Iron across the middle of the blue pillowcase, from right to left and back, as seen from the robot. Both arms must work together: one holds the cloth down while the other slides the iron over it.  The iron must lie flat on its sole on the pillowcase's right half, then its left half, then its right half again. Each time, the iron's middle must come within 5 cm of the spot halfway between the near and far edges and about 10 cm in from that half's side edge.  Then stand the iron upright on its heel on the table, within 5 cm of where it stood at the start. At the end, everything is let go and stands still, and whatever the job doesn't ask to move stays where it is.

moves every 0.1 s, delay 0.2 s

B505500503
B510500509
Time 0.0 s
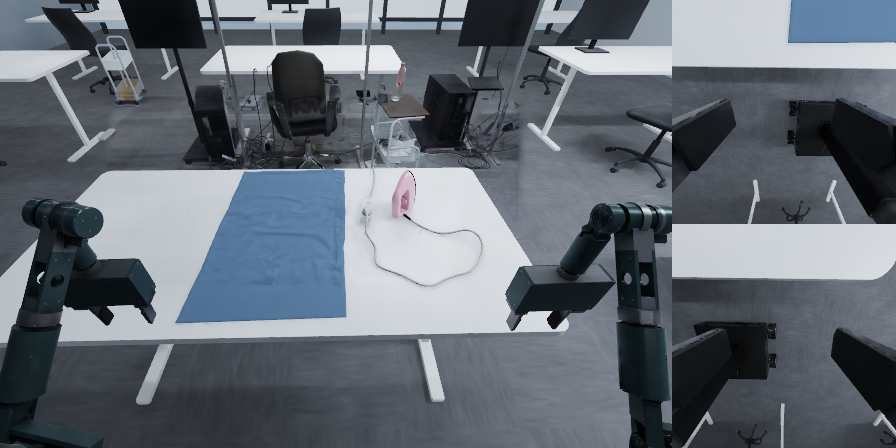C541 R603652343501600498600499504080e613635281 L393649343500600502600500505080e389634280 E500541

R499502499 B515501514
B518501516
B519501517
B519501517
B519502517
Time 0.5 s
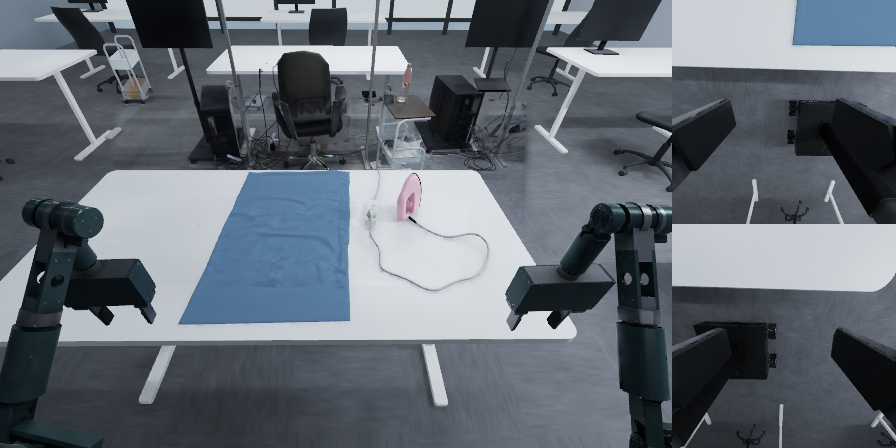C541 R603653343501600498600499504080e613635280 L393649343500600502600500505080e389634280 E500541

B519502517
B519502517
B519502518
B519502518
B519502518
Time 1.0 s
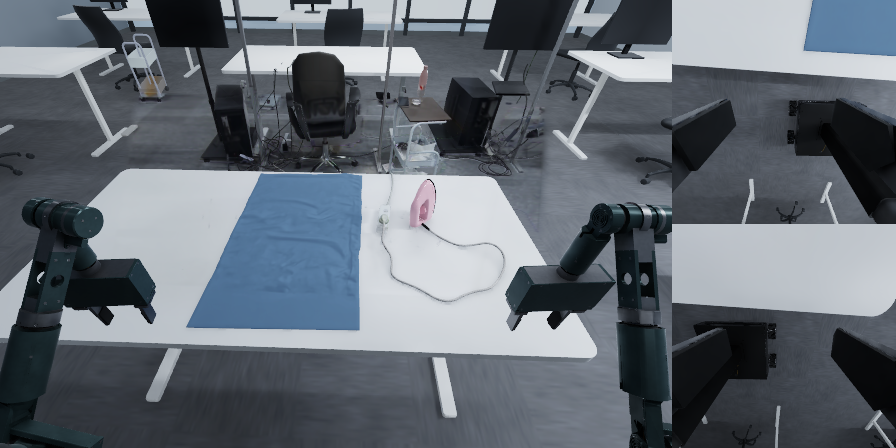C541 R603653343501600498600499504080e613635280 L393649343500600502600500505080e389634280 E500541

B519502518
B519502517
B519502517
B519503517
B519503518
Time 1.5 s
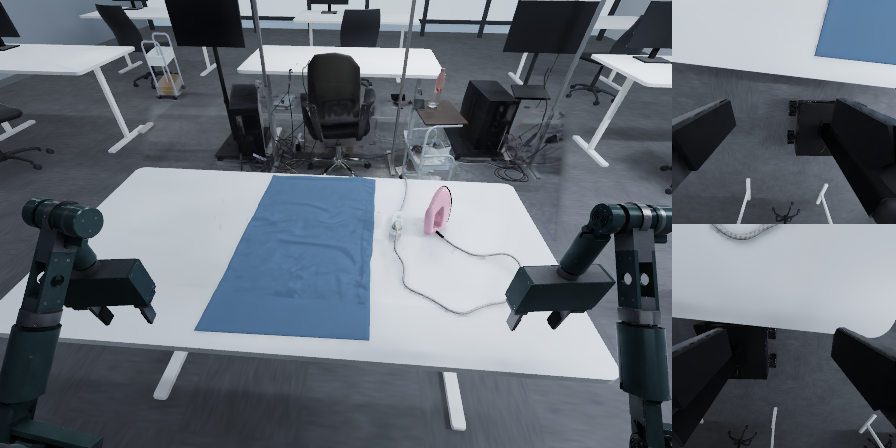C541 R603653343501600498600499504080e613635280 L393649343500600502600500505080e389634280 E500541

B519503518
B519502518
B519502518
B519502517
B519502517
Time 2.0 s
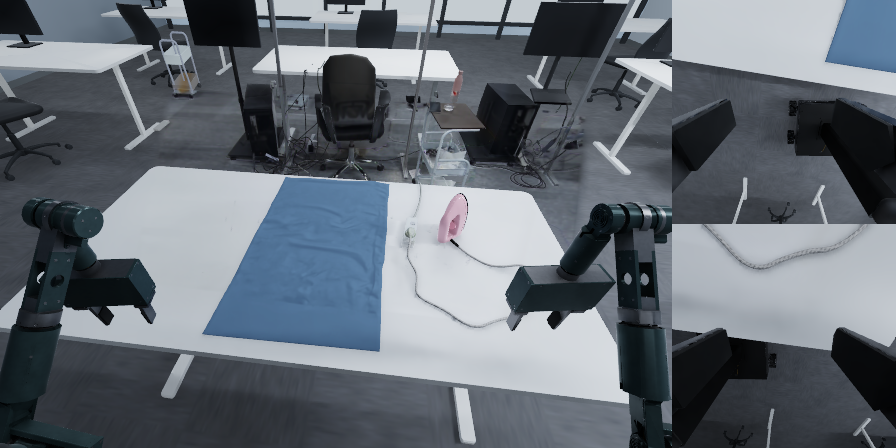C541 R603653343501600498600499504080e613635280 L393649343500600502600500505080e389634280 E500541

B519502517
B519502517
B519502518
B519502518
B519502518
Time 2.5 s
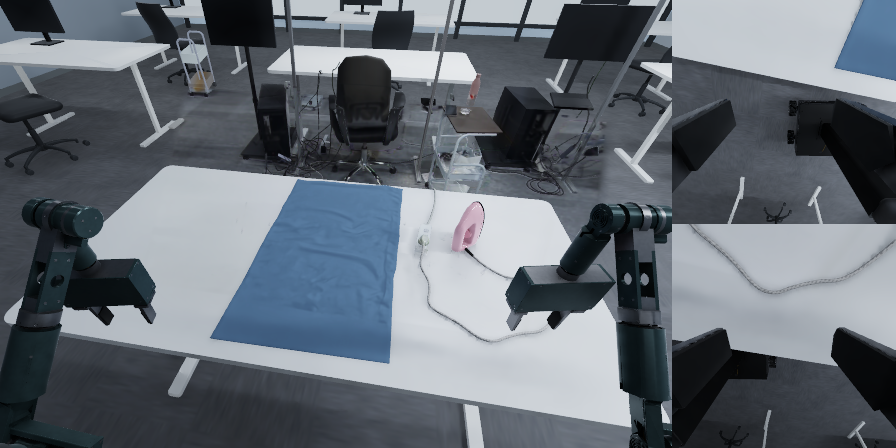C541 R603653343501600498600499504080e613635280 L393649343500600502600500505080e389634280 E500541

B519502518
B519502517
B519502517
B519502517
B519502517
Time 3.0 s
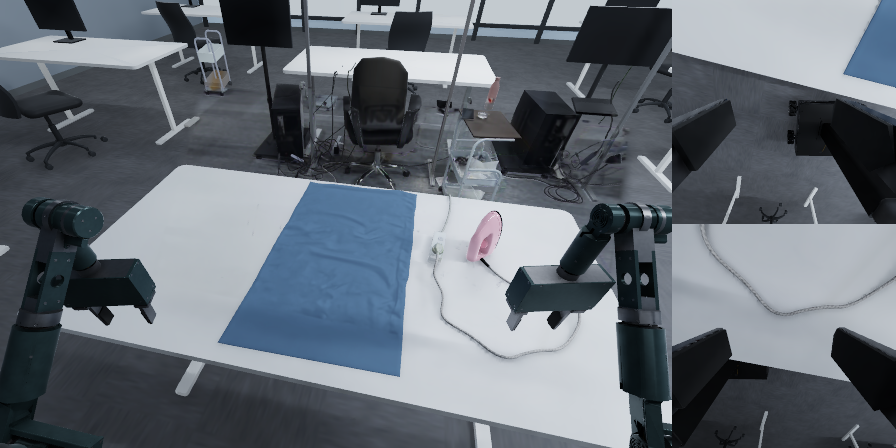C541 R603653343501600498600499504080e613635280 L393649343500600502600500505080e389634280 E500541

B519502518
B519502518
B519502518
B519502518
B519502517
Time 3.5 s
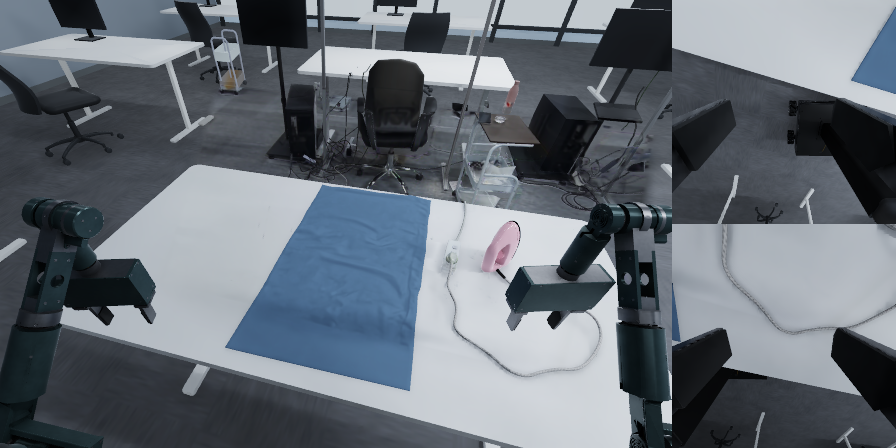C541 R603653343501600498600499504080e613635280 L393649343500600502600500505080e390634280 E500541

B519502517
B519502517
B520502517
B520502518
B520502518
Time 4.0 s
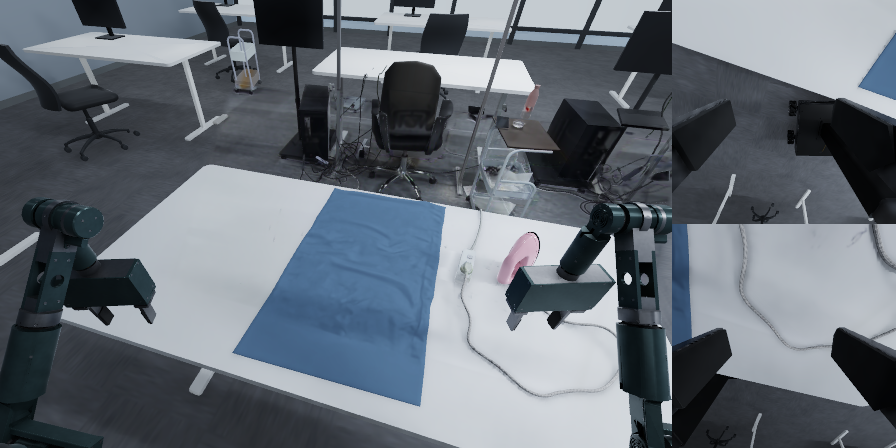C541 R603653343501600498600499504080e613635280 L393649343500600502600500505080e389634280 E500541

B519502518
B519502518
B519502518
B519502517
B519502517
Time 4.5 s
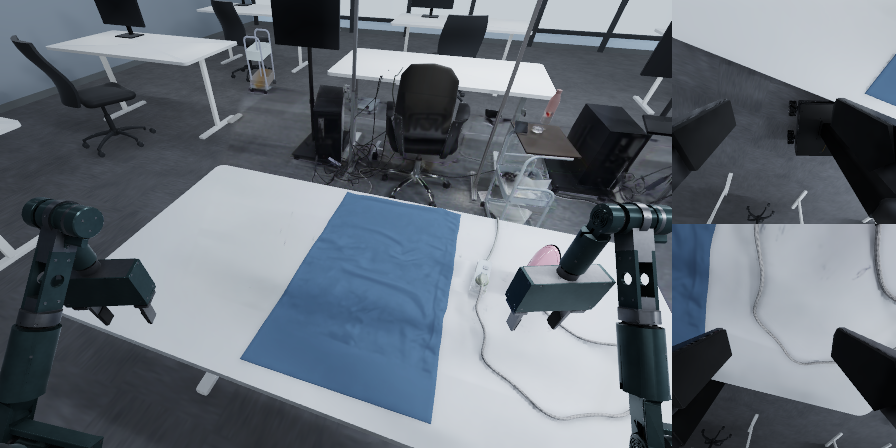C541 R603653343501600498600499504080e613635280 L393649343500600502600500505080e390634280 E500541

B519502517
B519502517
B520502518
B520502518
B520502518
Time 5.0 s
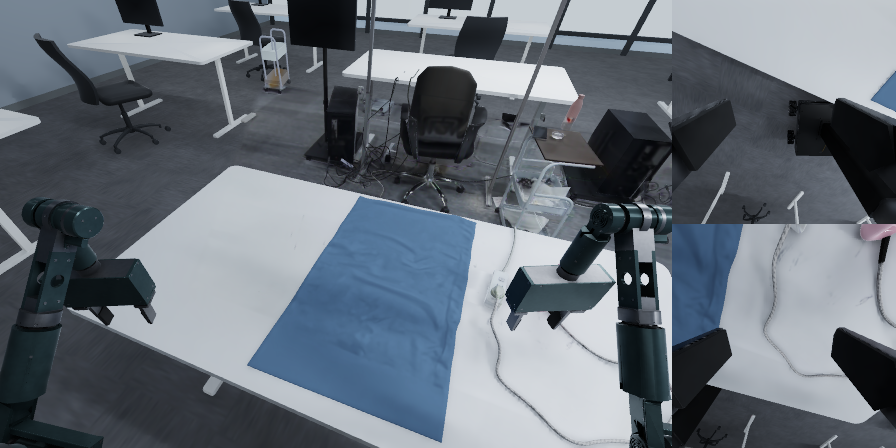C541 R603653343501600498600499504080e613635280 L393649343500600502600500505080e389634280 E500541

B520502518
B519502517
B519501517
B519501517
B519501518
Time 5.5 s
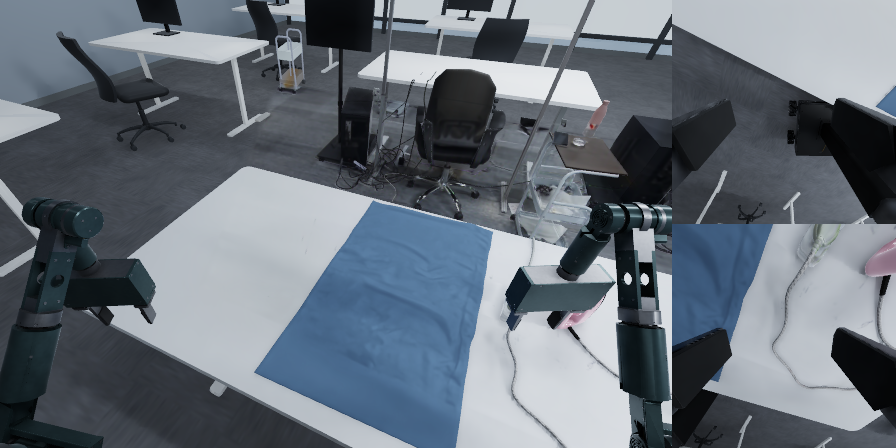C541 R603653343501600498600499504080e613635280 L393649343500600502600500505080e389634280 E500541

B519502518
B519502518
B520502518
B520502517
B520502517
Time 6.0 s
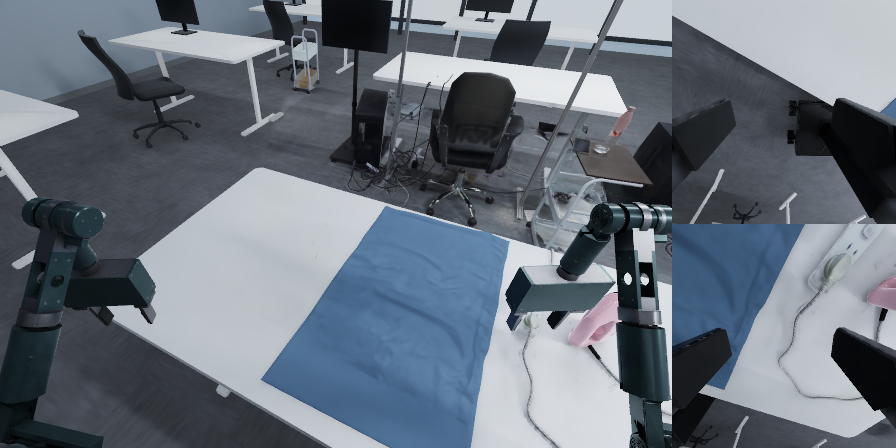C541 R603653343501600498600499504080e613635280 L393649343500600502600500505080e390634280 E500541

B520502517
B519501517
B519501518
B519501518
B519502518
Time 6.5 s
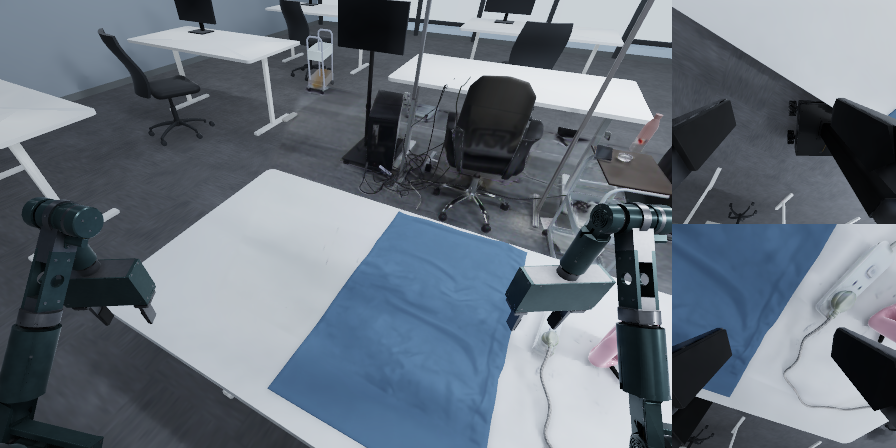C541 R603653343501600498600499504080e613635280 L393649343500600502600500505080e389634280 E500541

B515502513
B510501508
B505501504
hold
hold
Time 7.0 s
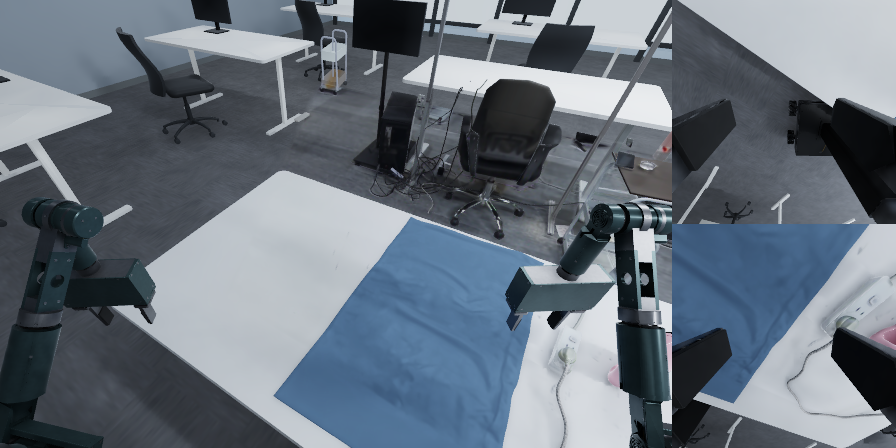C541 R603653343501600498600499504080e614635280 L393649343500600502600500505080e390634280 E497543

hold
E296545
E296545
E342515
E413501
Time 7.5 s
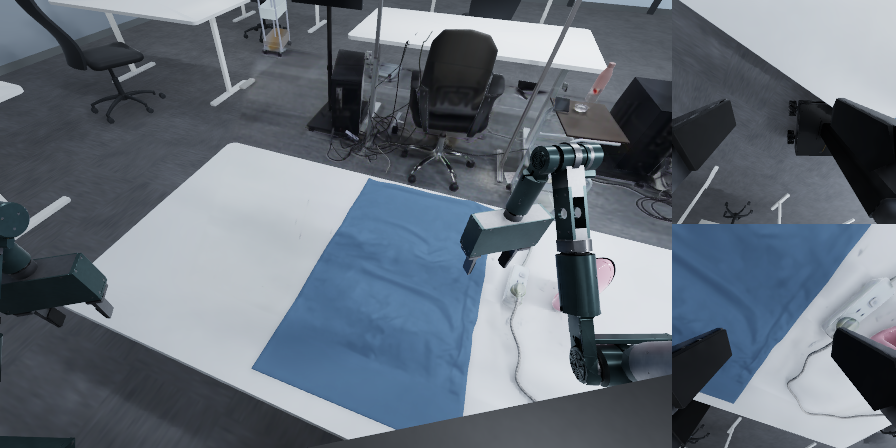C550 R553651374501600499590499544080e587633321 L360647291499600502590500544080e381632232 E484547

E477500
hold
hold
R502500500501502501500 L505502504501501501500
R504500500503505503500 L509503507501502501500
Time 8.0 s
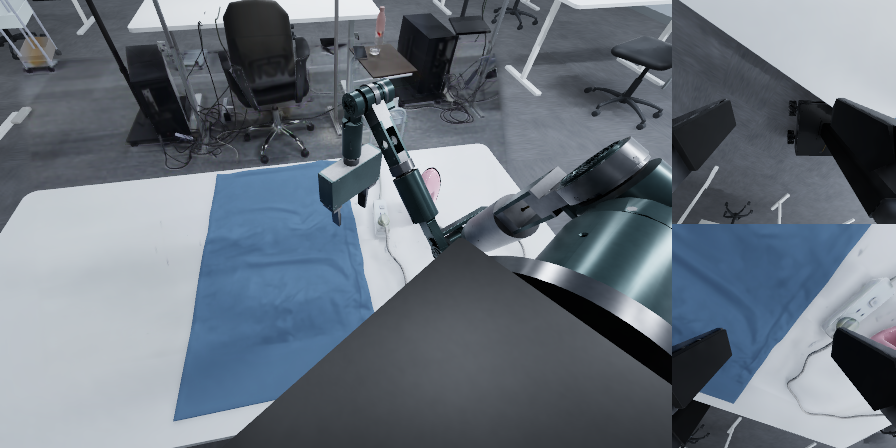C550 R508650384502600499573499569080e558633342 L349647246499600502573500569080e389633196 E459550

R508502501507510505500 L520505515502505502500
R512504501509514507500 L529507523504507503500
R515504499510515507500 L541511531505509504500
R516504500511516507500e667388612 L548512536506510504500e530512503
R527506501513518503500e654300632 L552513538506512504500e529511501
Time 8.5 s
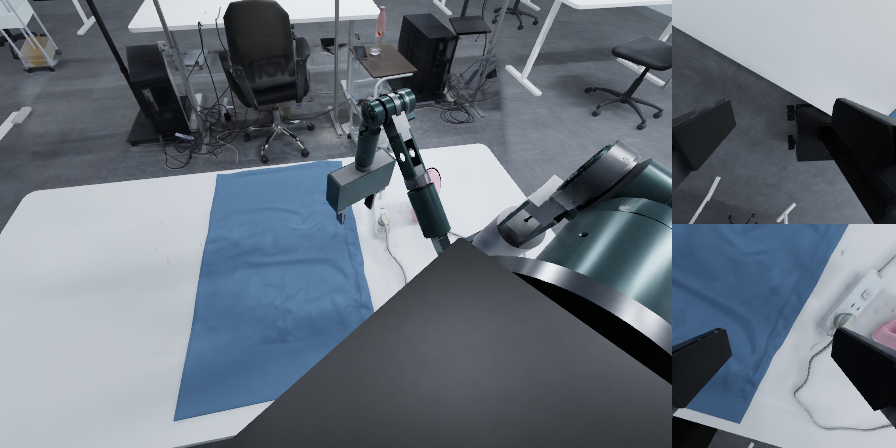C550 R510651384490599512585502553080e570628344 L361650257493599509579500561080e395635196 E459550

R541512495511524503500e603294601 L553512538506512504500e521511501
R559521494510530503500e562321565 L552512537507511503500e516513503
R569523498511534504500e533353542 L552512537507512503500e512515507
R569520501514536505500e506381531 L551514538507512504500e509515507
R566513506518535505500e484402525 L551514538507511503500e508509506
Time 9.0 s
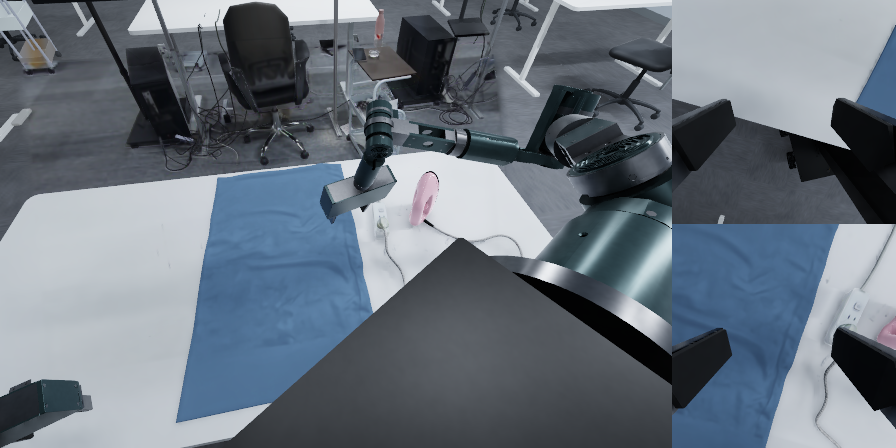C550 R509653384486593535592500538080e600586376 L389658279489596524591499543080e408640195 E459550

R559507511521533503500e465430521 L552513538507511502500
R548503513522529501500e456466517 L551513538507512503500
R531499509520522499500e454499511 L551514537508512502500e507504509
R516502500515515498500 L551514537508511502500e507503511
R513505498513515498500 L551513537507511502500e511502514
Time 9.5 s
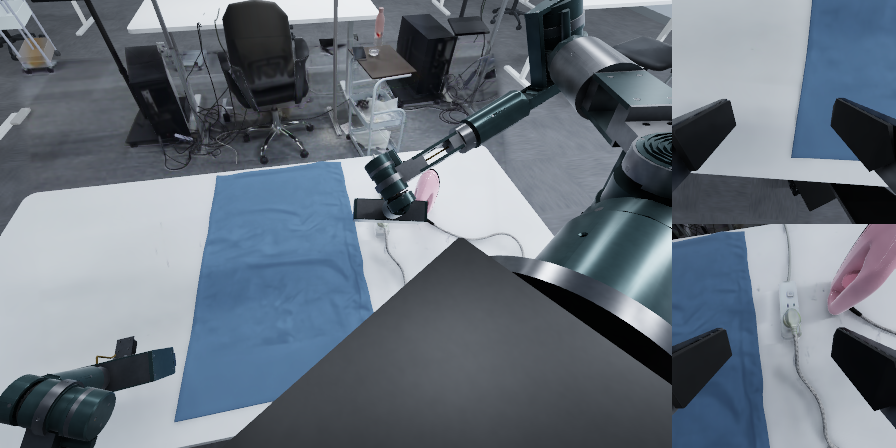C550 R531655387507577564599500489080e589563385 L417664301492591541598499522080e414641198 E459550

R514506498512516496500 L552513538507512501500
R514505498512515495500 L550513538508511501500
R514505498512515495500 L548514536508510501500
R514505499512515495500 L539519529504507500500e519501514
R513504499511515494500 L530524523502503500500e521501512
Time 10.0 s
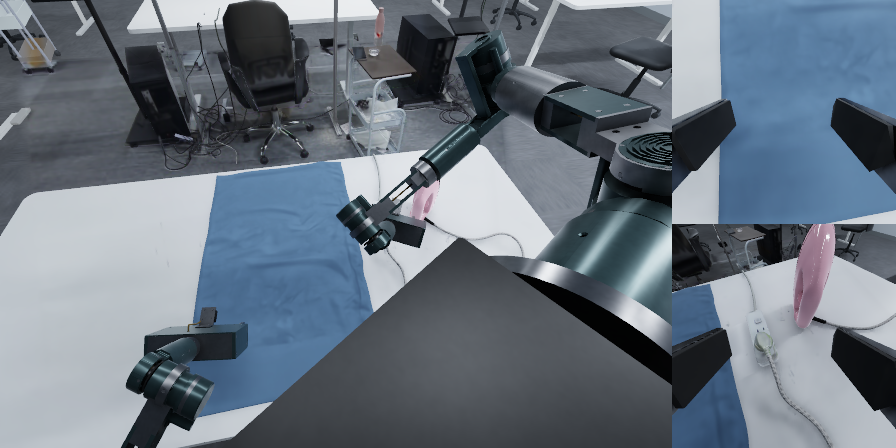C550 R541656387537554576590500456080e571577384 L446672323500583556600500500080e420639205 E459550

R509504499507510496500 L519519515
R505503499504506498500e501519494 L510513507
R502502499502503498500e504514496 L505506503
R501502498 L501502500
hold
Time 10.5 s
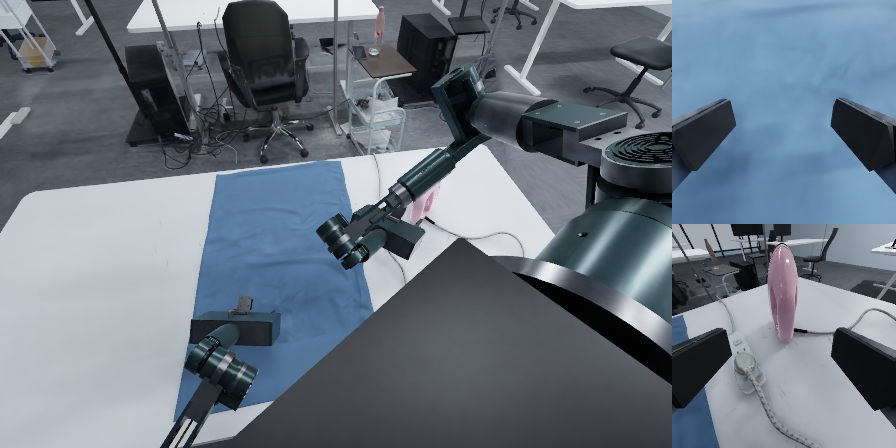C550 R545656387550544575583501444080e566585382 L453679329501582557600500498080e425638209 E459550

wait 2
R502503503499499501500 L500502500
R504504505 L500504500
R509506511499498501500 L500509500
R513510516497496502500e528497502 L500513500
R519512522496495502500e538494501 L500511500
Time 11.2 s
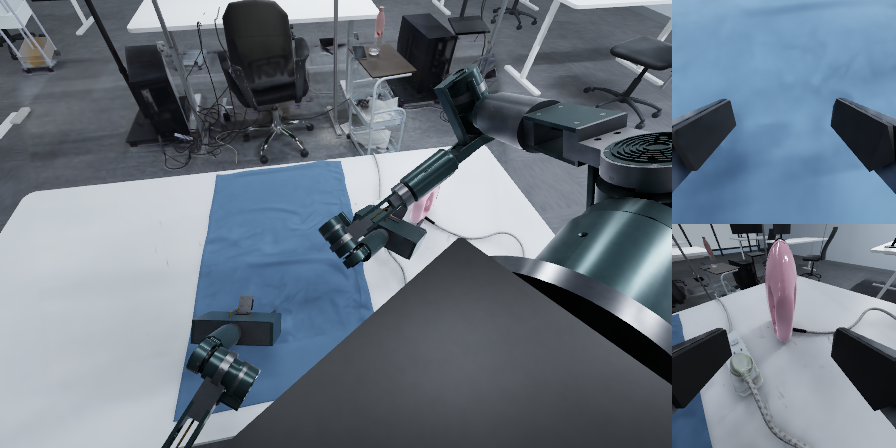C550 R546658389548546575584501446080e571585382 L454680330501582557600500498080e426638209 E459550

R523516525496495502500 L500509499
R522515525498497501500 L500507500e507502497
R519514524499498500500 L499506500e508502497
R515513521 L500504499
R512511518 L500501500
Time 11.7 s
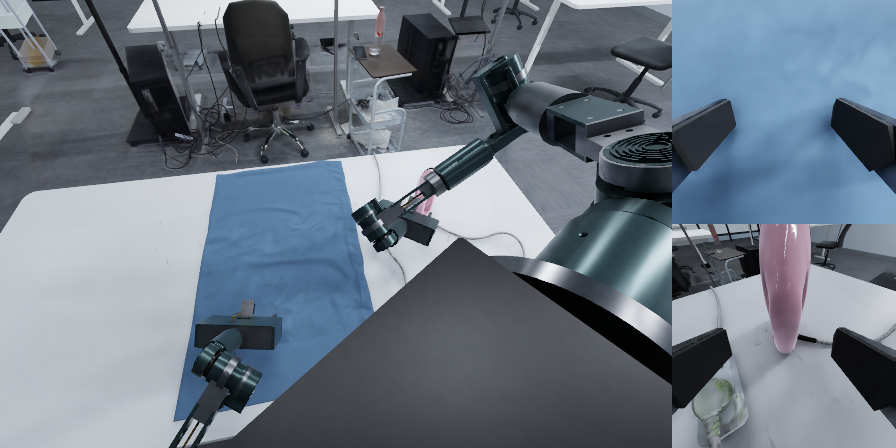C550 R556666403540552576588501453080e586580383 L453684330501582557600500498080e427639207 E459550

R507508512
R505505507
R503503503500500500460
R501501500500500500460
R500501500500500500460
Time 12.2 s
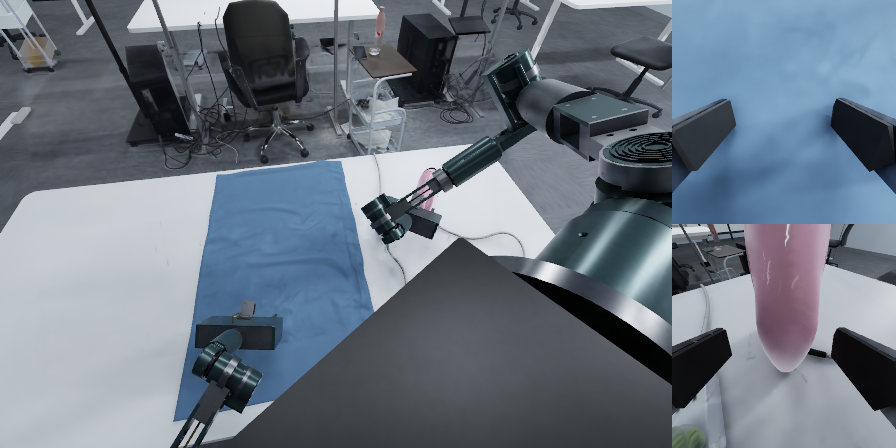C550 R559669408540552576588500453058e589579383 L453684330501582557600500498080e427639207 E459550

R500501500500500500460
R500500500500500500469
R500500500500500500469
R500501500500500500468
hold
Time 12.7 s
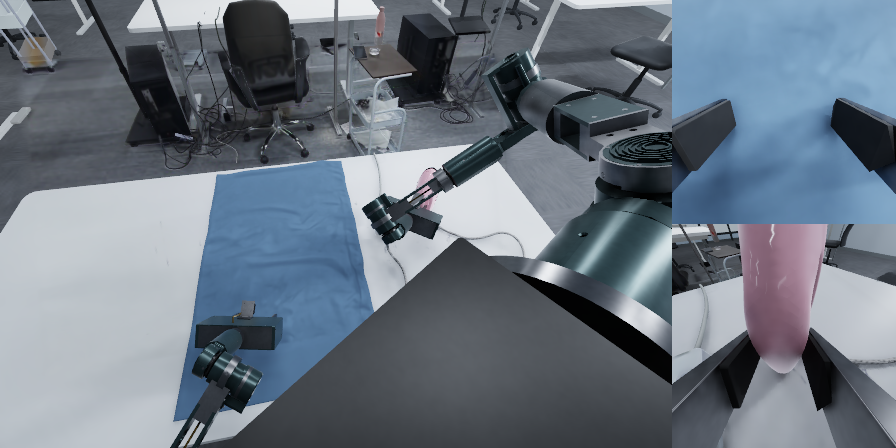C550 R559669408540552576588500453032e590577383 L453684330501582557600500498080e427639207 E459550

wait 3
R500495500 L500503500
R500489500 L501505500
R499477500499500501490 L500504500
R498466500
R488460497494501504490
R479458492487502507490
R471465491483503510490
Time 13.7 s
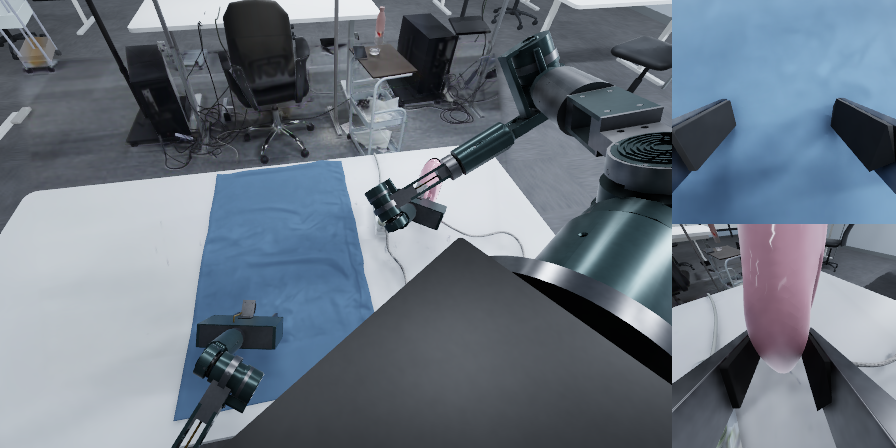C550 R557656406539558572588499453032e594570383 L454684330501582558600500498080e428639207 E459550

R467475489481503512490
R466478488481503513490
R466479488480503512490
R465482489480504512490
R465485488480504513490
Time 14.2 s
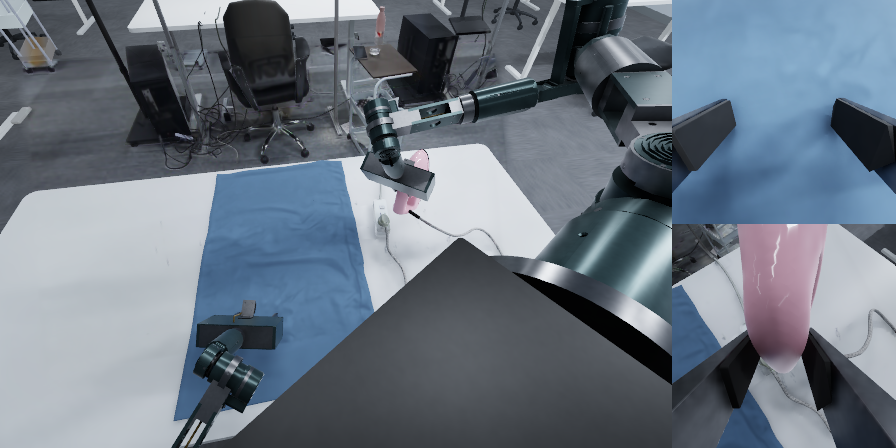C550 R538641397526589538586497448032e601560382 L454684330501582558600500498080e428639207 E459550

R466490489480503513490
R466494490480504513490
R466500490480504513490
R466505490480503513490
R466511491480504513490
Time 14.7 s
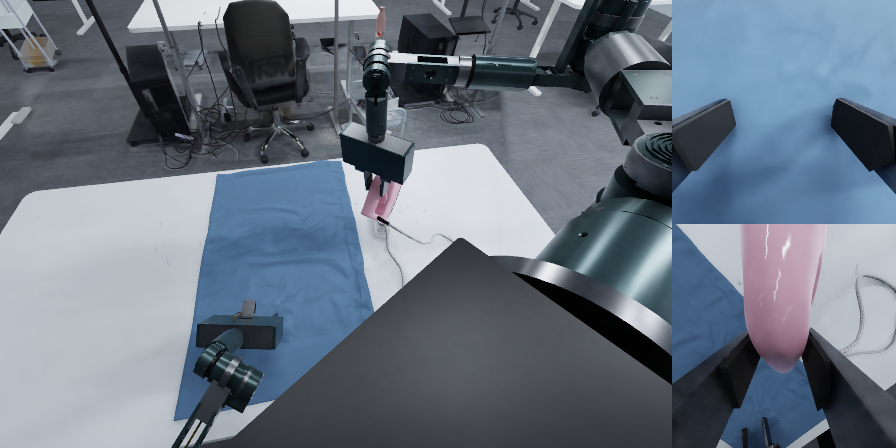C550 R521638391506600503583497444032e601561382 L454684330501582558600500498080e428639207 E459550

R465514492480504513490
R465517492480504514490
R465519492480504514490e489530499
R468525492481504513490e486535498
R468530492482504513490
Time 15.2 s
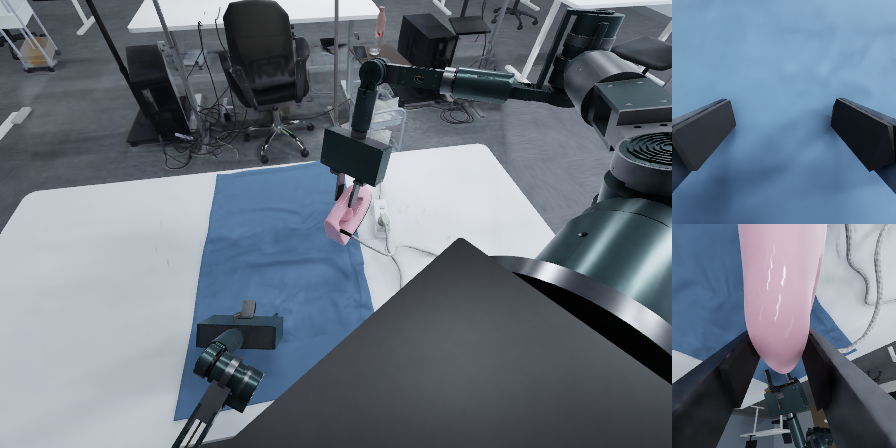C550 R502645386479591465580496440032e596570382 L454684330501582558600500498080e428639207 E459550

R477533494486503509490
R485533496491502506490
R491523497495501504490
R495515497497500502490
R497506499
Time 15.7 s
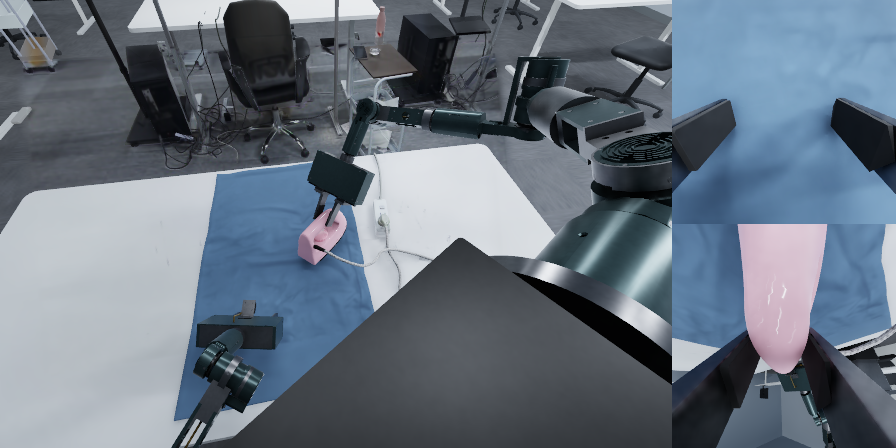C550 R490660383463577448578495438032e590584381 L454684330501581558600500498080e428639207 E459550

hold
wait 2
R499502500
R500505500
R500507500
R500509500
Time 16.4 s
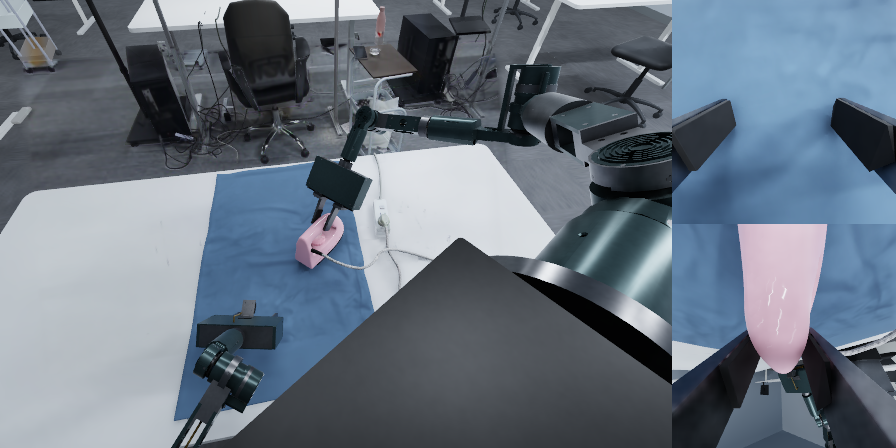C550 R489663383462576447578495438032e588587380 L454684330501581558600500498080e428639207 E459550

R500510500
R500510500
R500508499
R500506499
R501504500
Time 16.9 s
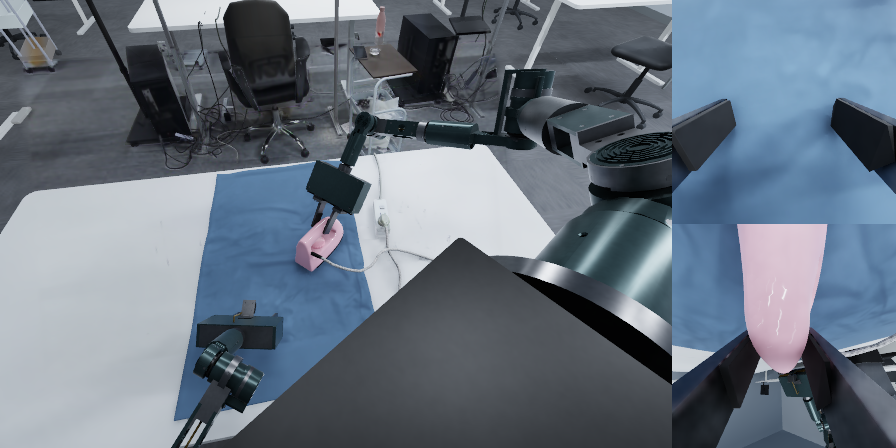C550 R489666383462575446578496438032e587588380 L454684330501581558600500498080e428639207 E459550

R501502500
R500502500
R500502499
R501502499
hold
R501502500
hold
R499496500498501501490
R497490499497501502490
R483494498
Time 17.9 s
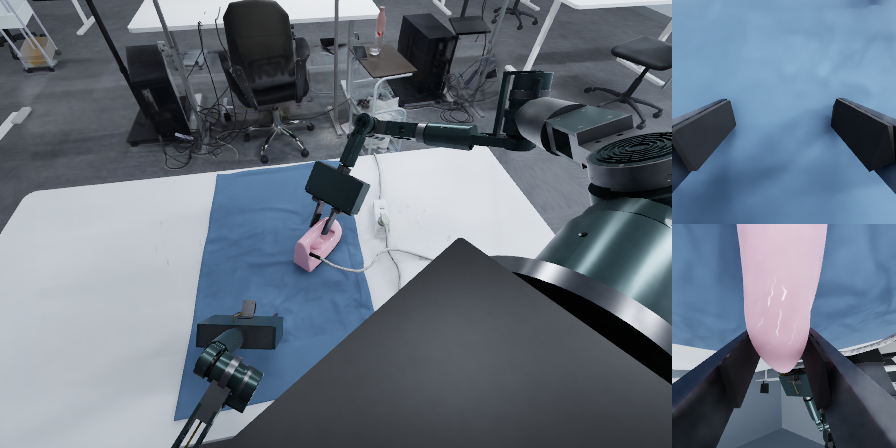C550 R488666383461574445578496438032e584589380 L454684330501581558600500498080e428639207 E459550

R470499496
R460499494
R456499493
R454499493
R454499492
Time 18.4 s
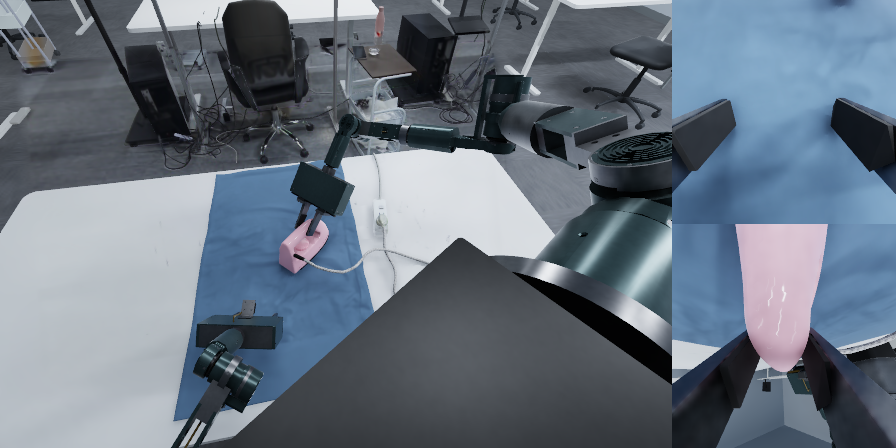C550 R471666381461574445578495438032e571591379 L453684330501581558600500498080e428639207 E459550

R454499492
R454499493e454507489
R455498492e452505486
R454498492
R461499493
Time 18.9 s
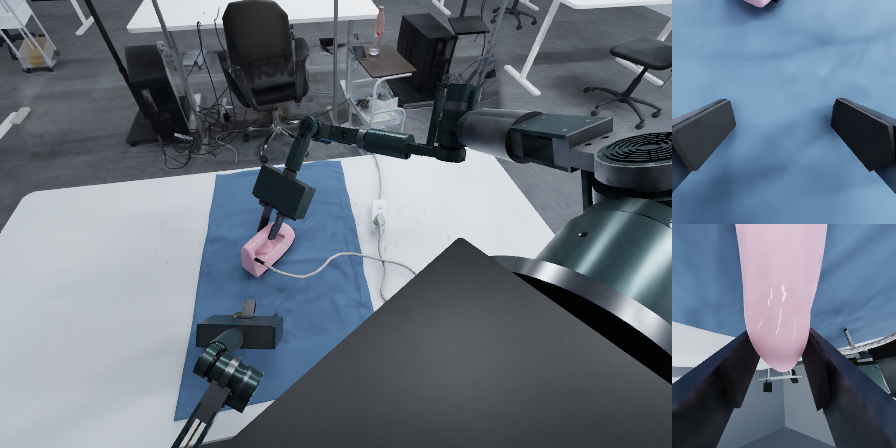C550 R450666378461574445578495437032e551593375 L453684330501581558600500498080e428639207 E459550

R468498494
R478499496
R486499497
R494501499501500499490
R498503499
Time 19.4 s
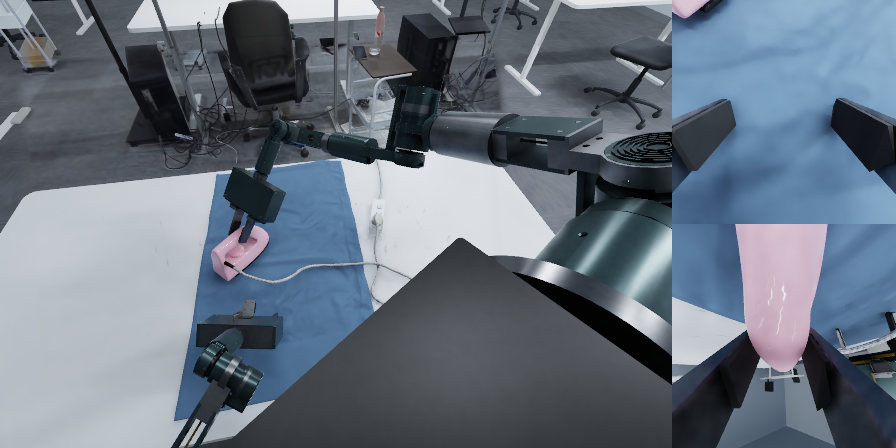C550 R435666375460574445578495438032e533591370 L454684330501581558600500498080e428639207 E459550

R499502500
hold
hold
hold
hold
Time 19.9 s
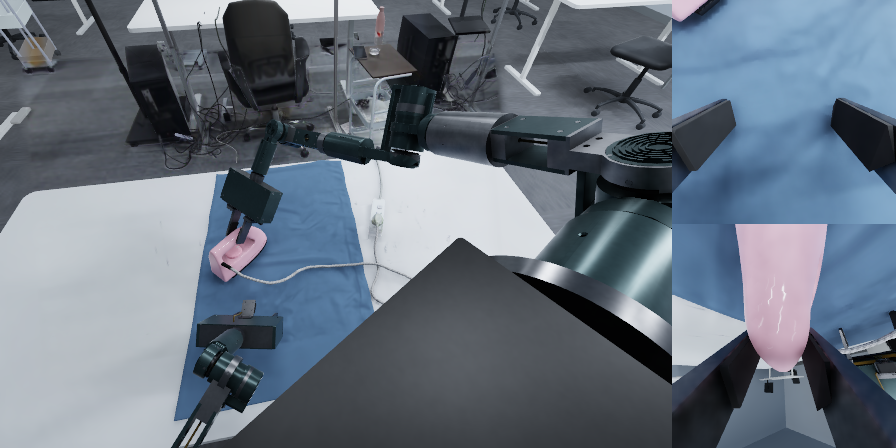C550 R434666375461574445578495438032e533591370 L454684330501581558600500498080e428639207 E459550

R505500501
R509500501
R519501503
R528502505501500499490
R537502507
R543501507
R545502508
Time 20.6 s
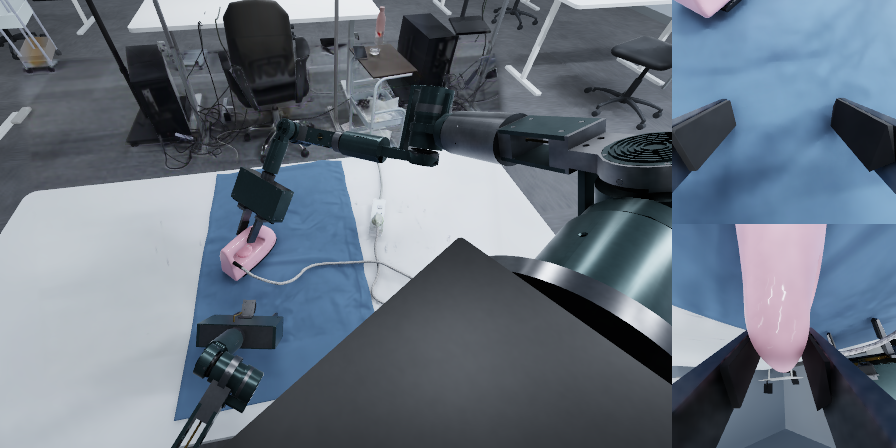C550 R446666376462575446578495438032e546593374 L454684330501581558600500498080e428639207 E459550

R545502508
R545502508
R545502507e542505501
R544502507e540505499
R543501507
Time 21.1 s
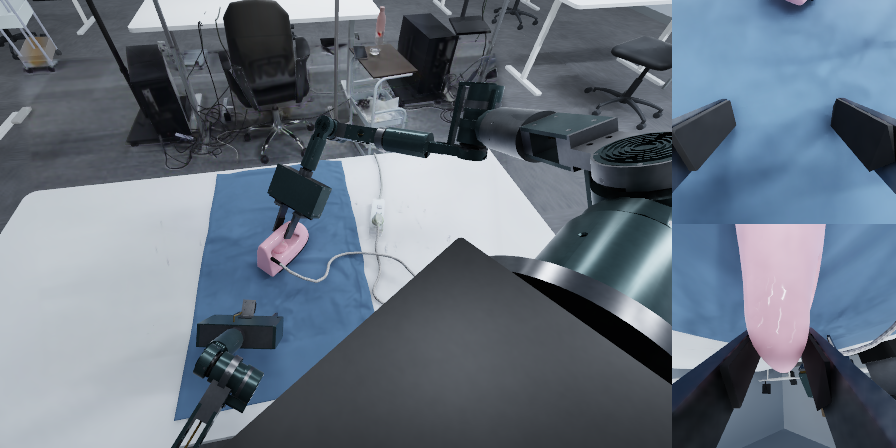C550 R469666380462575446578495438032e569594378 L454684330501581558600500498080e428639207 E459550

R539501507
R533501506
R523502504
R514502502
R506501501
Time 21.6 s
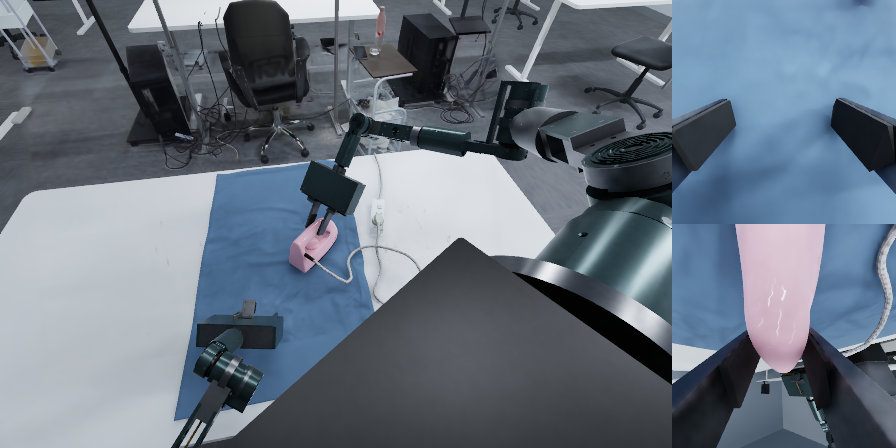C550 R487666383462575446578495438032e585593378 L454684330501581558600500498080e428639207 E459550

R502501501
hold
hold
R501495500501499499490
R503491500
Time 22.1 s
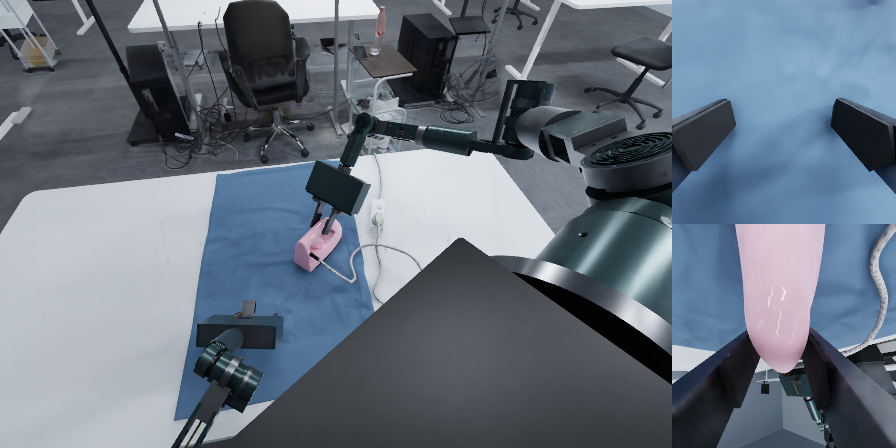C550 R489666383462575446578495438032e588591378 L454684330501581558600500498080e428639207 E459550

R505479502503500498490
R507469502505500497490
R514463503509498495490
R522461503512497491490
R528468502516497489490
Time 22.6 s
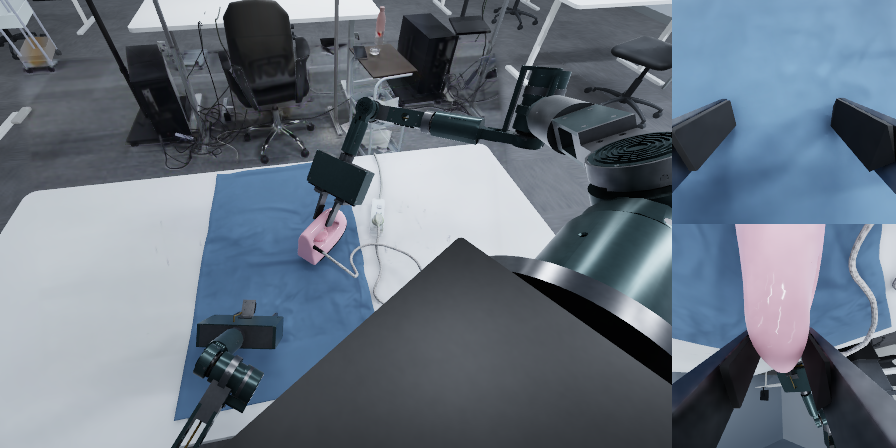C550 R493654383468582452579495439032e592585380 L454684330501581558600500498080e428639207 E459550

R533477501519496488490
R536481500519496487490e516482499 L500496499
R535483500519497487490e512486499 L500491499
R534486501520497488490 L500483500
R534489502520496488490 L499476500
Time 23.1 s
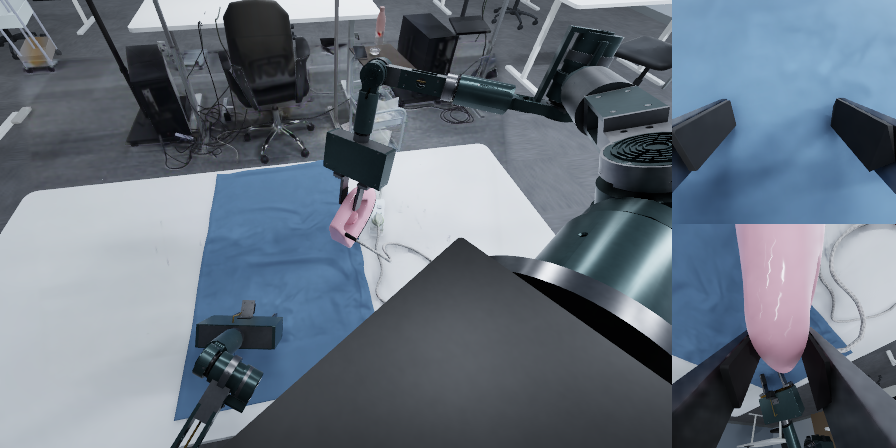C550 R512641384492598482581496442032e600572381 L453684329500582557600500499080e427639207 E459550

R534494504520496488490 L494472497
R533498507520496488490 L490470494
R533503509519497487490 L486469491
R533507510519497488490 L483470487
R532511512520496488490 L483473487
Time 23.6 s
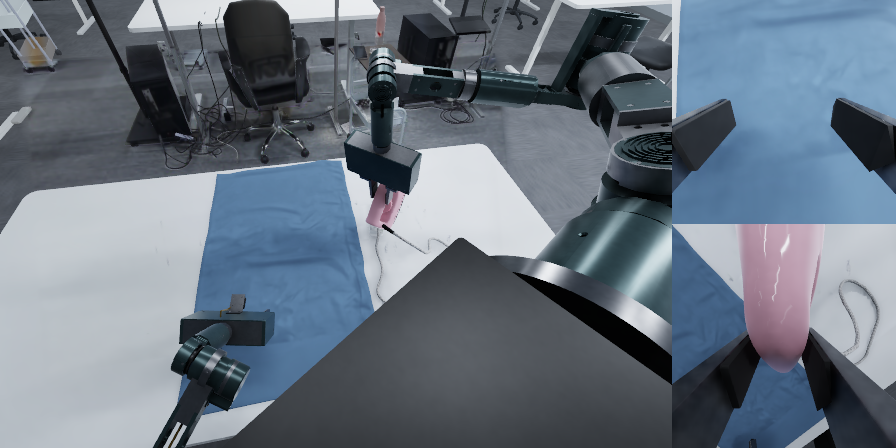C550 R531638387517596521584498445032e603567381 L450669326501582557600500498080e426639207 E459550

R533515514520496488490 L484476489
R533519514519497488490 L489483493
R533520515520497488490 L494489496
R533521515520497488490 L498495499e492499502
R533521514519497488490 Le492499503
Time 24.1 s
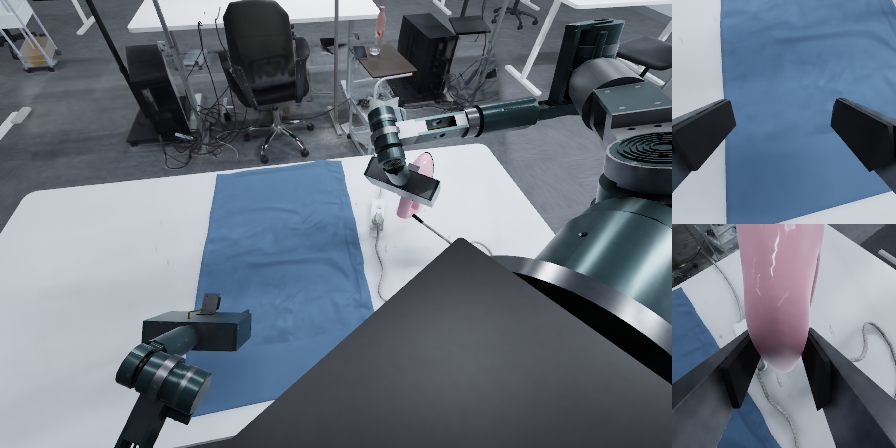C550 R549646396533574558587500450032e602571380 L443659320501582557600500498080e422639206 E459550

R524528515514498491490e490513501
R515535516508498494490e488513501
R506533515504499496490
R501532512
R499524508
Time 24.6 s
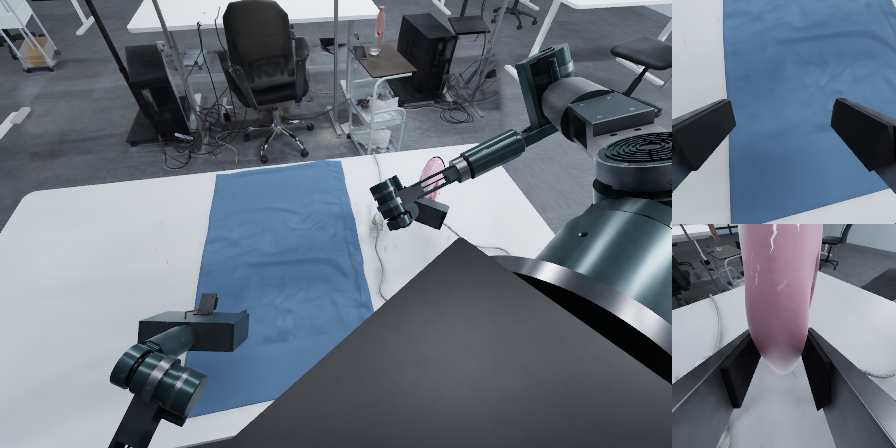C550 R560660406540553574588500453032e598578380 L442658320501582557600500498080e421639206 E459550

R500517503
R500512500
R501508500
R500505500
hold
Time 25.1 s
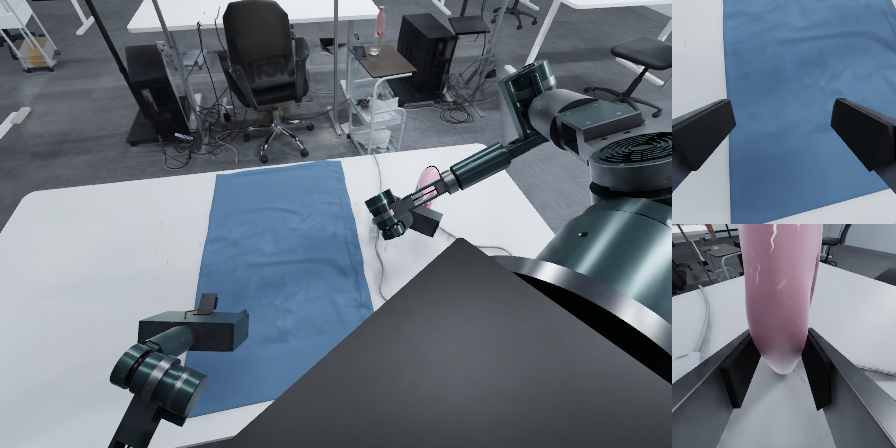C550 R559668408540552575588501452032e596583380 L442658320501582557600500498080e420639206 E459550

hold
hold
R500500500500499500527
R500500500500499500527
R500501500500500500517
hold
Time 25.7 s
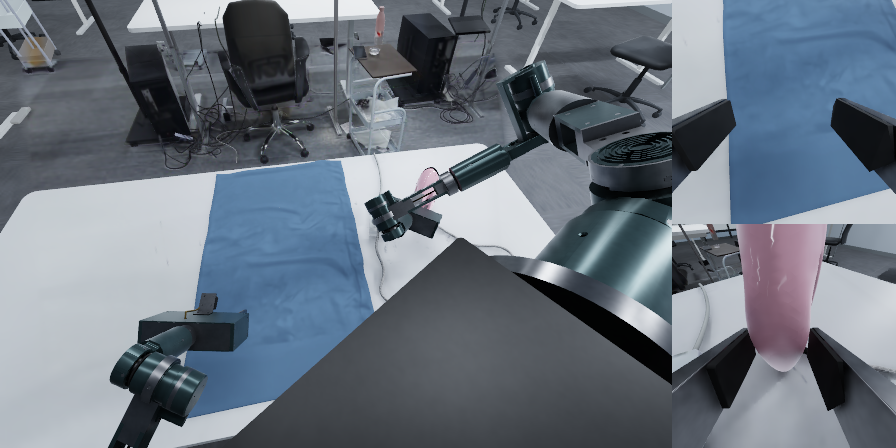C550 R559669408540553575588501453058e595583380 L442658320501582557600500498080e420639206 E459550

hold
hold
R498498497500500500521
R496496493500500500521
R493491486500500500505
R489486480
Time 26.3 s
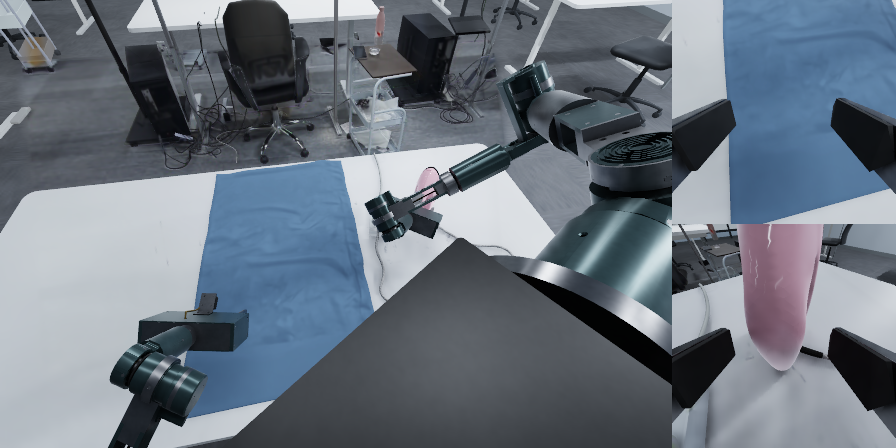C550 R558668407540552575588500453079e594584380 L442658320501582557600500498080e420639206 E459550

R484483474502500499500
R482480470504500498500
R482484473504499499500
R485487477503499499500
R490491484
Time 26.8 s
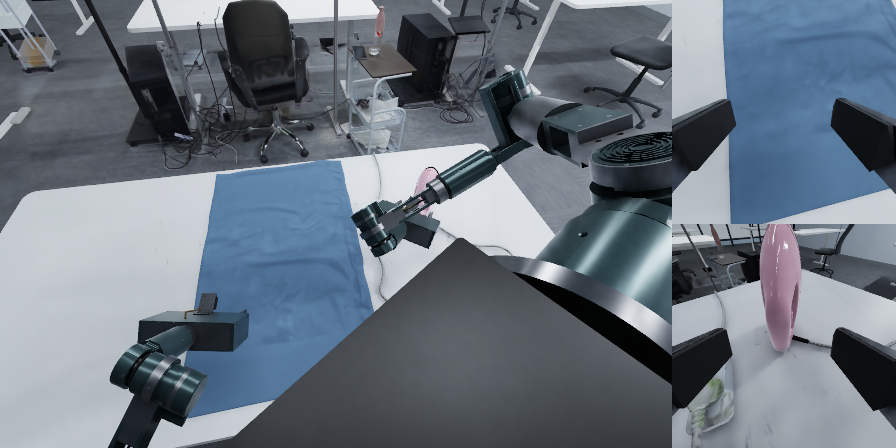C550 R551658393542548577588500453079e586588380 L442658320501582557600500498080e420639206 E459550

R493495491501500500500
R497498496
R499501499e495498502
Re496497502
hold
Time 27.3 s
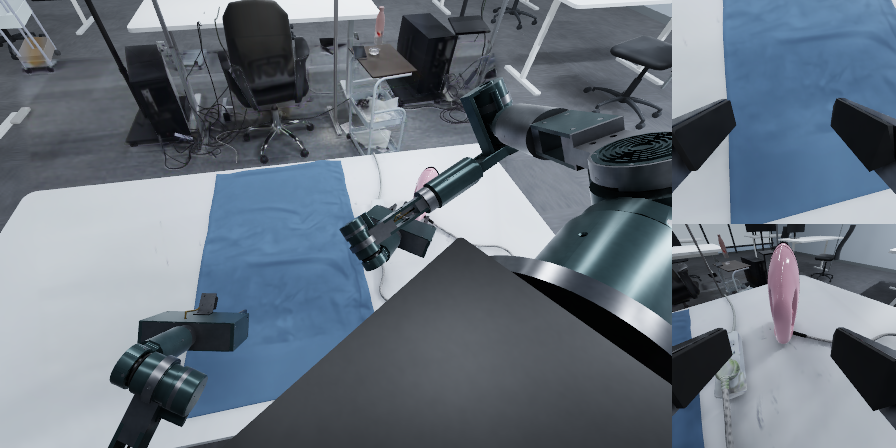C550 R549655388542546578588500452079e580591380 L442658320501582557600500498080e420639206 E459550

hold
hold
hold
hold
hold
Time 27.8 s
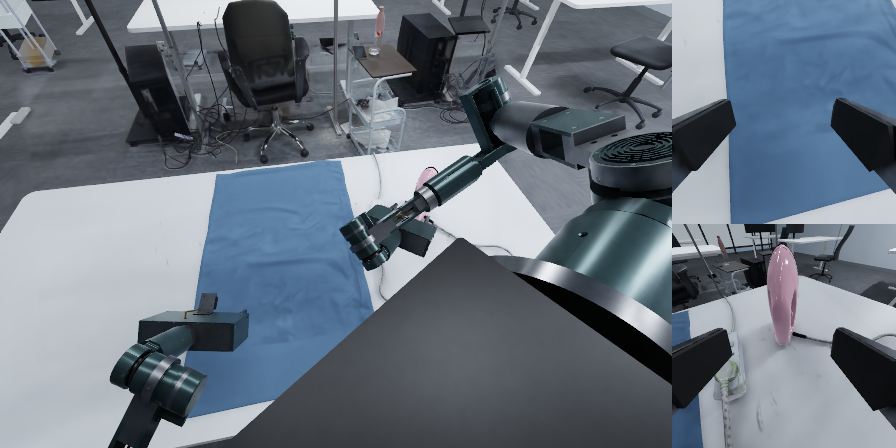C550 R549655389542546578588501453079e579590380 L442658320501582557600500498080e420639206 E459550

hold
hold
hold
hold
hold
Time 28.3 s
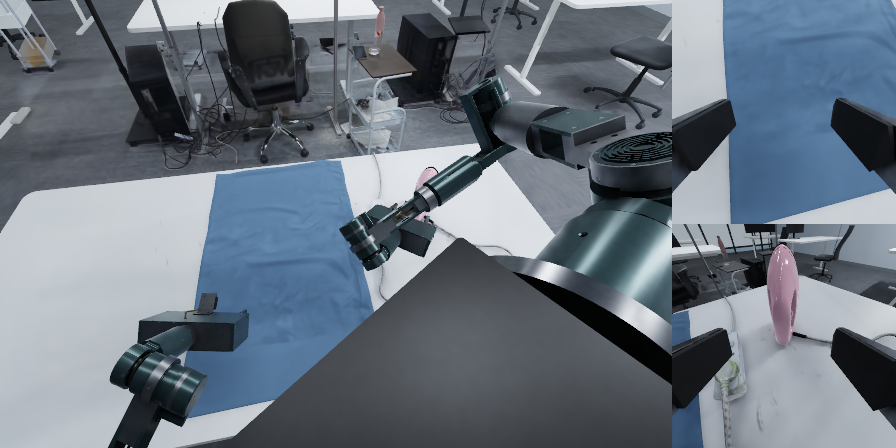C550 R549655389542546578588501453079e579590380 L442658320501582557600500498080e420639206 E459550

hold
hold
hold
hold
hold
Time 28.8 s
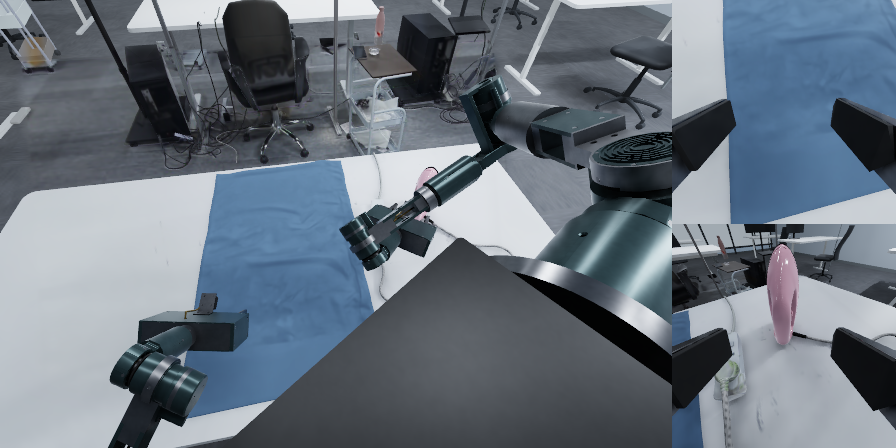C550 R549655389542546578588501453079e579590380 L442658320501582557600500498080e420639206 E459550

done
